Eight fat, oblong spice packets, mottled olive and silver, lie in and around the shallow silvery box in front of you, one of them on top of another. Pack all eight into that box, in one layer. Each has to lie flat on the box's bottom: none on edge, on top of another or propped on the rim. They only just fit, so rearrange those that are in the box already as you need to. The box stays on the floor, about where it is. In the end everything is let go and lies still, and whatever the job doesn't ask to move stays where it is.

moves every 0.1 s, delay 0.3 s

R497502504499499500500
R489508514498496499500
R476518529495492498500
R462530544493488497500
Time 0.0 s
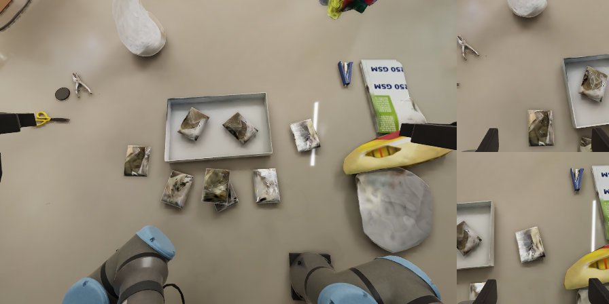C575 R581574274500588547600501498088 L402572282504587549600500493087

R450543554490485496500
R440556559489482495500
R431568558487480494500
R425579555487478494500
R421589548486478494500
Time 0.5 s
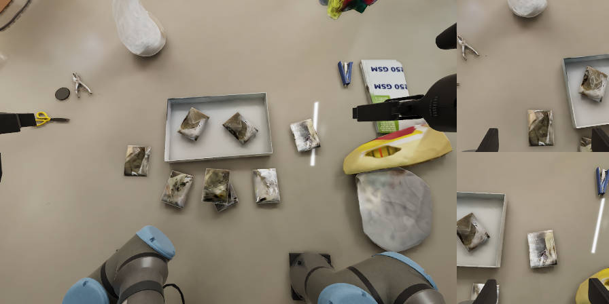C575 R567586290497592538599498514088 L402572282504587549600500493087

R422596539486478495500
R425599527487479495500
R432597517488480496500
R441590508489482496500
R452578502491485497500
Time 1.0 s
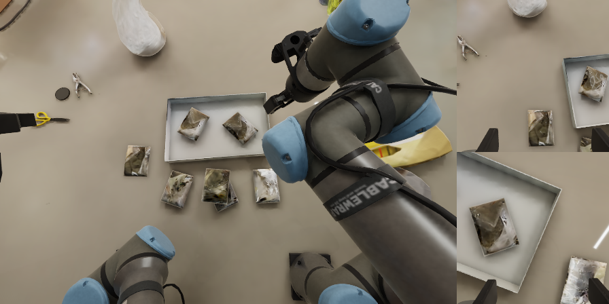C575 R534624313496599516588496546088 L402572282504587549600500493087

R465560498493489497500
R479538498496493498500
R491517499498497499500
R497505500
hold
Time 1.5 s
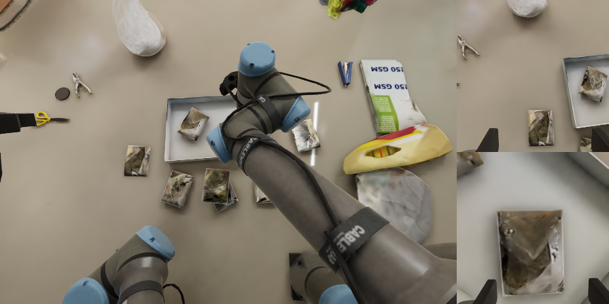C575 R511659316500600501575499567088 L402572282504587549600500493087

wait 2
R497506499
R496511499
R497516499
R499517500
R500517500
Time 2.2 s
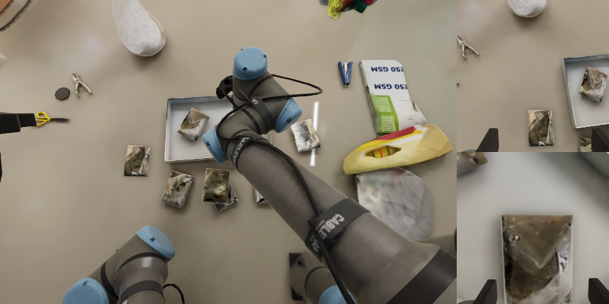C575 R509663316500600500573500568088 L402572282504587549600500493087

R500516500
R500513499
R500511499
R500509499
R500508500
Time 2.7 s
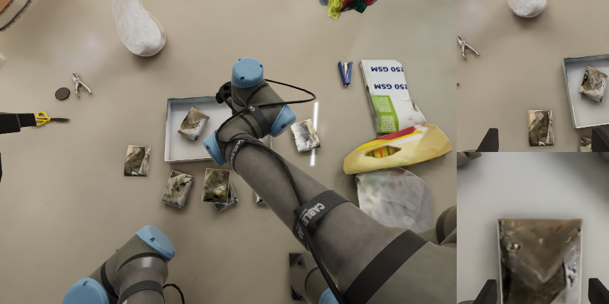C575 R509670316500600500573500568088 L402572282504587549600500493087

R500506500
R500505500
R500504500
R500503500
hold
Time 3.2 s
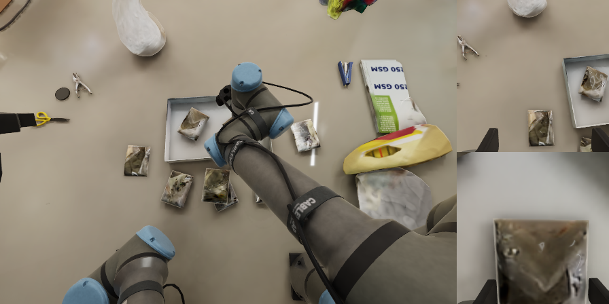C575 R509673316500600500573500568088 L402572282504587549600500493087

hold
R501501499500500500484
R501501499500500500484
R500501500500500500485
R501500500500500500487
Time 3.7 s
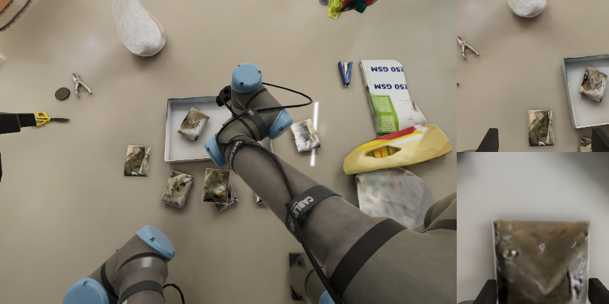C575 R509674316500600500573500568087 L402572282504587549600500493087

R501500500500500500488
R501500500500500500488
R500498500
R500496500
R501490500
R500485500
R500481501
R500481501
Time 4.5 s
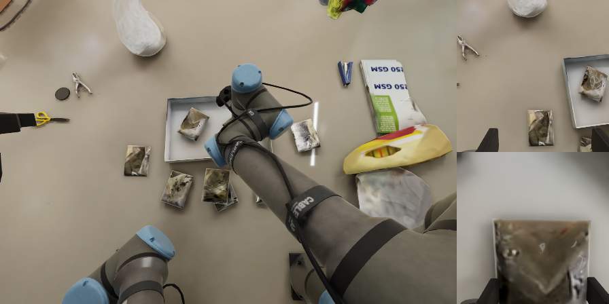C575 R509674315500600500573500568084 L402572282504587549600500493087

R500484501
R499484501
R499483501
R499480501
R500481501
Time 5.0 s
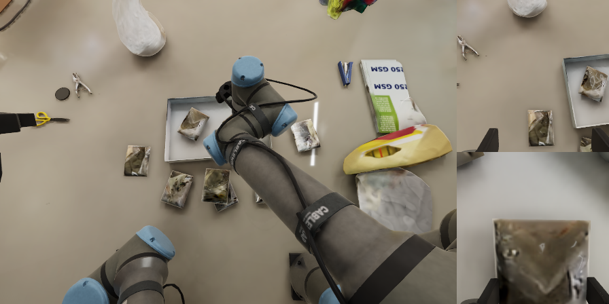C575 R509668315500600500573500568083 L402572282504587549600500493087

R500484501
R500490501
R499495501
R499498501
R500498501
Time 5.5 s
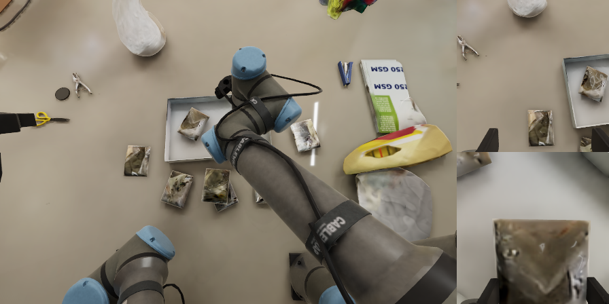C575 R509661315500600500573500568083 L402572282504587549600500493087

R500498501
R500498501
R500498501
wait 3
R501500503500503500490
R505500509500510500490
R510500519500520500490
R516501526499529500490
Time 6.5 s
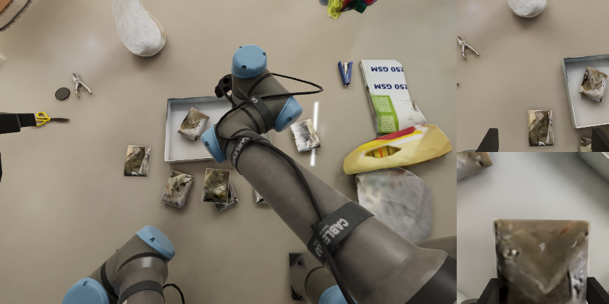C575 R509660316500600500574500568083 L402572282504587549600500493087

R519501531499534500490
R522502531499536500490
R521502529500533500490
R519502523500528500490
R512502515500518500490
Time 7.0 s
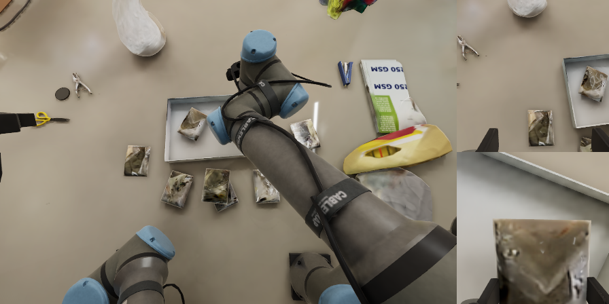C575 R515659326500600500593500536083 L402572282504587549600500493087

R506503506499508499490
R501503501
R500502500
R500502500
R500502500
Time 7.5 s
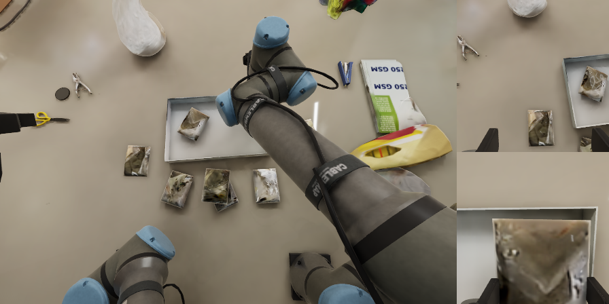C575 R521659333500600500600500505083 L402572282504587549600500493087

R500502500
hold
hold
hold
hold
R500506500
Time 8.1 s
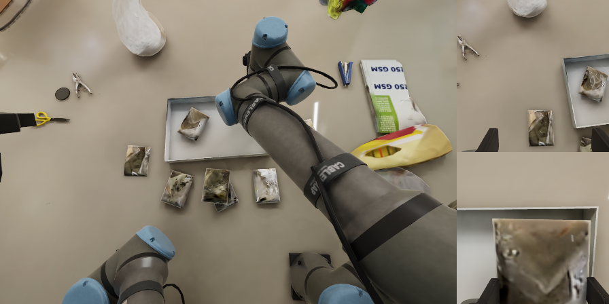C575 R521660333500600500600500505083 L402572282504587549600500493087

R499512501
R499515501
R499515500
R500515499
R500516499
R502514501
R502513503
R503511504
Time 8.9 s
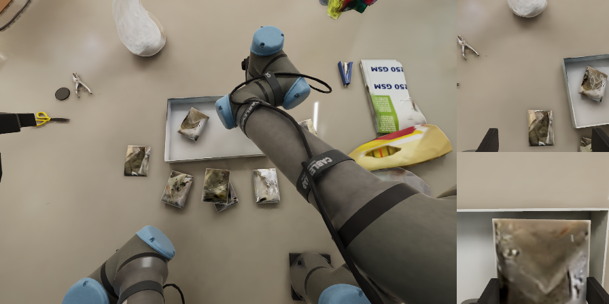C575 R521666334500600500600500505083 L402572282504587549600500493087

R503509504
R502507502
R501506501
R501505500
R501504500
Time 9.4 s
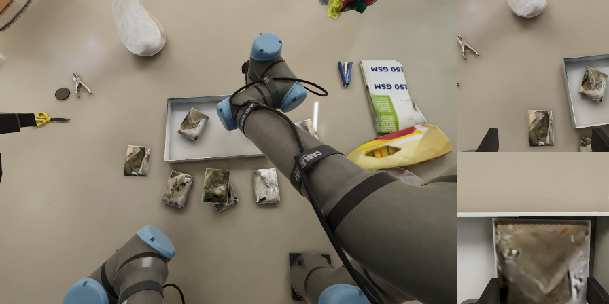C575 R521671335501600500600499505083 L402572282504587549600500493087

R501503500
R501502500
R501502500500501500514
R501501500500501500505
R501501500500500500505
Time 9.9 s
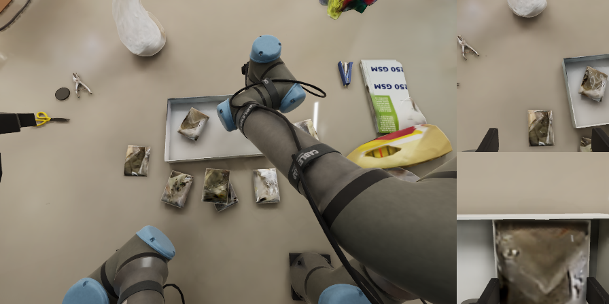C575 R521673335500600500600500505083 L402572282504587549600500493087

hold
R501498500
R501496500
R501490500
R500484501
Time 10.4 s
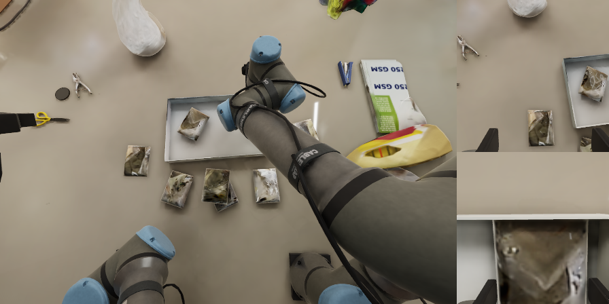C575 R521673335500600500600500505087 L402572282504587549600500493087

R499480501
R499481501
R499481501
R499481501
R499481501
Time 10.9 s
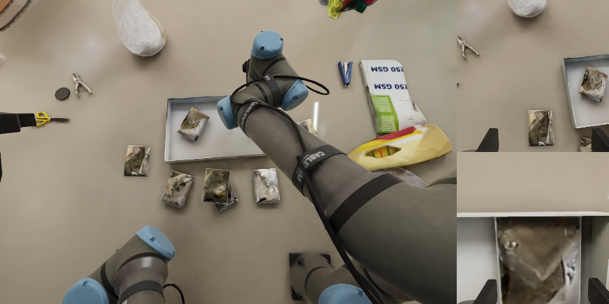C575 R522669335501600499600499505087 L402572282504587549600500493087

R499487501
R499493501
R499497501
R499497501
R500498500
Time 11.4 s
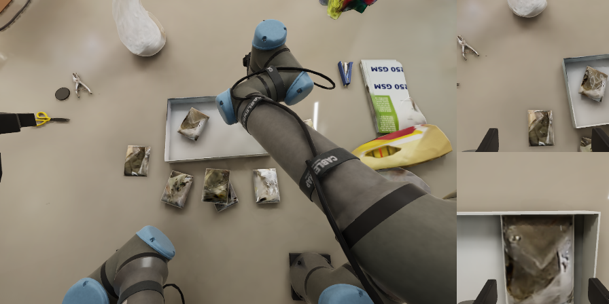C575 R522663335501600500600499505087 L402572282504587549600500493087

hold
hold
hold
hold
R513500496
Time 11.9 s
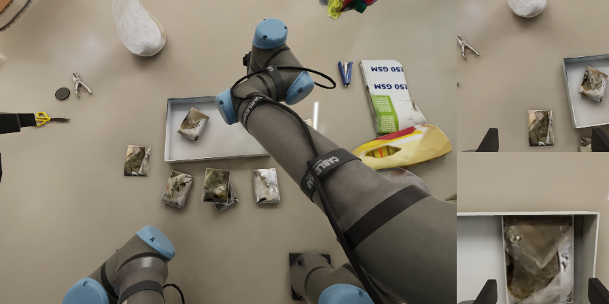C575 R522662335500600500600500505087 L402572282504587549600500493087

R547499485500497500500
R588499468500493500500
R616500450500489500500
R618502437500489500500
R600504436500490500500
R566504452500494500500
R529502476500497500500
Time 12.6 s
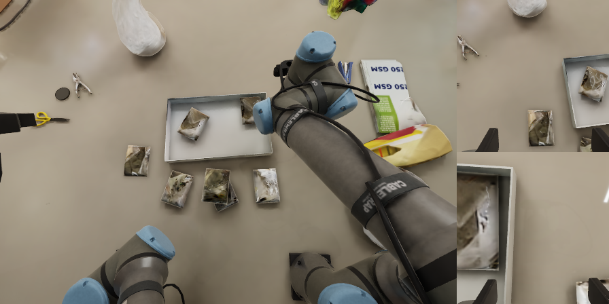C575 R552662322500600500599500514087 L402572282504587549600500493087

R507501494
hold
hold
hold
hold
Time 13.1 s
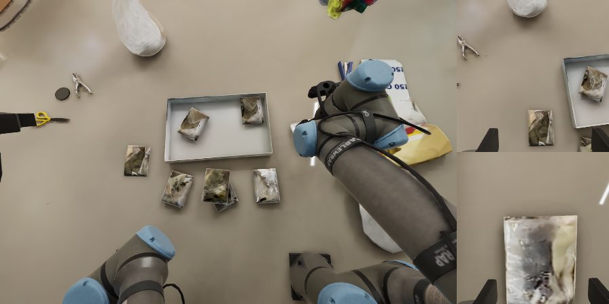C575 R574663306500600500598500521087 L402572282504587549600500493087

R500506500
R500512501500501500500
R501516500
R501517500
R501517499
R500516500
R500513500
R500511500
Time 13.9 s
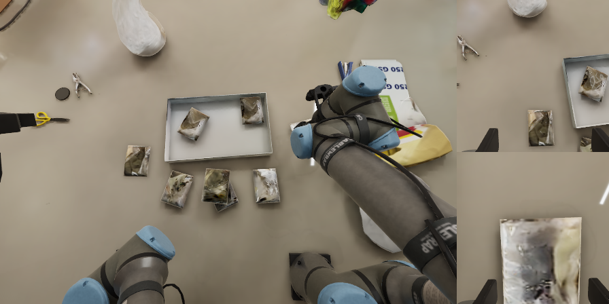C575 R574668307500600500598500521087 L402572282504587549600500493087

R500509500
R500509499
R500507500
R500505499
R500503500
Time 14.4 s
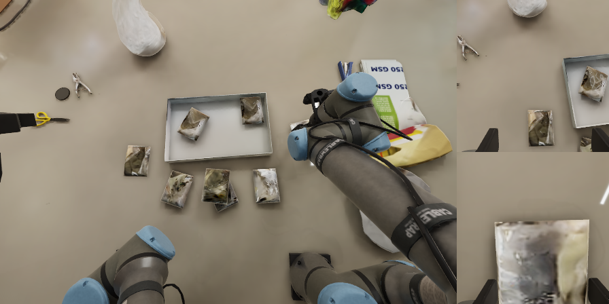C575 R574673307500600500598500521087 L402572282504587549600500493087

R500503500
R500502500
hold
R500501499500500501484
R500501499500500501484
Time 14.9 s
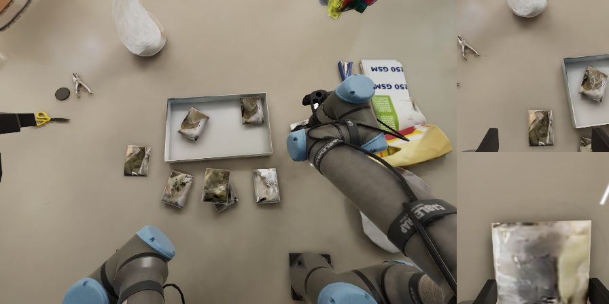C575 R574675307501600500598499521088 L402572282504587549600500493087

R500501499500500501485
R500501499499500500486
R500501499499500500487
R500501499499500500487
R500499499
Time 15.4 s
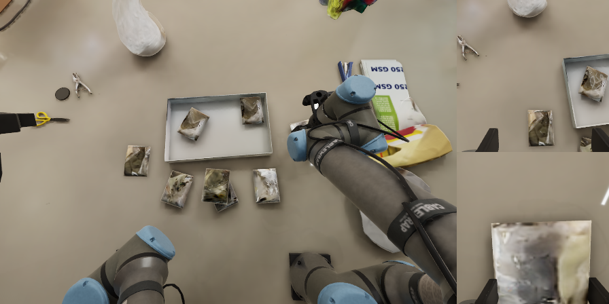C575 R574675307500600501598500521085 L402572282504587549600500493087

R500496499
R500491499
R500485500
R500482502
R500481502
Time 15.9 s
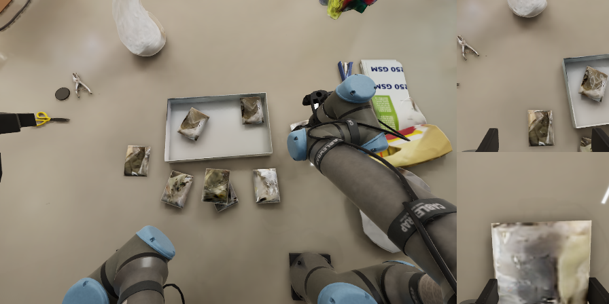C575 R574675306500600499598500521085 L402572282504587549600500493087

R500483501
R500483501
R500483501
R499481501
R500481501
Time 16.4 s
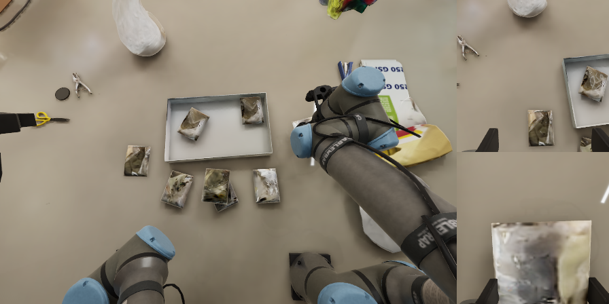C575 R574668306500600499598500521084 L402572282504587549600500493087

R500483501
R499489501
R499495501
R499498501
R500498501
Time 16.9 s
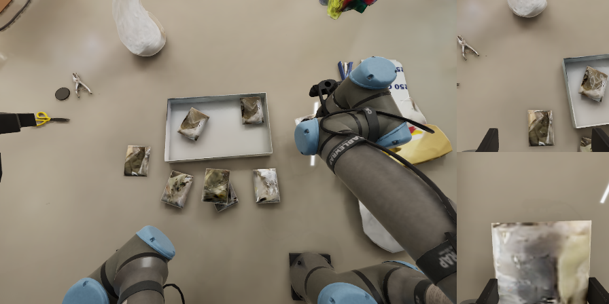C575 R574661306500600499598500521084 L402572282504587549600500493087

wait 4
R493500501
R474500504501502500490
R446499506501505500490
R423499505500507500490
R409500500499507500490
R406501494499507500490
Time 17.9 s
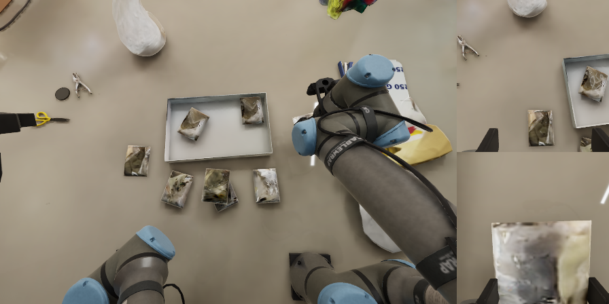C575 R569660307500600500598500519084 L402572282504587549600500493087

R411501489500507500490
R427500487500506499490
R452501489500504499490
R478501494
R495502498
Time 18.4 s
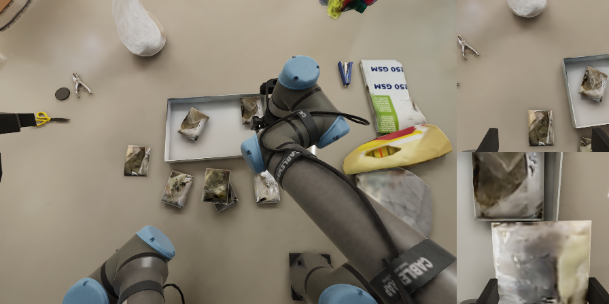C575 R530659306500600500600500508084 L402572282504587549600500493087

hold
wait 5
R500506500
R500512500
R500513500
R500513500
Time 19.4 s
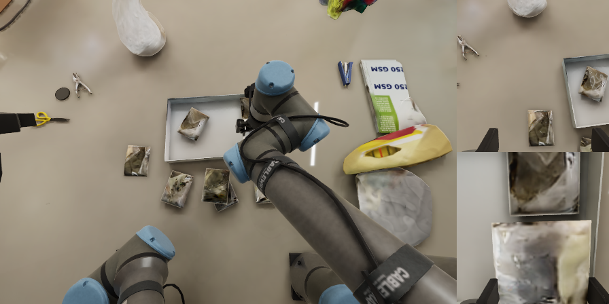C575 R521660304500600500600500506084 L402572282504587549600500493087

R500514500
R500516500
R501514499
R502512497
R503510496
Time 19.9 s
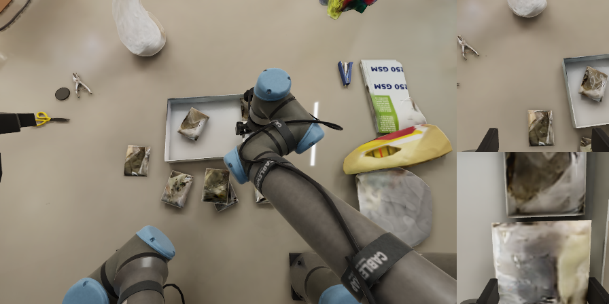C575 R521666304500600500600500506084 L402572282504587549600500493087

R503509497
R501507499
R501506500
R500504500
R501504500
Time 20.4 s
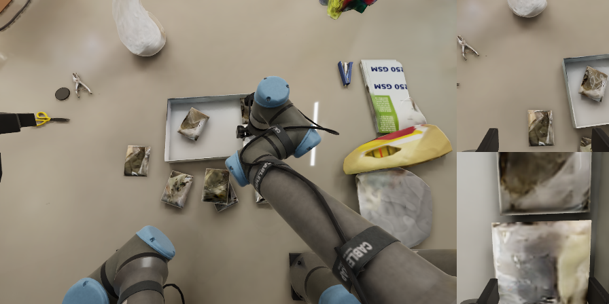C575 R522671303500600500600500506084 L402572282504587549600500493087

R500502500
R500502500
R500501500500500500514
hold
hold
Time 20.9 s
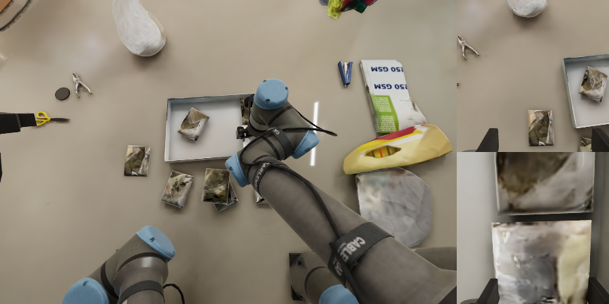C575 R522672303500600500600500506084 L402572282504587549600500493087

hold
R500498500
R500496500
R500490500
R500484501
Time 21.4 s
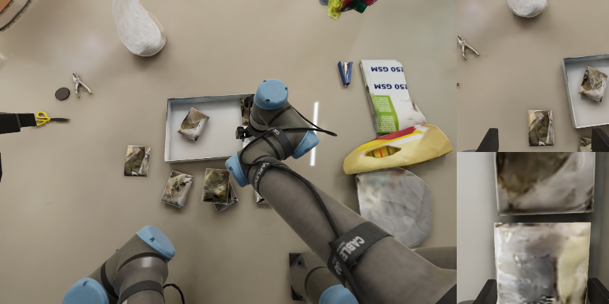C575 R522673303500600500600500506087 L402572282504587549600500493087

R500481501
R500481501
R500481501
R500481501
R500485501
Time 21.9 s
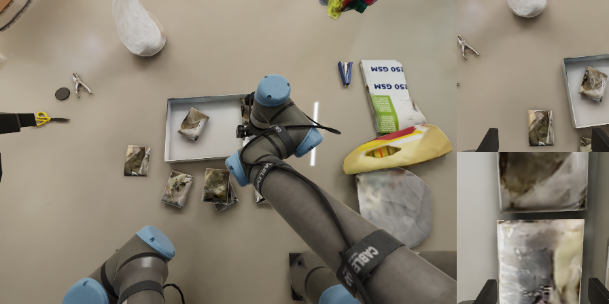C575 R522668303501600500600499506087 L402572282504587549600500493087

R500491501
R500496501
R500498501
R500498501
hold
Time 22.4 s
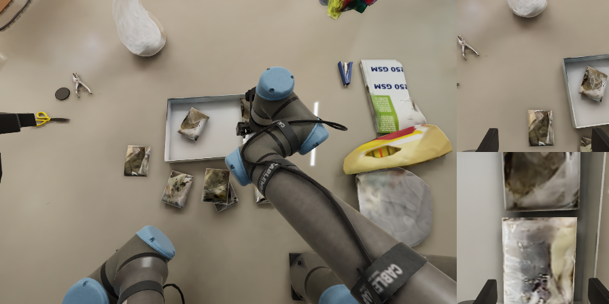C575 R522662303501600500600499506087 L402572282504587549600500493087

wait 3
R500498489
R501495461
R505494426
R513497402
R522505398
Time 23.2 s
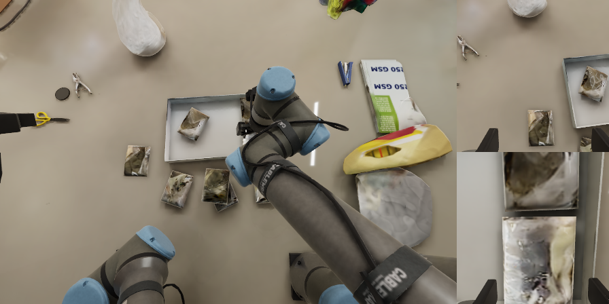C575 R522661301501600500600499505087 L402572282504587549600500493087

R525511412
R520512441
R509507473
R502503493
hold
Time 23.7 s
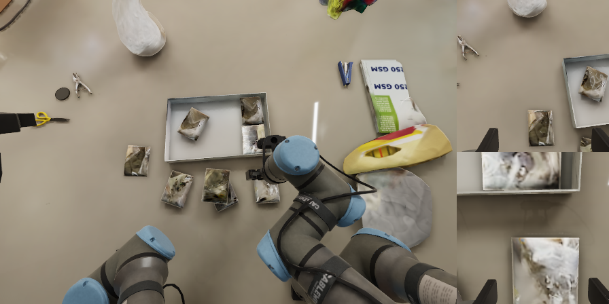C575 R530662262501600500600499506087 L402572282504587549600500493087

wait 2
R499506498
R500511496
R500516496
R500517498
R500518499
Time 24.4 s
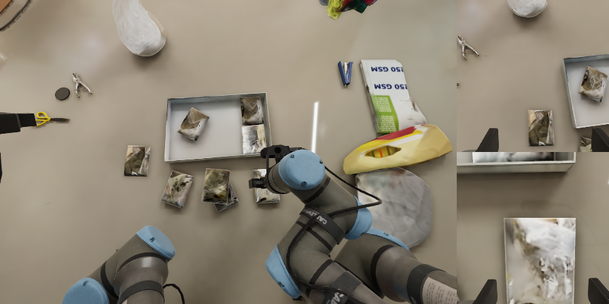C575 R531664257500600500600500506087 L402572282504587549600500493087

R501518499
R501513499
R500511499
R500509499
R500510499
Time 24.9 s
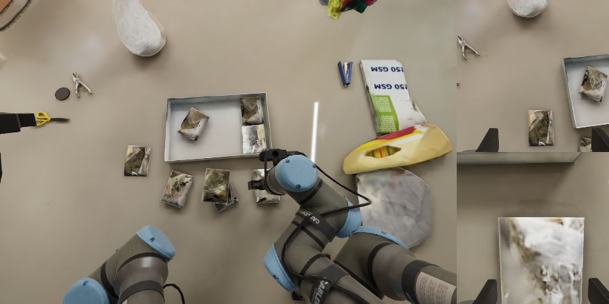C575 R531672257500600500600500506087 L402572282504587549600500493087

R500508499
R500506499
R501505499
R500504499
R501503499
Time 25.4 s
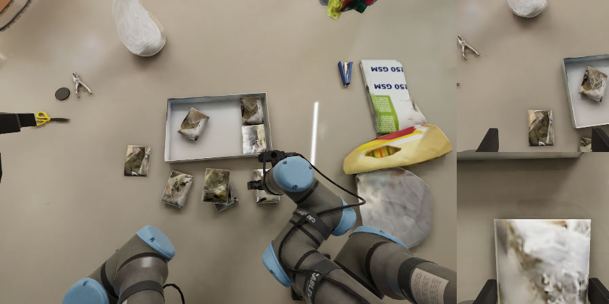C575 R531675257500600500600500506087 L402572282504587549600500493087

R500502499
hold
R500501499500501500484
R501501499500501500484
R500501499500500500485
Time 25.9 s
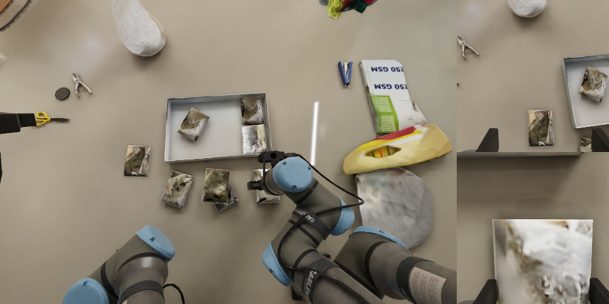C575 R531677257500600500600500506087 L402572282504587549600500493087

R501501499500500500487
R501501499499500500488
R501501499499500500488
R501499499
R501497499
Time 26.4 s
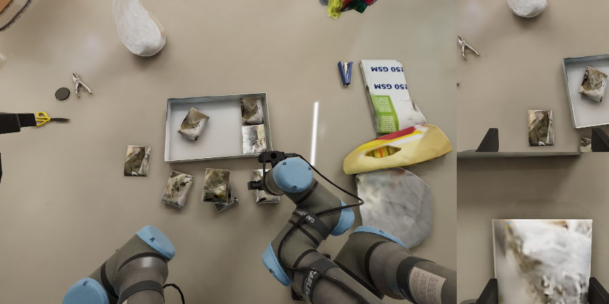C575 R531677257500600501600500505084 L402572282504587549600500493087

R501491499
R500486500
R499482501
R499483501
R499483501
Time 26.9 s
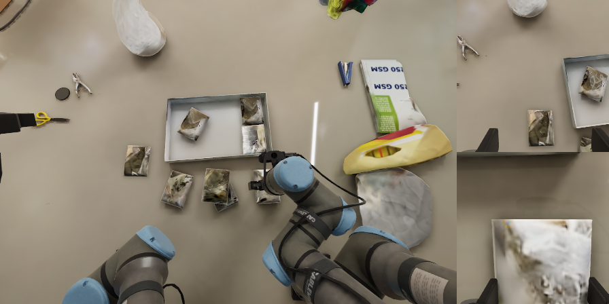C575 R531675256500600500600500505084 L402572282504587549600500493087

R500483500
R500482500
R500489500
R499489501
R500488500
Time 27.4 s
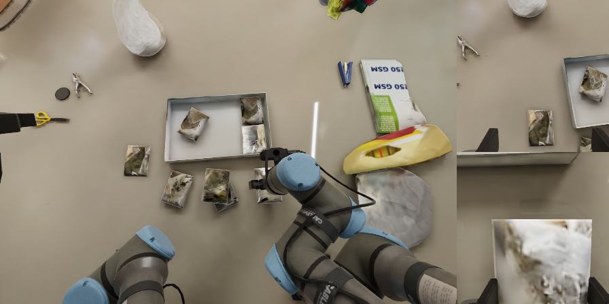C575 R531667257500600500600500505083 L402572282504587549600500493087

R500482500
R500483500
R499483501
R500483500
R500482500
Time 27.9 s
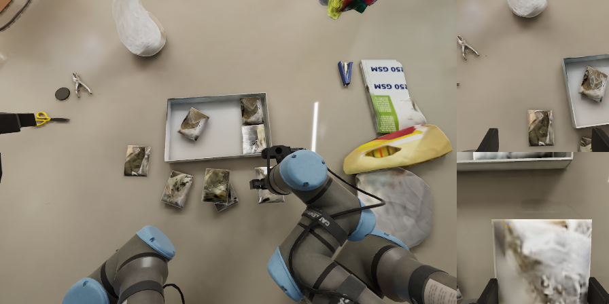C575 R531661257500600500600500505083 L402572282504587549600500493087

R500489500
R499495501
hold
hold
hold
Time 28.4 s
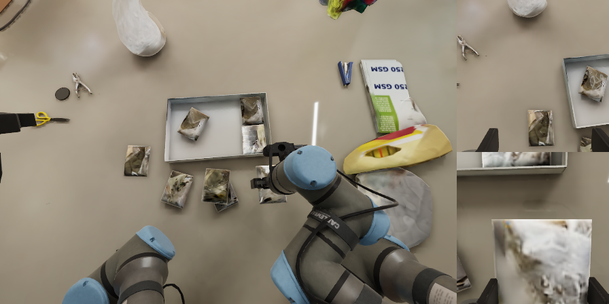C575 R531655257500600500600500505083 L402572282504587549600500493087

R497498504
R488492517
R476485535
R464480555
R457481571
R453486584
R453493592
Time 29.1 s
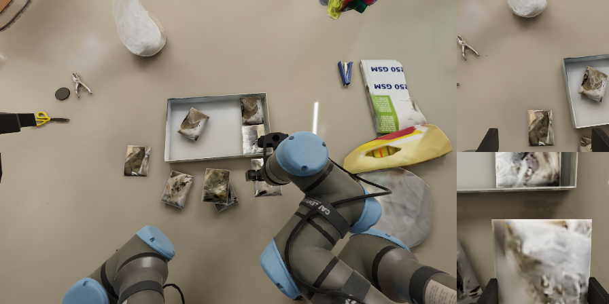C575 R526651265500600500600500505083 L402572282504587549600500493087

R457502596
R463510594500499500490
R471517587
R478520575
R486519558
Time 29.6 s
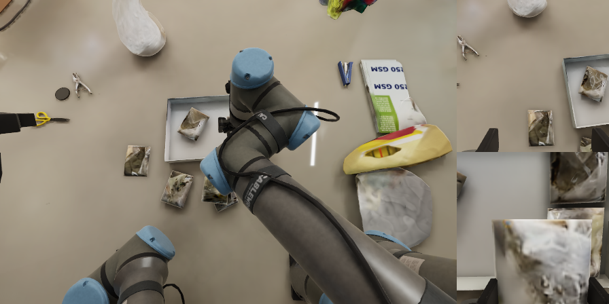C575 R506647304500600500600500505083 L402572282504587549600500493087

R492514536
R498507516
R500502504
hold
hold
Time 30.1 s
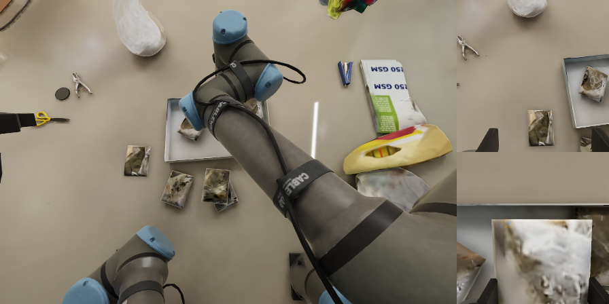C575 R498654332500600500600500506083 L402572282504587549600500493087

hold
R500506500
R500512500
R500517500
R501518500
R501518500
R501518500
R501516500
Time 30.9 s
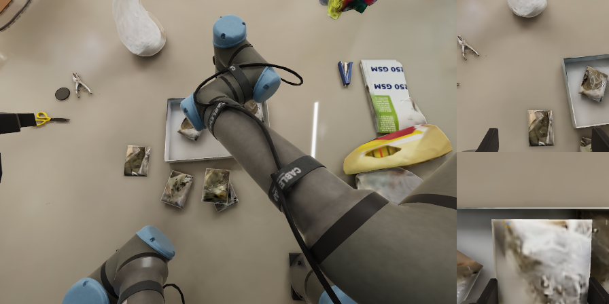C575 R498658332500600500600500506083 L402572282504587549600500493087

R501516500
R501516500
R501517499
R501515501
R500513503
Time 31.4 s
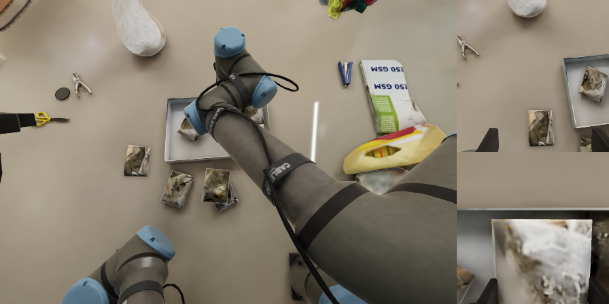C575 R498665333500600500600500506083 L402572282504587549600500493087

R500511504
R500509503
R501508502
R501507501
R501506500
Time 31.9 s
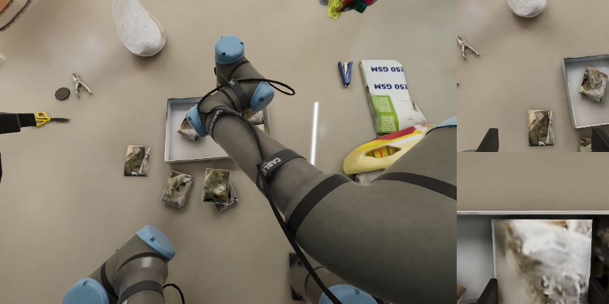C575 R497671333500600500600500506083 L402572282504587549600500493087

R501504499
R501503500
R501503500
R500502500500500500514
hold
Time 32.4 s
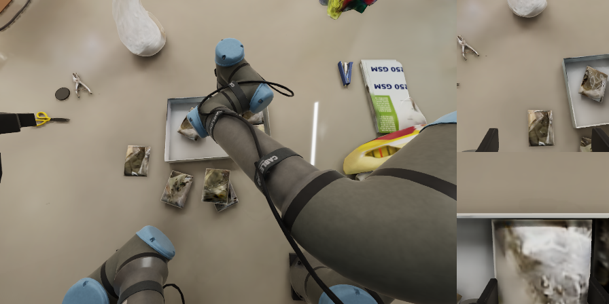C575 R498673334500600500600500506083 L402572282504587549600500493087

hold
hold
R501499500
R500497500
R500491500
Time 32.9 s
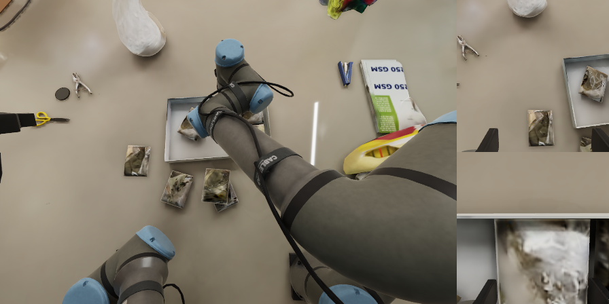C575 R498674334500600500600500506087 L402572282504587549600500493087

R500485500
R499480500
R499480501
R499480501
R499481501
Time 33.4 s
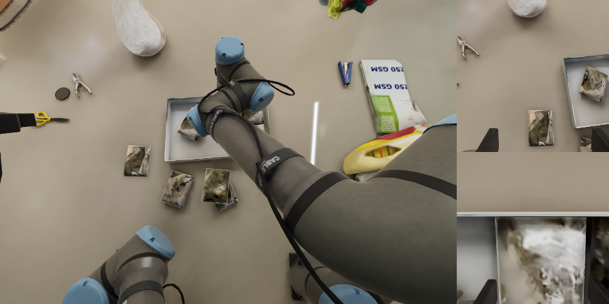C575 R498671333500600499600500506087 L402572282504587549600500493087

R500481500
R499485501
R499490500
R499496501
R500497500
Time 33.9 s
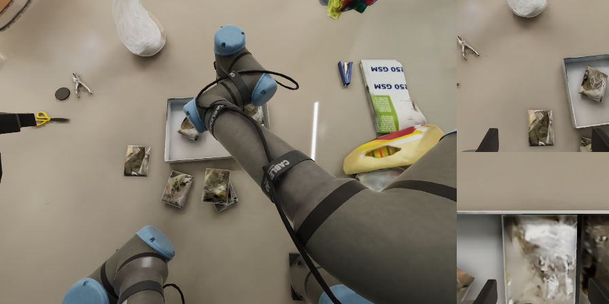C575 R498664333500600499600500506087 L402572282504587549600500493087

R500498500
R500498500
R500498500
hold
hold
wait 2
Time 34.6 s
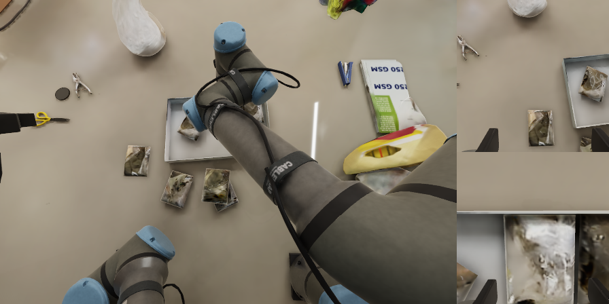C575 R498662334500600500600500506087 L402572282504587549600500493087

R497500500500501500500
R489500498500504500500
R477500495500509500500
R465501491500514499500
R457502487500518499500
R452502485500520499500
R450502483500520500500
R451501482500520500500
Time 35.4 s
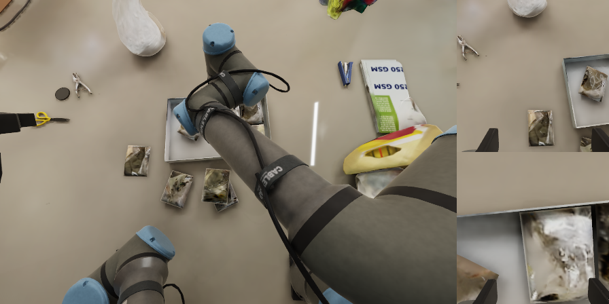C575 R489661332500600500600500493087 L402572282504587549600500493087

R454502481500519500500
R460502482500517500500
R468502485500513500500
R480502491500508500500
R490502496500503500500
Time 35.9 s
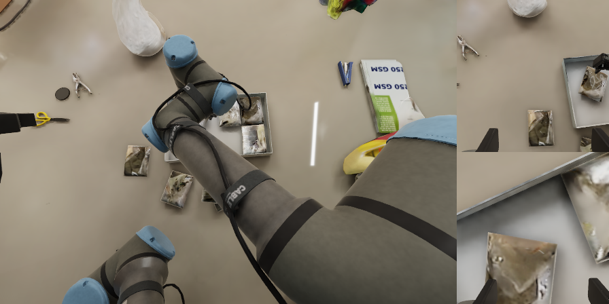C575 R468661324500600500593500463087 L402572282504587549600500493087

R497502499
hold
hold
hold
hold
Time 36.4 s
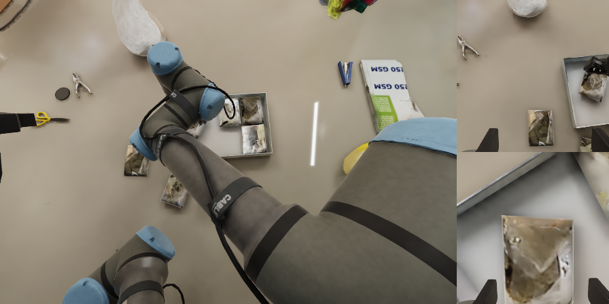C575 R461662321500600500589500454087 L402572282504587549600500493087

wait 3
R499506500
R498511500
R499516500
R500517499
R501518499
R501513499
R501511500
R501509500
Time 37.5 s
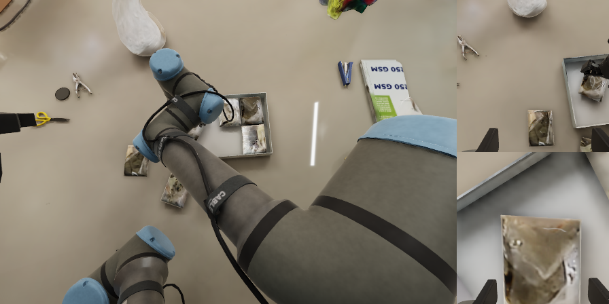C575 R460667321500600500589500455087 L402572282504587549600500493087

R501510500
R501508500
R501507500
R501505500
R501504499
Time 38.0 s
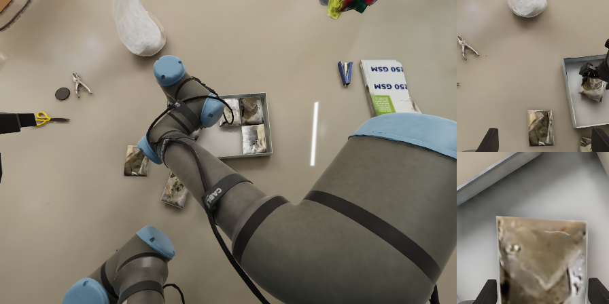C575 R460672321500600500589500455087 L402572282504587549600500493087

R501503499
R501503499
R501502500
R501502500499500500484
R501501500500500500484
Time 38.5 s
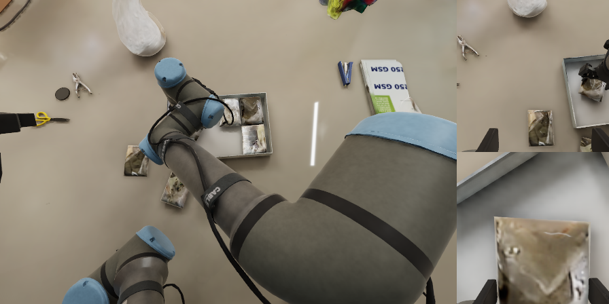C575 R460673321500600501589500455088 L402572282504587549600500493087

R500501500500500500485
R501501500500500500486
R501498498500500500487
R501499499500500500487
R501496499
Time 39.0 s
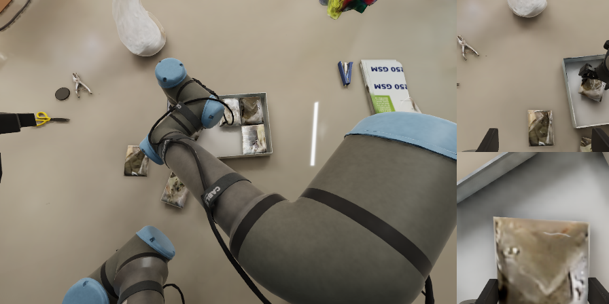C575 R460673321500600500589500455085 L402572282504587549600500493087

R501495499
R501489499
R500484500
R500480500
R499480501
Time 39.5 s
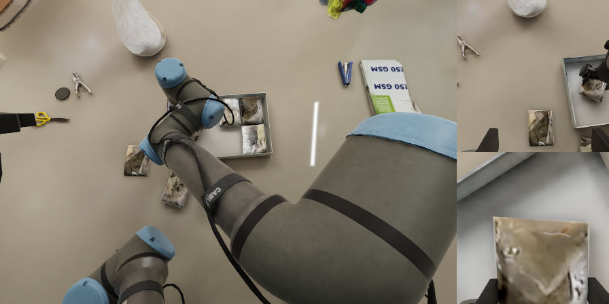C575 R461673321500600500589500455084 L402572282504587549600500493087

R500483501
R499483501
R500482500
R500480501
R500480500
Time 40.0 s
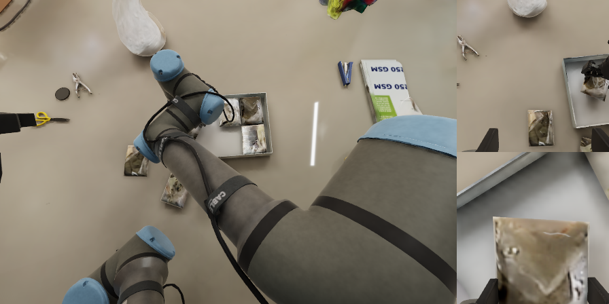C575 R461666320500600500589500455084 L402572282504587549600500493087

R500483501
R500489500
R500495501
R500497500
R500497500
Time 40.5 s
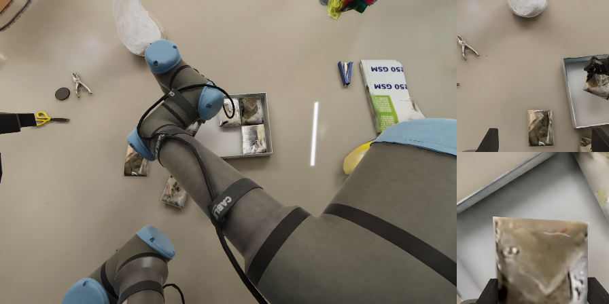C575 R461660320500600500589500455084 L402572282504587549600500493087

R500497500
R500497500
R500498500
hold
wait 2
R499500502500498500490
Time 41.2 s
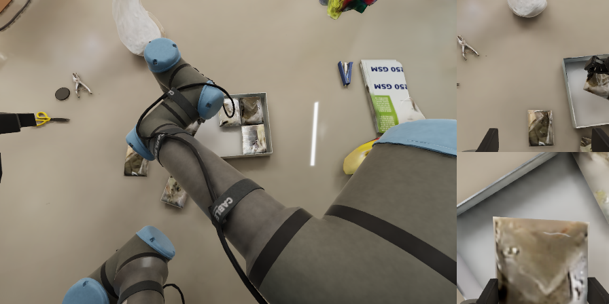C575 R461659321500600500589500455084 L402572282504587549600500493087

R495500505500493500490
R489499510500485500490
R484501514499479499490
R481502517499474499490
R481503517500474500490
R483503515500475500490
R486503512500480500490
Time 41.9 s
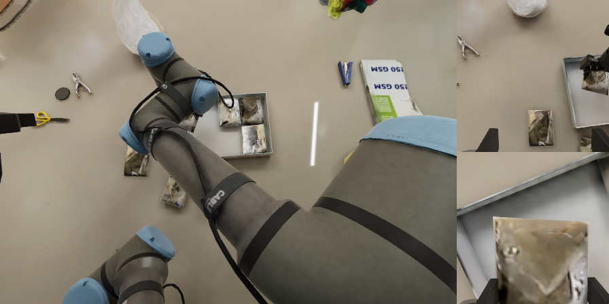C575 R457658324500600500596500473084 L402572282504587549600500493087

R491503508499486500490
R496503504500494500490
R499502501
R500502501
R500502500
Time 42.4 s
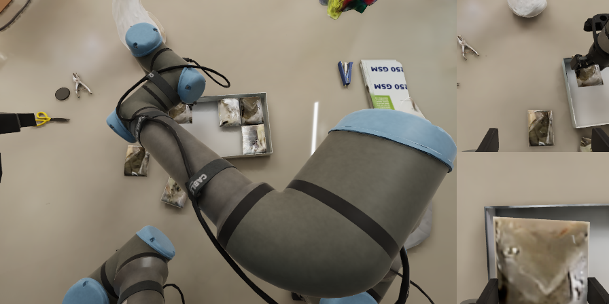C575 R450658330500600500600500504084 L402572282504587549600500493087

R500502500
R500502500
hold
hold
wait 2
R500506500
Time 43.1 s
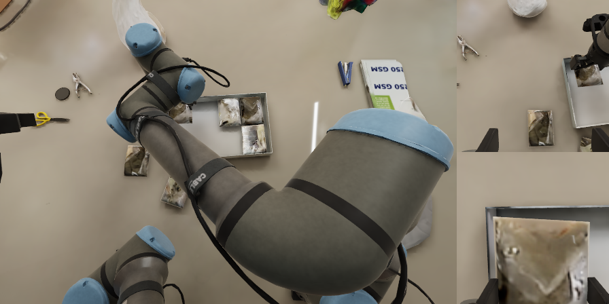C575 R450659330500600500600500505084 L402572282504587549600500493087

R500512500
R500513500
R500513500
R500514500
R500516500
R499514502
R498512503
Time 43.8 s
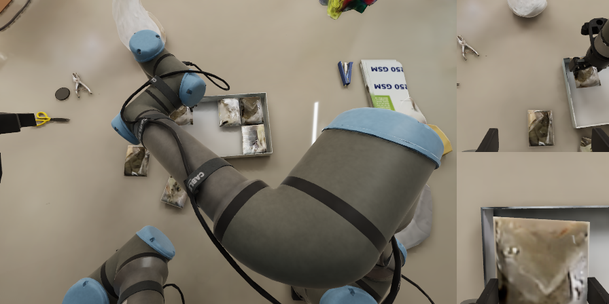C575 R450663330500600500600500505084 L402572282504587549600500493087

R498510504
R498508504
R499506503
R500505502
R501504501
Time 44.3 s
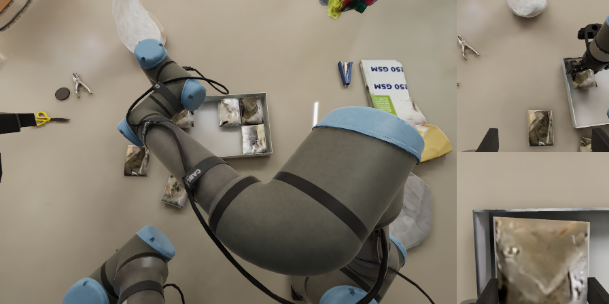C575 R450669331500600500600500505084 L402572282504587549600500493087

R501504501
R501503501
R501502501
R501500501500500500514
hold
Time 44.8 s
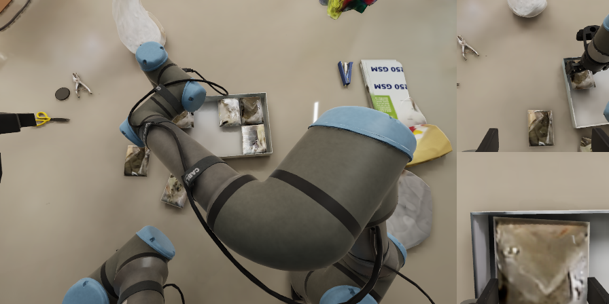C575 R449672331500600500600500505084 L402572282504587549600500493087

hold
hold
R500498501
R500496501
R500490500
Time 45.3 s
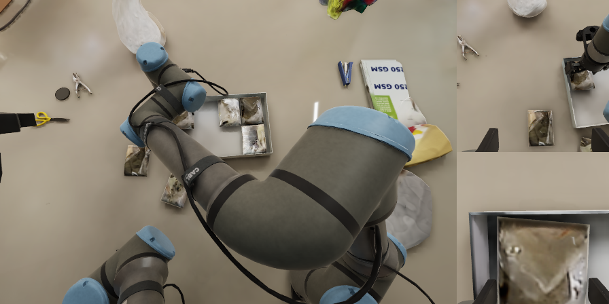C575 R449672331500600500600500505088 L402572282504587549600500493087

R500485500
R500480500
R499480501
R499480500
R499481501
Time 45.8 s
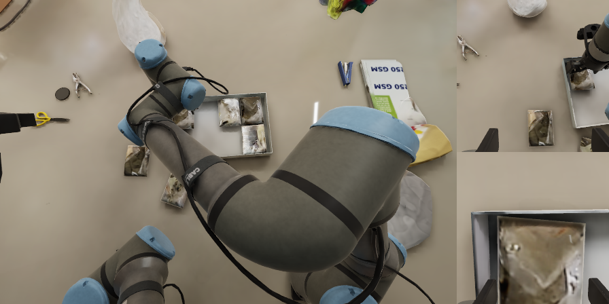C575 R450669331500600500600500505088 L402572282504587549600500493087

R500487500
R499493501
R500496500
R499497500
R500498500
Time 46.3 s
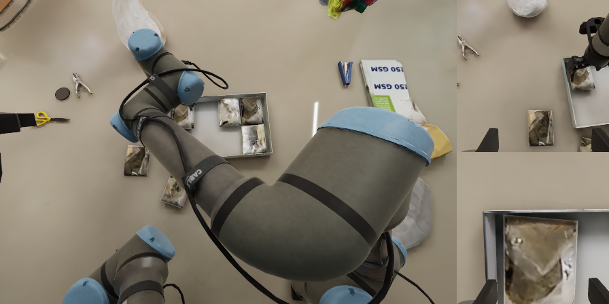C575 R450663331500600500600500505088 L402572282504587549600500493087

R500498500
R500498500
hold
hold
hold
hold
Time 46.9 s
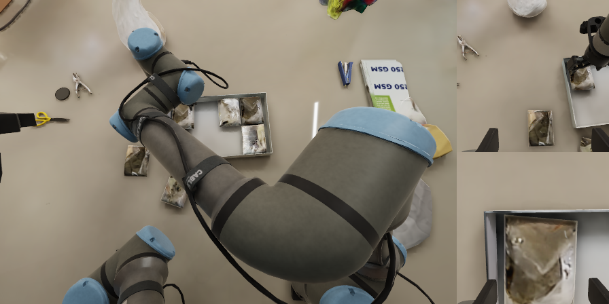C575 R449662331500600500600500505088 L402572282504587549600500493087

R503495501
R513483504501500501500
R528464507502500502500
R546446509504500502500
R561431508506501503500
R576420504507501503500
R588413498508501503500
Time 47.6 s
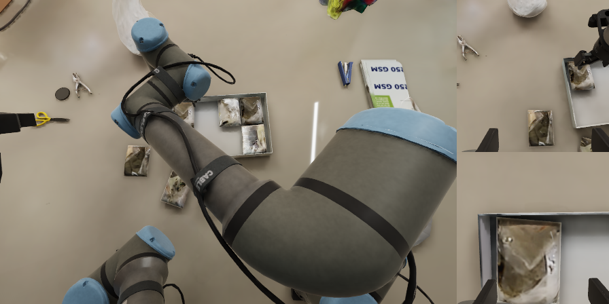C575 R456654333499600502600501505088 L402572282504587549600500493087

R599410490509501503500
R607411480510502502500
R613415469510502502500
R614422458511502501500
R613432448511502501500
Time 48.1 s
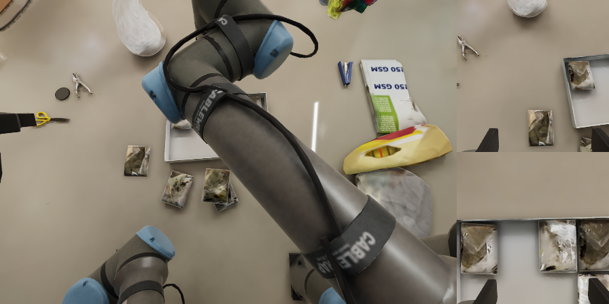C575 R493617332494599514600505504088 L402572282504587549600500493087

R607442439511502500500
R600453434511502499500
R590464432510502498500
R580475434509502498500
R567483438508502498500
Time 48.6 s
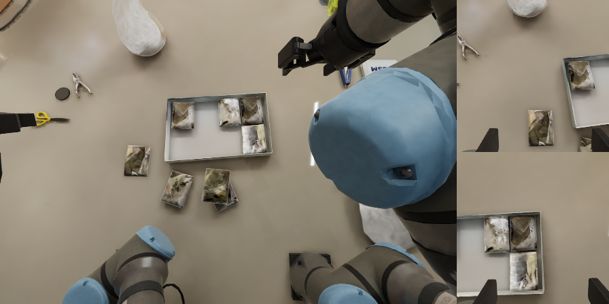C575 R543584310494595531600506501088 L402572282504587549600500493087

R555490444507502498500
R542495454506502497500
R531498465504502498500
R518500479503501499500
R508500491
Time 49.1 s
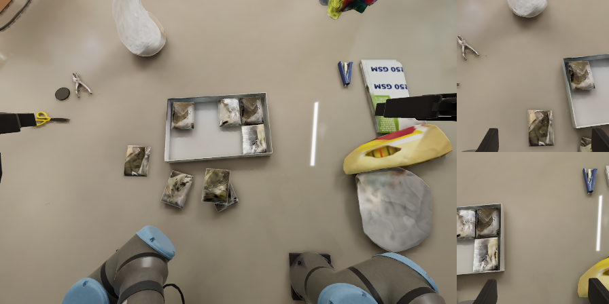C575 R575574281498590544600503499088 L402572282504587549600500493087

R501501498
hold
hold
hold
L498507503499500500500
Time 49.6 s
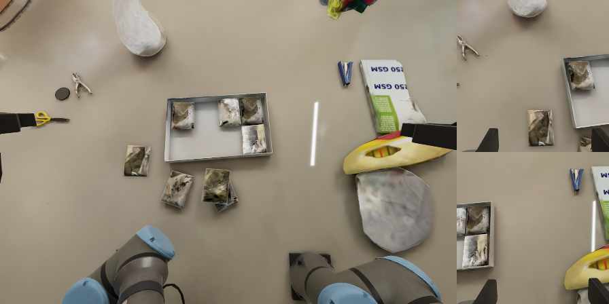C575 R582574274500588548600502498088 L402572282504587549600500493087

L492527510495499500500
L486556519490498499500
L484585525485498500500
L489608525482498501500
L497624519480498503500
L506630509480498505500
L514627496481498507500
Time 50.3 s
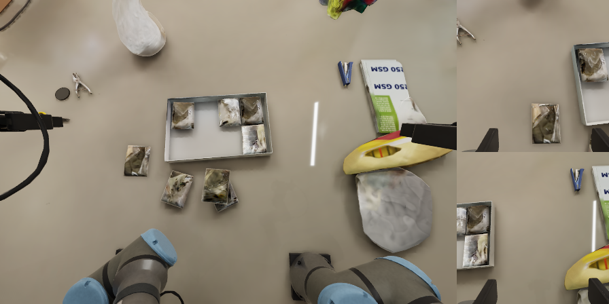C575 R582574274500588548600502498088 L398593289503593537600499495087

L518616485483499509500
L519597478485500509500
L516573477489500508500
L511544483493500505500
L505520491497500502500
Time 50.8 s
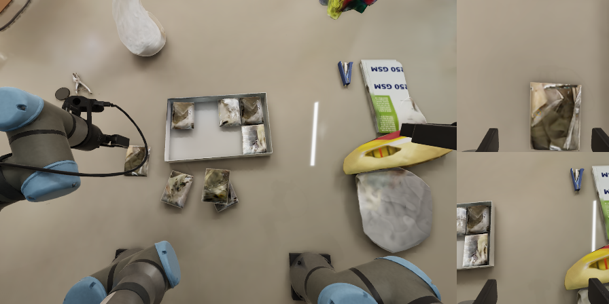C575 R582574274500588547600502498088 L402648290492599509600508497087

L501505498
hold
hold
hold
L500506499
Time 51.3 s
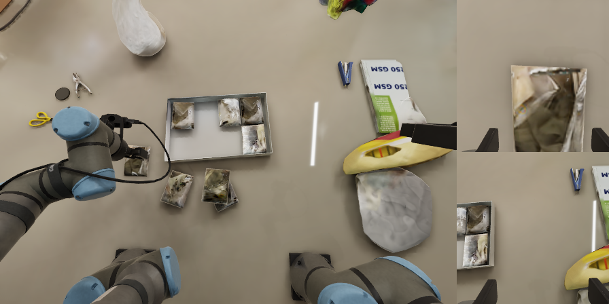C575 R582574274500588547600502498088 L405664284486599501599514496087

L499511498
L499516498
L500516499
L501517500
L500514500
L500512500
L500509500
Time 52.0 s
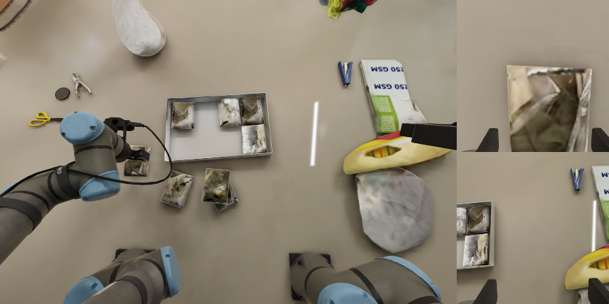C575 R582574274500588547600502498088 L405669284486599501599514496087

L501509500
L500508500
L500506500
L500504500
L500503499
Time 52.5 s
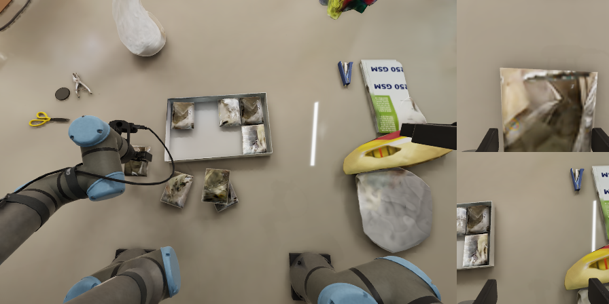C575 R582574274500588547600502498088 L405674284486599501599514496087

L500503499
hold
hold
L500501500500500500484
L500501500500500500484
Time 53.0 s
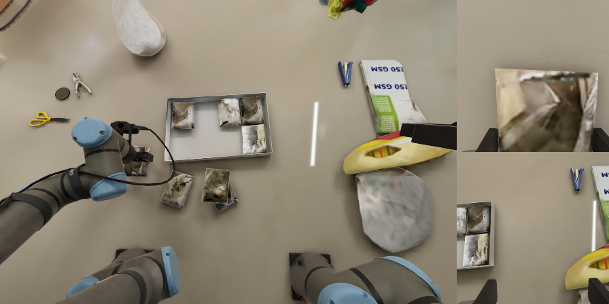C575 R582574274500588547600502498088 L405675284486599501599514496088

L500501500500500500485
L500500500500500500487
L500500500500500500487
L500500500500500500488
L500498500
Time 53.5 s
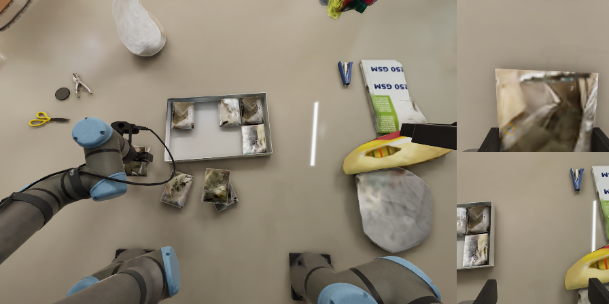C575 R582574274500588547600502498088 L405676284486599501599514496085

L500496500
L500490499
L500485500
L499482501
L499482502
L500484502
L500484502
L500484501
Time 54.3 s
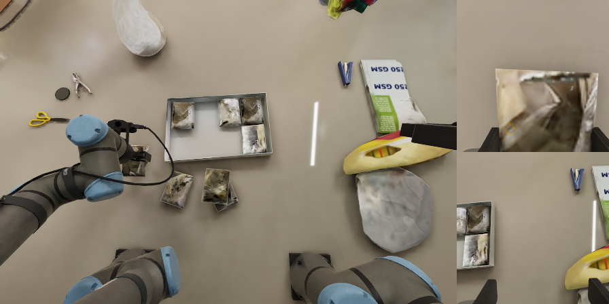C575 R582574274500588547600502498088 L405671284487599500599514496084

L500482501
L500481501
L500484501
L500490501
L500496501
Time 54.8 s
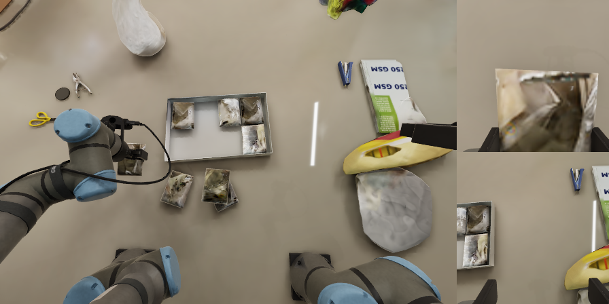C575 R582574274500588547600502498088 L405664284487599500599513496084

L499498501
L500498501
hold
hold
hold
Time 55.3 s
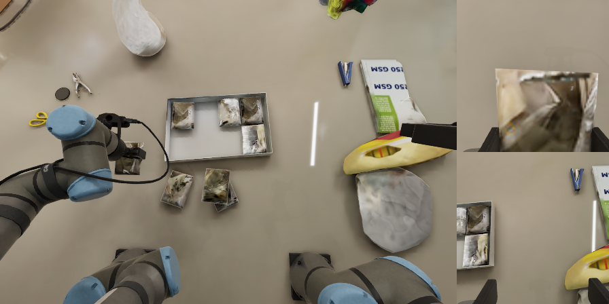C575 R582574274500588547600502498088 L405661284486599501599514496084

hold
L505500504
L519499513500499500490
L539498524500497500490
L559497531500496500490
L574498532499496500490
L582500528499496500490
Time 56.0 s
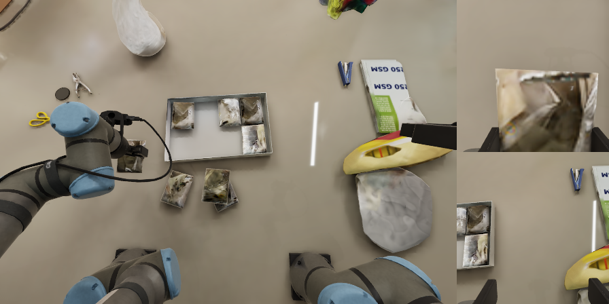C575 R582574274500588547600502498088 L409660287486599501599514497084

L580501521499496500490
L569502513500496500490
L547502507
L522502502
L505502500
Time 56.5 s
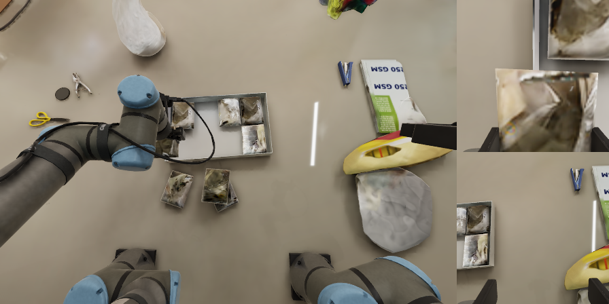C575 R582574274500588547600502498088 L442659299486599500599514503084

hold
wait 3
L500507499
L501513499
L501514500
L501514500
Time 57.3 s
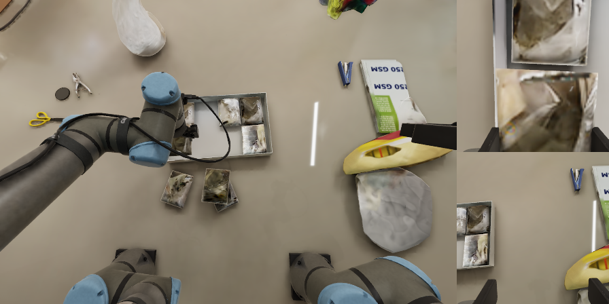C575 R582574274500588547600502498088 L451660300486599499599514504084

L501514500
L501516499
L500514498
L498512496
L498510496
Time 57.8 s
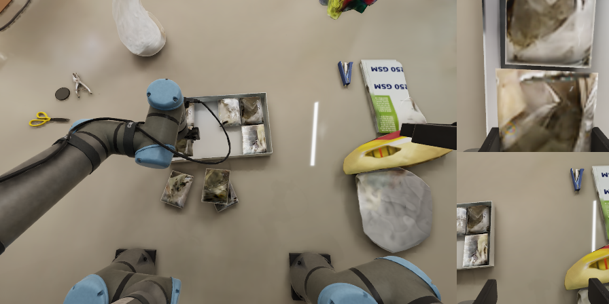C575 R582574274500588547600502498087 L451666300486599499599514504084

L498510497
L499508498
L499507499
L500505499
L500504500
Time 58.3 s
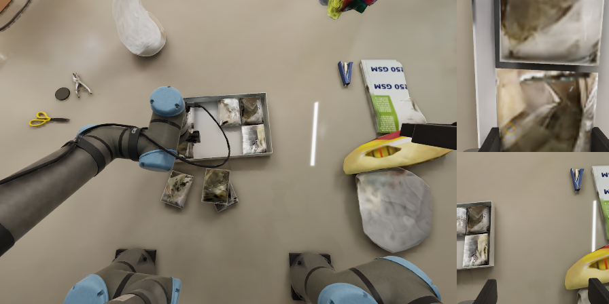C575 R582574274500588547600502498087 L450671299486599499599514504084

L500503499
hold
L500501500500500500514
hold
hold
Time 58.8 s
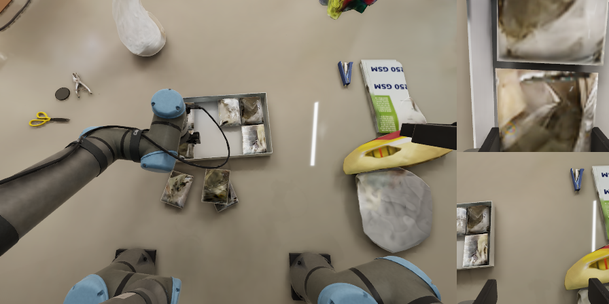C575 R582574274500588547600502498087 L450673299486599499599514504084

hold
L500498500
L500496500
L500490500
L500485501
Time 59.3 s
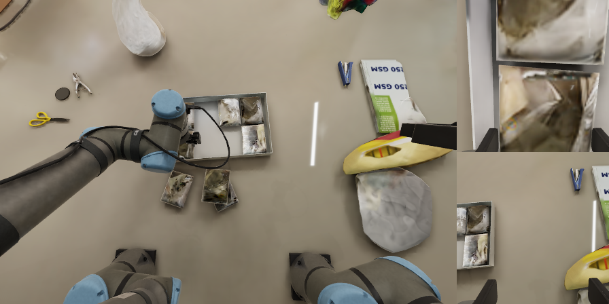C575 R582574274500588547600502498087 L450673298486599499599514504088

L500482501
L500482501
L500482501
L500485501
L500485500
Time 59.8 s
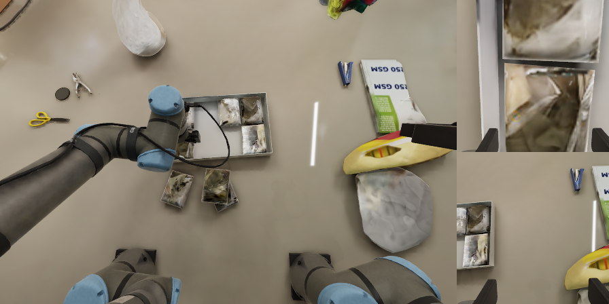C575 R582574274500588547600502498087 L450668298486599499599514504088

L500484500
L500481501
L500482501
L500482501
L500485500
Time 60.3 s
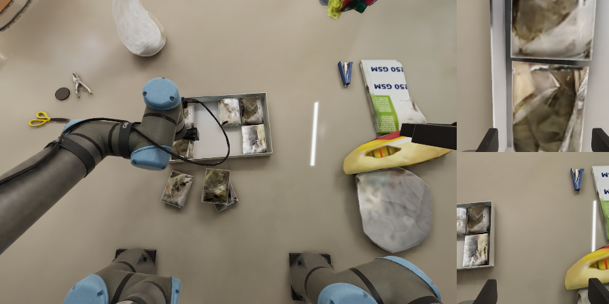C575 R582574274500588547600502498087 L450662298486599499599514504088

L500490501
L500496500
hold
hold
hold
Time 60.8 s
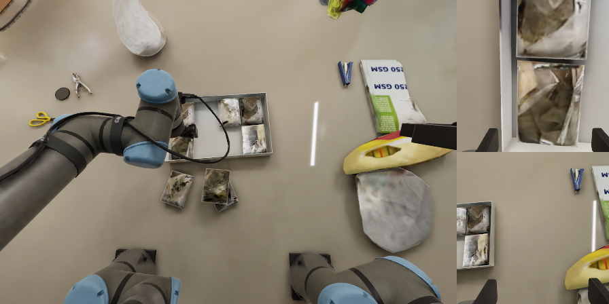C575 R582574274500588547600502498087 L450656298486599499599514504088

L499497491500502499500
L496494466499508497500
L492494434498516494500
L492498410498521492500
L494507405499523491500
L498513416500520492500
L500513443501515494500
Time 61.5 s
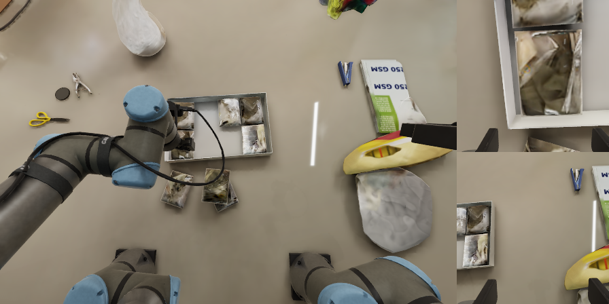C575 R582574274500588547600502498087 L448654284491600499599509492088

L501507474501507497500
L500502494
hold
hold
hold
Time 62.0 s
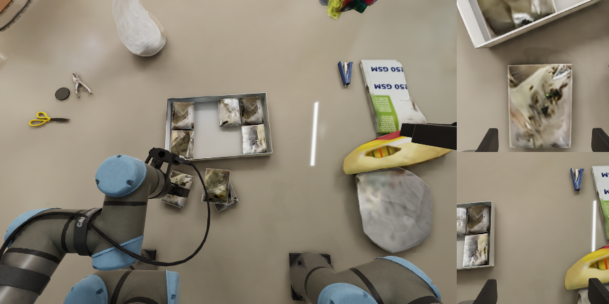C575 R582574274500588547600502498087 L447658256500600500595500468088

hold
L499506499
L498511498
L499516499
L500516500
L500517500
L500517499
L500517499
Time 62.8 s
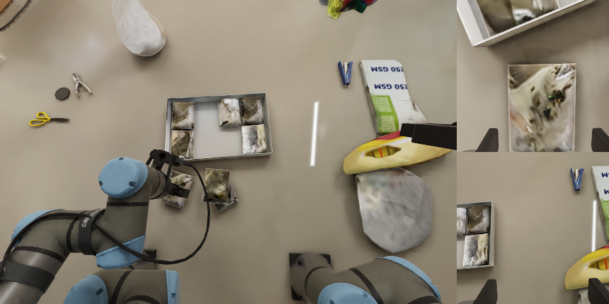C575 R582574274500588547600502498087 L447662256500600500595500469088

L500517500
L500517500
L500516500
L500514499
L500511499
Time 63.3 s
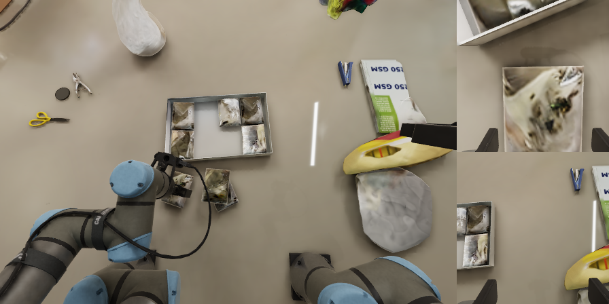C575 R582574274500588547600502498087 L447669256500600500595500469088

L500509499
L500508500
L500506500
L500505500
L500503500
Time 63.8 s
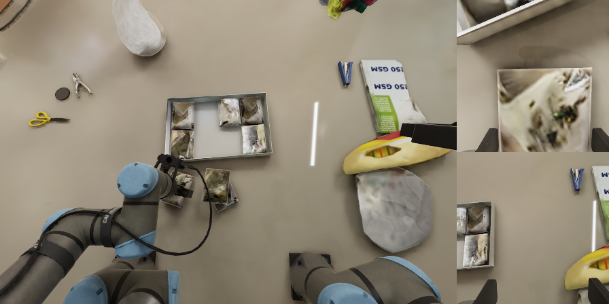C575 R582574274500588547600502498087 L447675256500600500595500469088

L500503500
hold
hold
L500501499500500500484
L500501499500500500484
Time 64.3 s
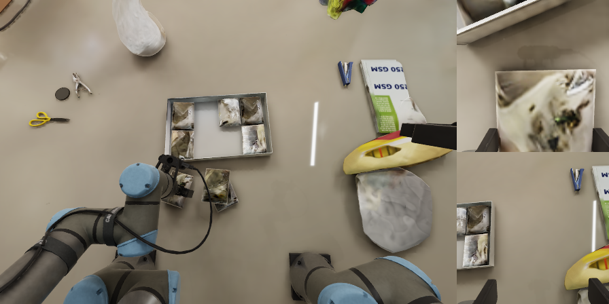C575 R582574274500588547600502498087 L447676256500600500595500469088

L500501499500500500485
L500500500499500500488
L500500500499500500488
L500500500499500500489
L500498500
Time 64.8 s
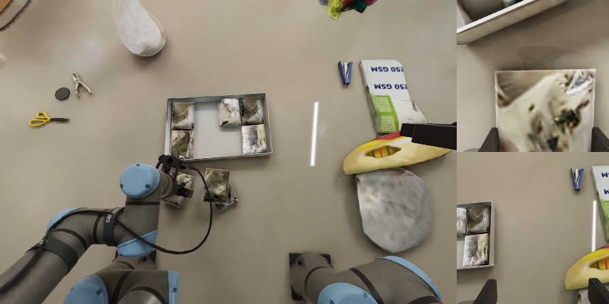C575 R582574274500588547600502498087 L447676256500600501595500469084

L500496500
L500490500
L500486501
L500482501
L500483501
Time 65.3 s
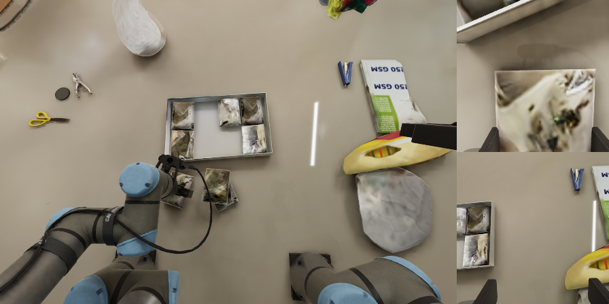C575 R582574274500588547600502498087 L447676255500600499595499469083

L500482501
L500483501
L500483501
L500483501
L500483502
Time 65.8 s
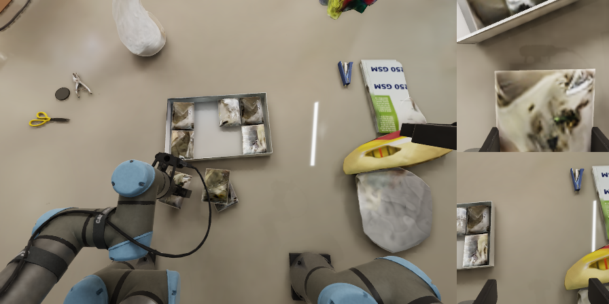C575 R582574274500588547600502498087 L447669255500600499595499469083

L500482502
L500483501
L500482501
L500482501
L500483501
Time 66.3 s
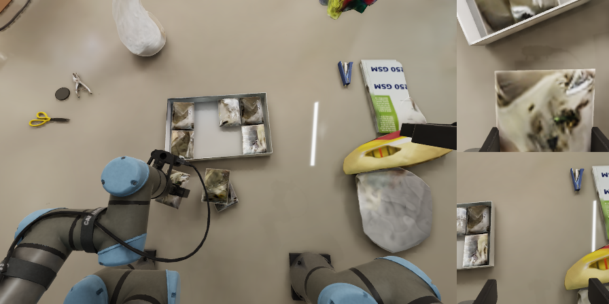C575 R582574274500588547600502498087 L447661255500600499595499469083

L500489501
L500495501
hold
hold
hold
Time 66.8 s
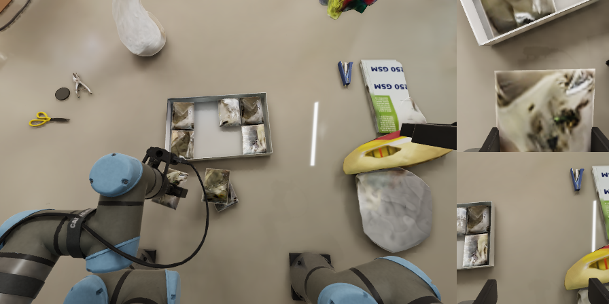C575 R582574274500588547600502498087 L447655255500600499595500469083

L502497507500498500490
L509492524500494500490
L520487547500489500490
L532487568500485500490
L542492580500483500490
L550501583500482500490
L552509576500483500490
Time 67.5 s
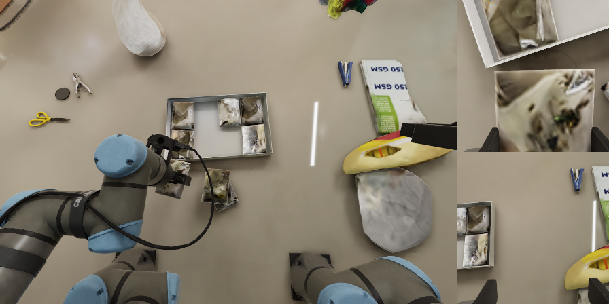C575 R582574274500588547600502498087 L451652266500600500597500477083

L547514560500485500490
L532512538500490500490
L515507517500496500490
L504502504
hold
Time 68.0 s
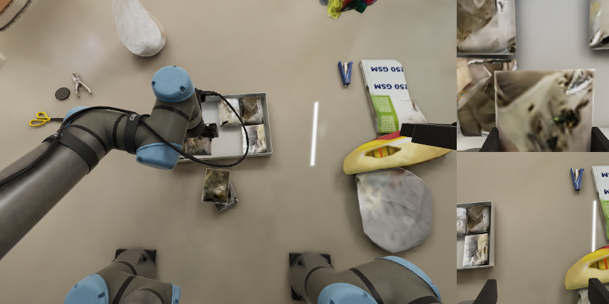C575 R582574274500588547600502498087 L472653299500600500600500503083

hold
hold
L501506500
L500512500
L500518499
L500518499
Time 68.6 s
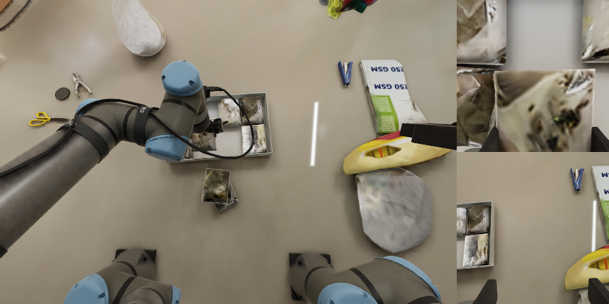C575 R582574274500588547600502498087 L475654301500600500600500505083

L500518499
L500518499
L500516499
L500516499
L500516499
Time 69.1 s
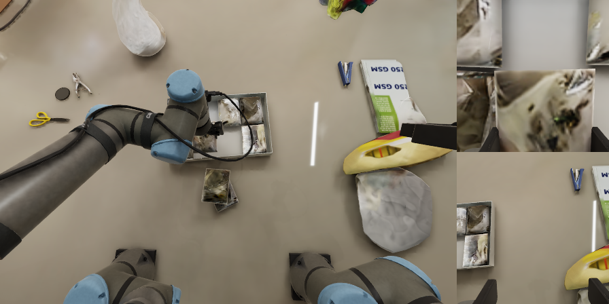C575 R582574274500588547600502498087 L475661302500600500600500505083

L500517499
L500515498
L500513496
L500511495
L500510496
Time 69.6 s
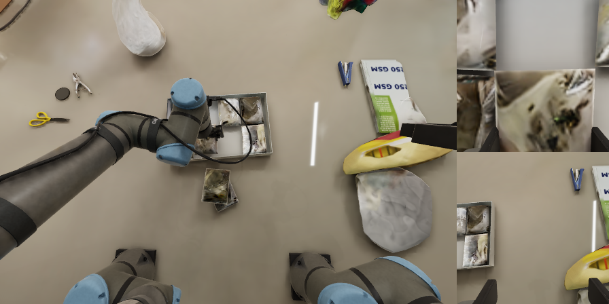C575 R582574274500588547600502498087 L475668302500600500600500505083

L500509497
L500508498
L500506499
L500505499
L500503499
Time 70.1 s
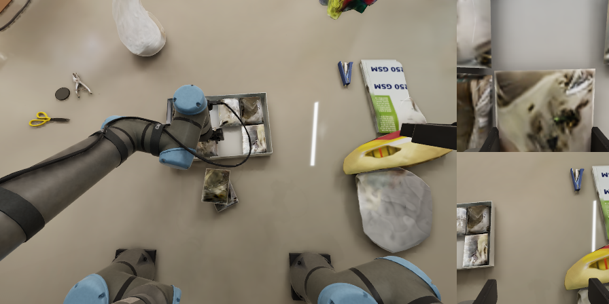C575 R582574274500588547600502498087 L475672300500600500600500505083

L500503499
L500502499500500500514
L500502499500500500505
L500501499500500500505
hold
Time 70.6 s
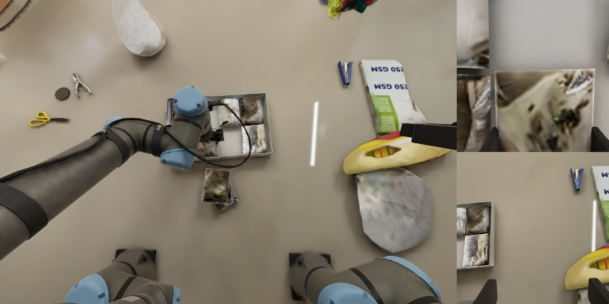C575 R582574274500588547600502498087 L475674300500600500600500505083

L500499499
L500497499
L500491499
L500485500
L500481501
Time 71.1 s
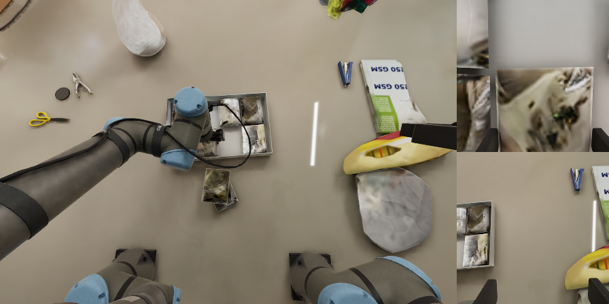C575 R582574274500588547600502498087 L475674300500600500600500505088

L500481501
L500482501
L500483501
L500483502
L500483501
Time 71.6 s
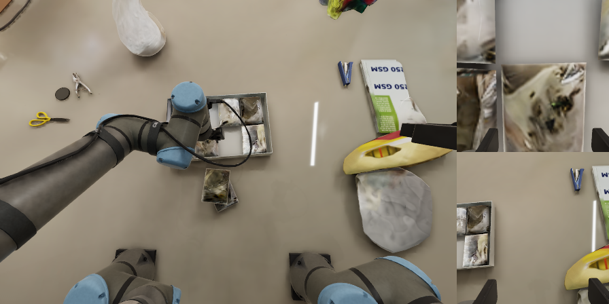C575 R582574274500588547600502498087 L475668300500600500600500505088

L500482501
L500482501
L500481502
L500483501
L500489501
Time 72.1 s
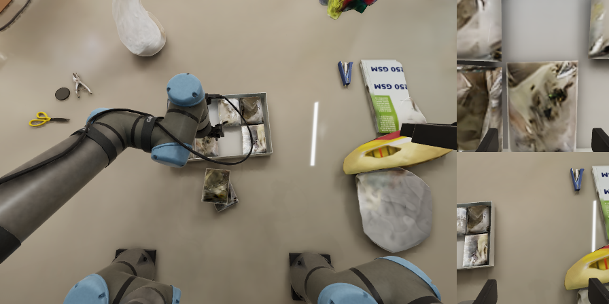C575 R582574274500588547600502498087 L475661300500600500600500505088

L500495501
L500498501
hold
hold
L510497475500503500500
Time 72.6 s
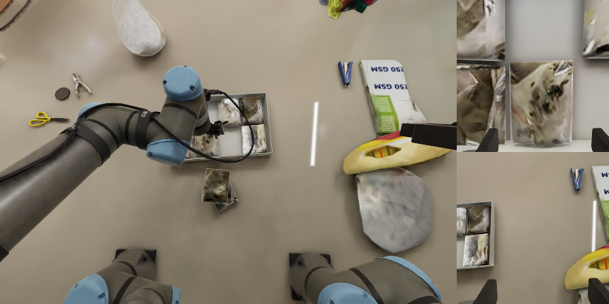C575 R582574274500588547600502498087 L475656300500600500600500505088

L528495417500510500500
L536497363500517500500
L523499397500513500500
L509503431500508500500
L502503475
L502502479
hold
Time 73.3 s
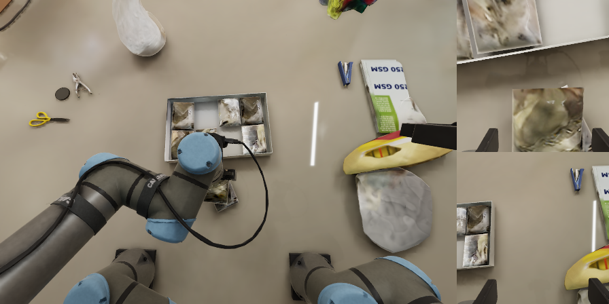C575 R582574274500588547600502498087 L484655264500600500599500489088

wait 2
L501506498
L501512497
L501517497
L500517498
L500516499
L500513499
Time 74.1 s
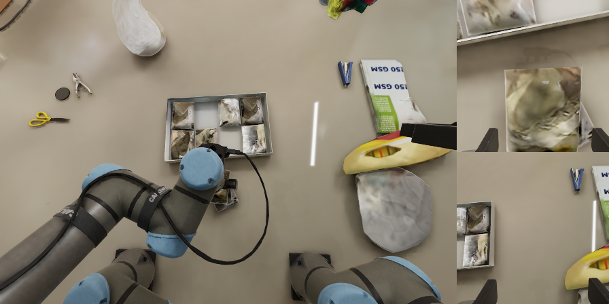C575 R582574274500588547600502498087 L485657257500600500599500487088

L500512499
L499510499
L499509498
L499506499
L500505499
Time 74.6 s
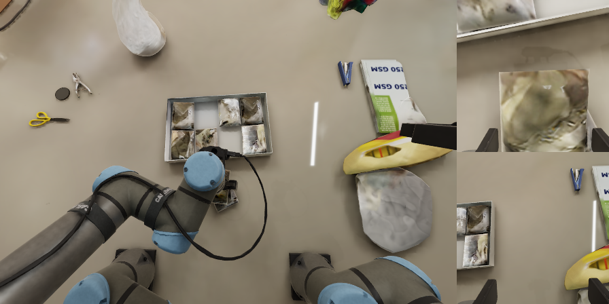C575 R582574274500588547600502498087 L485663257500600500599500487088

L500504499
L500504499
L500503499
L500502499
L499501499500501500484
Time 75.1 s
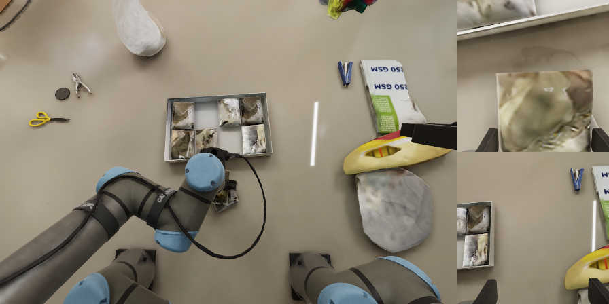C575 R582574274500588547600502498087 L485665257500600500599500487088

L499502499500501500484
L500501500500501500485
L500501500500500500488
L499500500500500501488
L499500500500500500489
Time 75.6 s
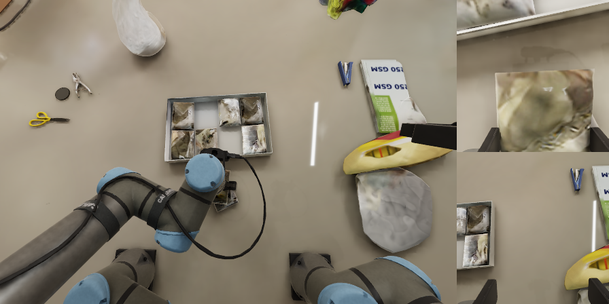C575 R582574274500588547600502498087 L485666257501600500599499486084

L499498500
L500496500
L500490499
L501485500
L501482501
L501482501
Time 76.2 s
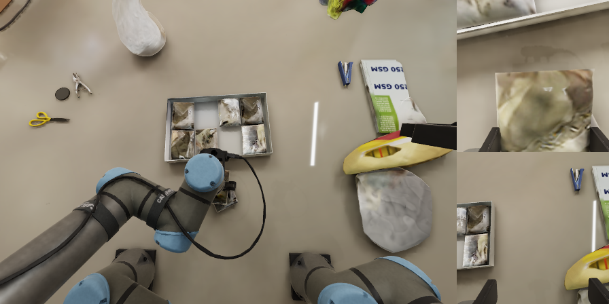C575 R582574274500588547600502498087 L484665257500600500599499486083

L500484501
L500490501
L501496501
L501499502
L501499502
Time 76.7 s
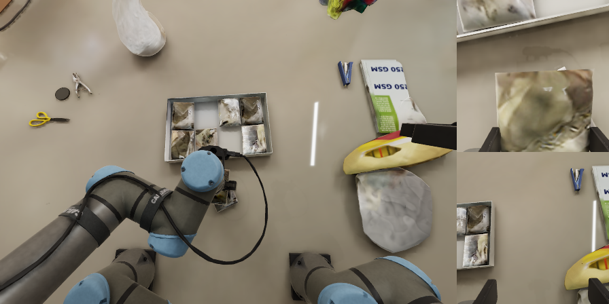C575 R582574274500588547600502498087 L484659257500600500599499486083

L500499501
L500499501
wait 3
L504497510500499500490
L513494536500496500490
L523492569500492501490
L530495594500488501490
L529500600500488500490
L524506588499489500490
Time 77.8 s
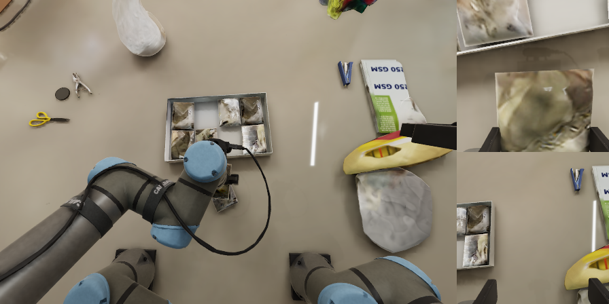C575 R582574274500588547600502498087 L487657265501600500599499489083

L515507560499493500490
L508505527499496500490
L502503506
L500502499
hold
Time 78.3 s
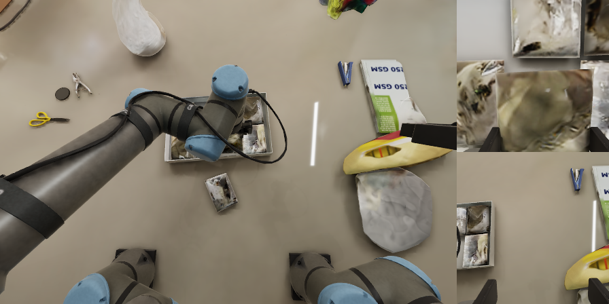C575 R582574274500588547600502498087 L498657301500600500600500505083

L499502499
L500502499
hold
hold
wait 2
L500506500
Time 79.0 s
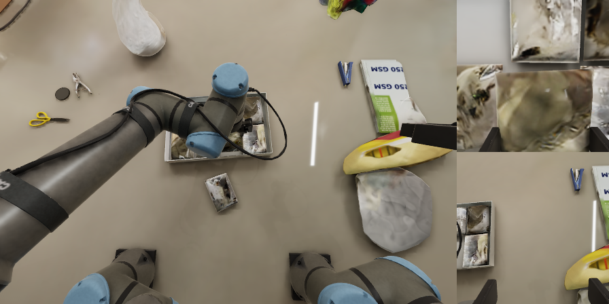C575 R582574274500588547600502498087 L499657302500600500600500505083

L500512500
L500513499
L500513499
L500514499
L500516500
L500514498
L500512497
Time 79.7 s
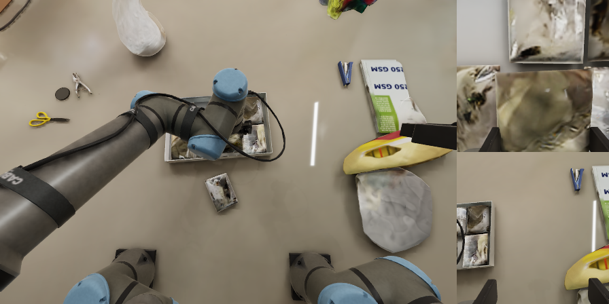C575 R582574274500588547600502498087 L499662302500600500600500505083

L500510496
L501509497
L501508498
L500507499
L500505499
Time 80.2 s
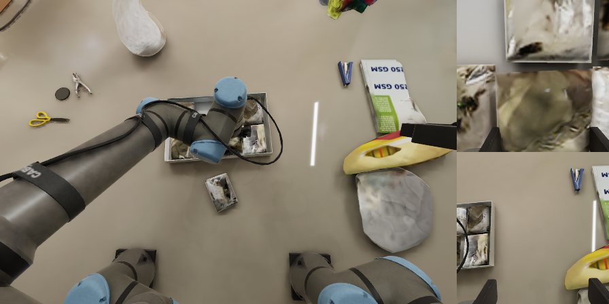C575 R582574274500588547600502498087 L499668301500600500600500505083

L500504499
L500503500
L500502500
L500501500500500500514
L500501500500500500505
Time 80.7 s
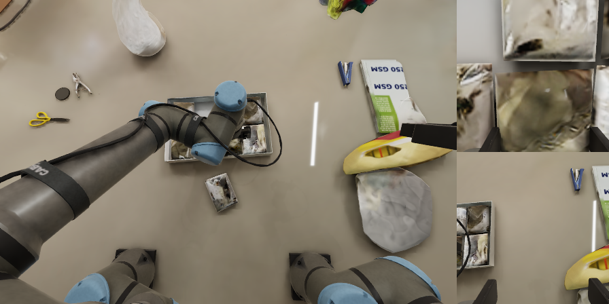C575 R582574274500588547600502498087 L499670301500600500600500505083

L500500500500500500505
hold
L500498499
L500496500
L500490500
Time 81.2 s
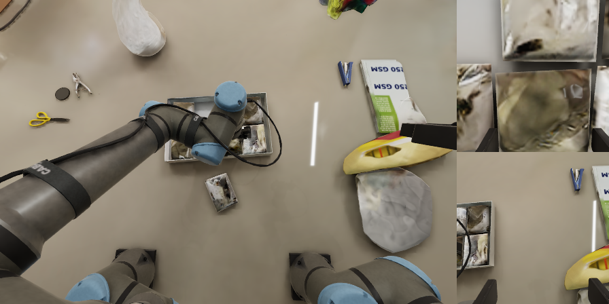C575 R582574274500588547600502498087 L499671301500600500600500505088

L500485500
L500480501
L501481501
L501481502
L501487501
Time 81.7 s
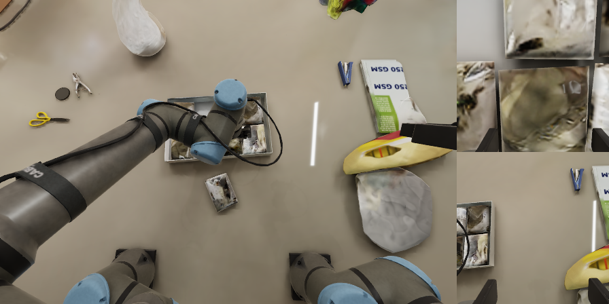C575 R582574274500588547600502498087 L499668300500600499600500505088

L500492501
L500497501
L500498501
L500498501
L500498501
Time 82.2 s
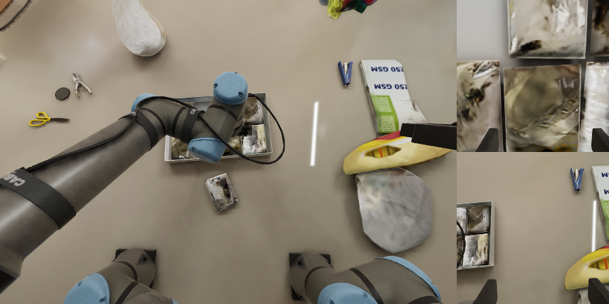C575 R582574274500588547600502498087 L499662300500600500600500505088

L500498501
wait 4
L500499489500498500500
L497497462500493500500
L492497425500486500500
L485499399500481500500
L479504391500479500500
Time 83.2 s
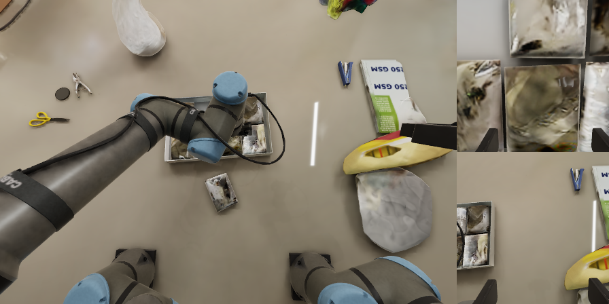C575 R582574274500588547600502498087 L498662298500600500600500507088

L478508403500482500500
L483508433500487500500
L492505468500494500500
L498502492
hold
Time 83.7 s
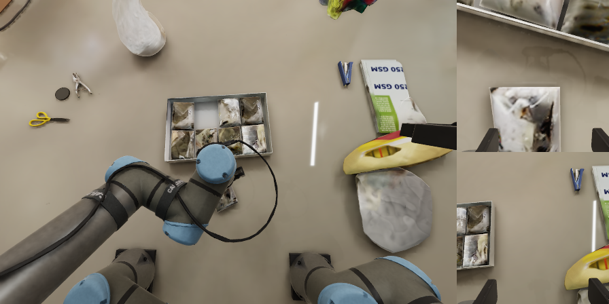C575 R582574274500588547600502498087 L490662257500600500594500534088

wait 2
L500506498
L500512497
L499517497
L499518498
L500517499
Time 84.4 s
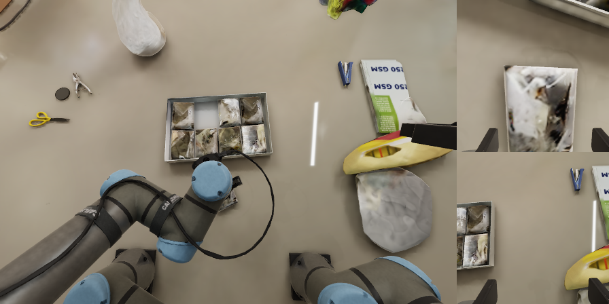C575 R582574274500588547600502498087 L489664252501600500593499537088

L500517499
L500516499
L499514499
L499512499
L499509499
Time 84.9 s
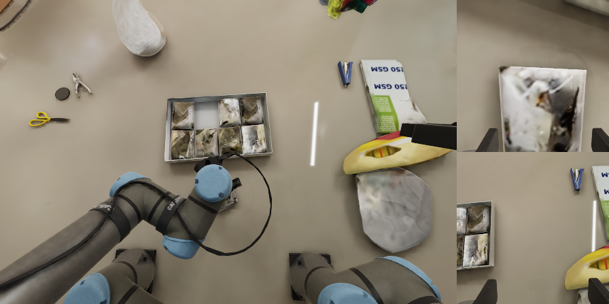C575 R582574274500588547600502498087 L489671252501600500593499537088

L500509499
L500506499
L500506499
L499504499
L500504499
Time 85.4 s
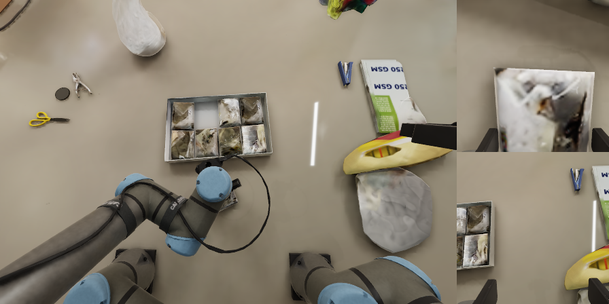C575 R582574274500588547600502498087 L489676252501600500593499537088

L499502499
hold
L500501499500500500484
L500501499500500500484
L500501500500500500485
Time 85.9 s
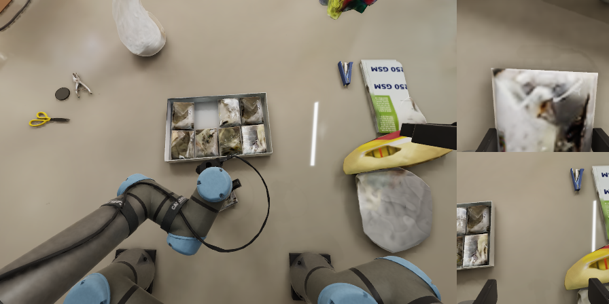C575 R582574274500588547600502498087 L489677252501600500593499537088

L499501499500500500488
L499501499500500501489
L500500499500500501489
L500498499
L500496500
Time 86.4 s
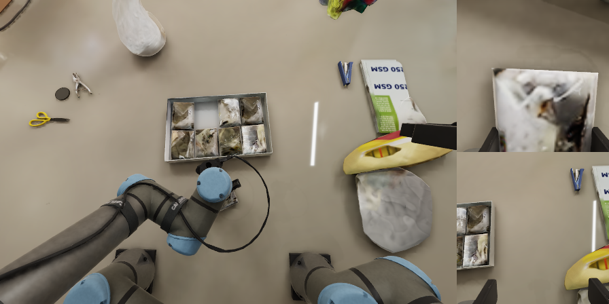C575 R582574274500588547600502498087 L489677252501600501593499537083

L499491500
L500486501
L500483501
L501482501
L500482501
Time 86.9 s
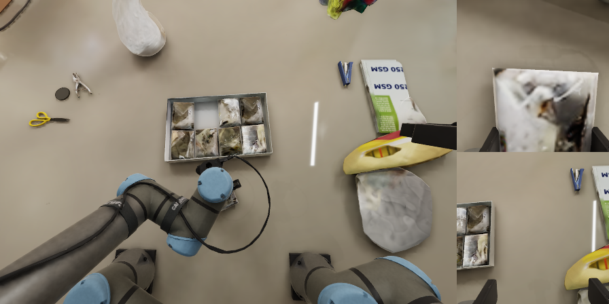C575 R582574274500588547600502498087 L489675251500600500593500537082

L500487501
L500488501
L500487500
L500482501
L500482501
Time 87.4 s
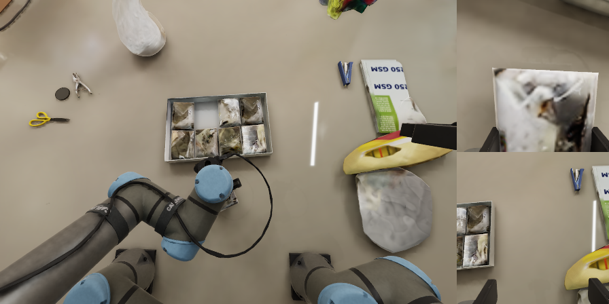C575 R582574274500588547600502498087 L489668252500600500593500537082

L501482501
L500488501
L500494501
hold
hold
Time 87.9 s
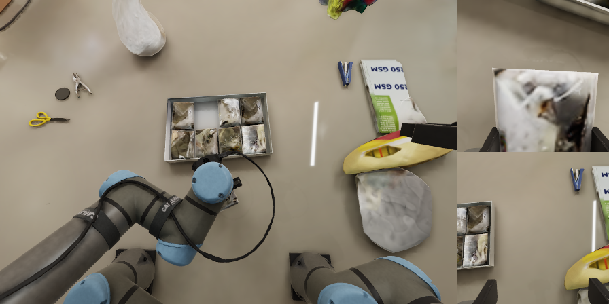C575 R582574274500588547600502498087 L489662252500600500593500537082

hold
L501498509500501499490
L503494533500504499490
L502491567500508500490
L498491599500511501490
L489494620500514501490
L478499629499515500490
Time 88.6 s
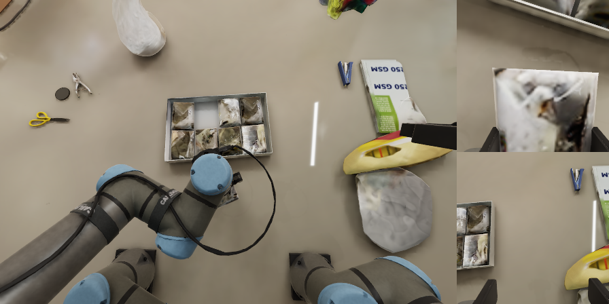C575 R582574274500588547600502498087 L490659259501600501594499534082

L468504626499515500490
L461509612499513500490
L463510588500511500490
L473509556500507500490
L487505524500503500490
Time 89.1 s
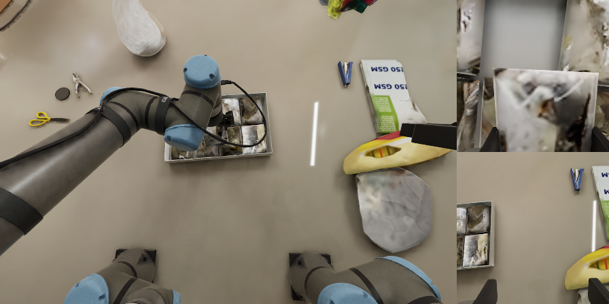C575 R582574274500588547600502498087 L482658312500600500599500513082

L497503505
hold
hold
hold
L500507499
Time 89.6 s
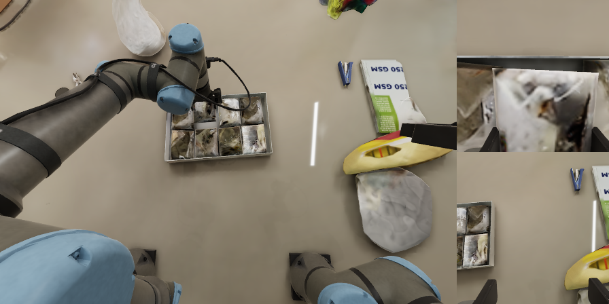C575 R582574274500588547600502498087 L474660332500600500600499505082

L500513500
L500518500
L500513500
L500513499
L500514499
L500517499
L500515501
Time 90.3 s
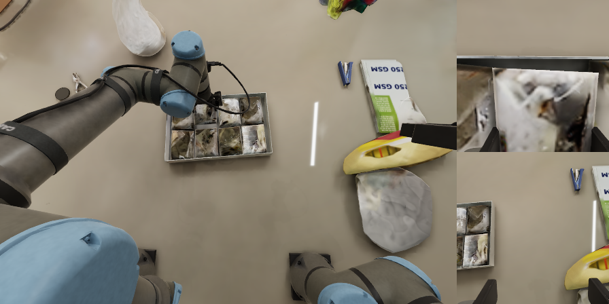C575 R582574274500588547600502498087 L474665332500600500600500505082

L500513503
L500511503
L499510503
L499508503
L499507502
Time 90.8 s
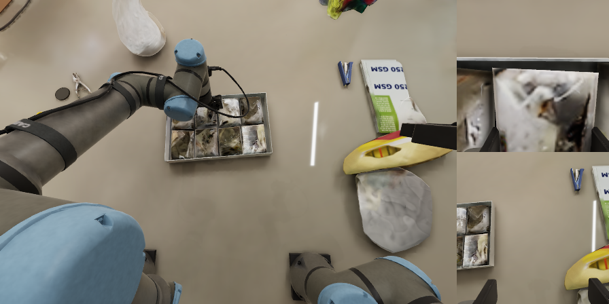C575 R582574274500588547600502498087 L474671332500600500600500505082

L500505501
L500504500
L500503500
L500503500
L500503499500500500514
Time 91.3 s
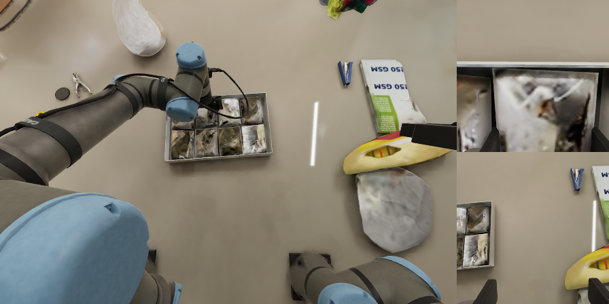C575 R582574274500588547600502498087 L474674333500600500600500505082

L500502500500500500506
L500501499500500500506
hold
L500498500
L500496500
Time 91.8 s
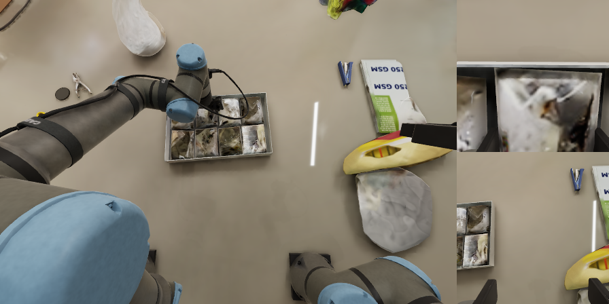C575 R582574274500588547600502498087 L474674333500600500600499505087

L500490500
L500485501
L500481501
L500482501
L500485501
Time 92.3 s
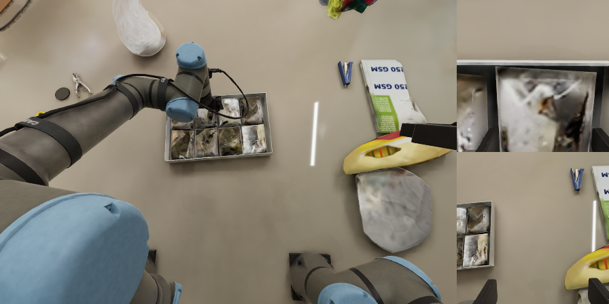C575 R582574274500588547600502498087 L474673332500600500600500505088

L500486501
L500484501
L500481501
L500481501
L500486501
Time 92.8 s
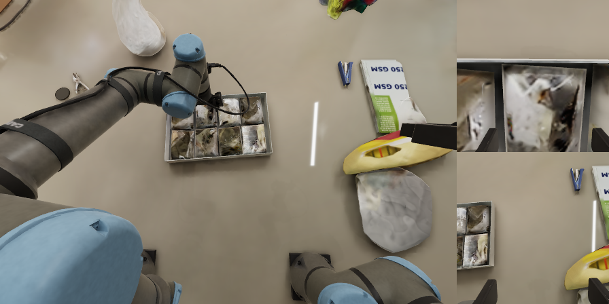C575 R582574274500588547600502498087 L474667332500600500600500505088

L500492501
L500497501
L500498501
L500498501
hold
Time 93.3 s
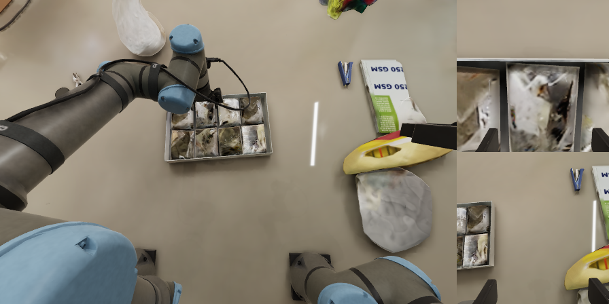C575 R582574274500588547600502498087 L474661333500600500600500505088

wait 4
L496495501
L484482502501501499500
L466462503502501497500
L448443501504501495500
L434428496506501494500
L424418487509501494500
L417411477511501494500
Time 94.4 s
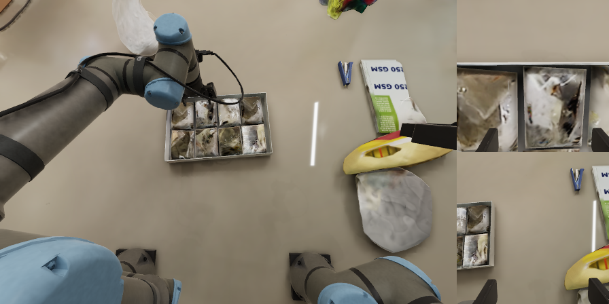C575 R582574274500588547600502498087 L466652334503600502600497504088

L416410465512502495500
L420411454513502497500
L428416444514502499500
L438424438515502501500
L450434435515502503500
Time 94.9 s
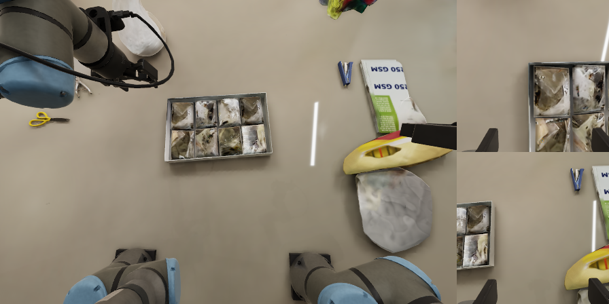C575 R582574274500588547600502498087 L431613325512598517599488501088

L463445437514502504500
L474455441512502505500
L484465449510502506500
L491475458508501506500
L496484470506501505500
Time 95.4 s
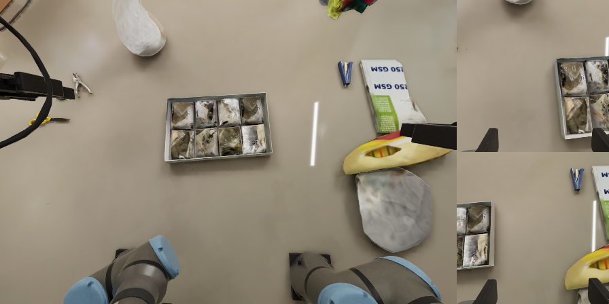C575 R582574274500588547600502498087 L406581298510592539600492495088

L498492482504500503500
L500498493
L500501498
hold
hold
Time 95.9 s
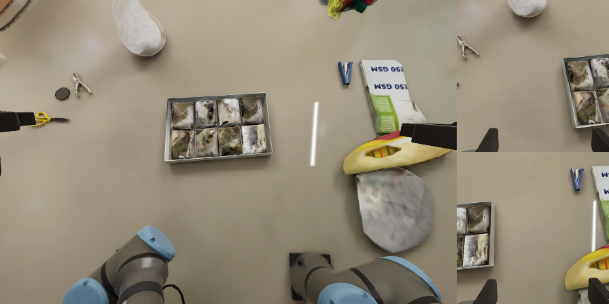C575 R582574274500588547600502498087 L402571283503587549600500493088

hold
hold
hold
hold
hold
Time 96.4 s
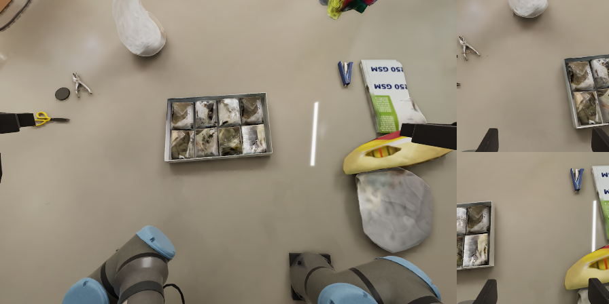C575 R582574274500588547600502498087 L402571282503587549600500493088

hold
hold
hold
hold
hold
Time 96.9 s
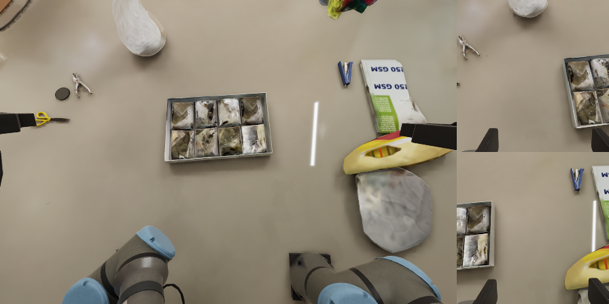C575 R582574274500588547600502498087 L402572282503587549600500493088

hold
hold
hold
hold
hold
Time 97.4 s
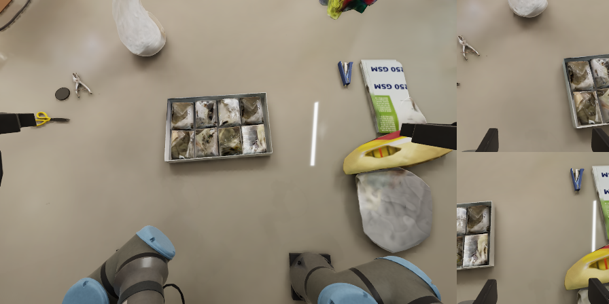C575 R582574274500588547600502498087 L402572282503587549600500493088

done
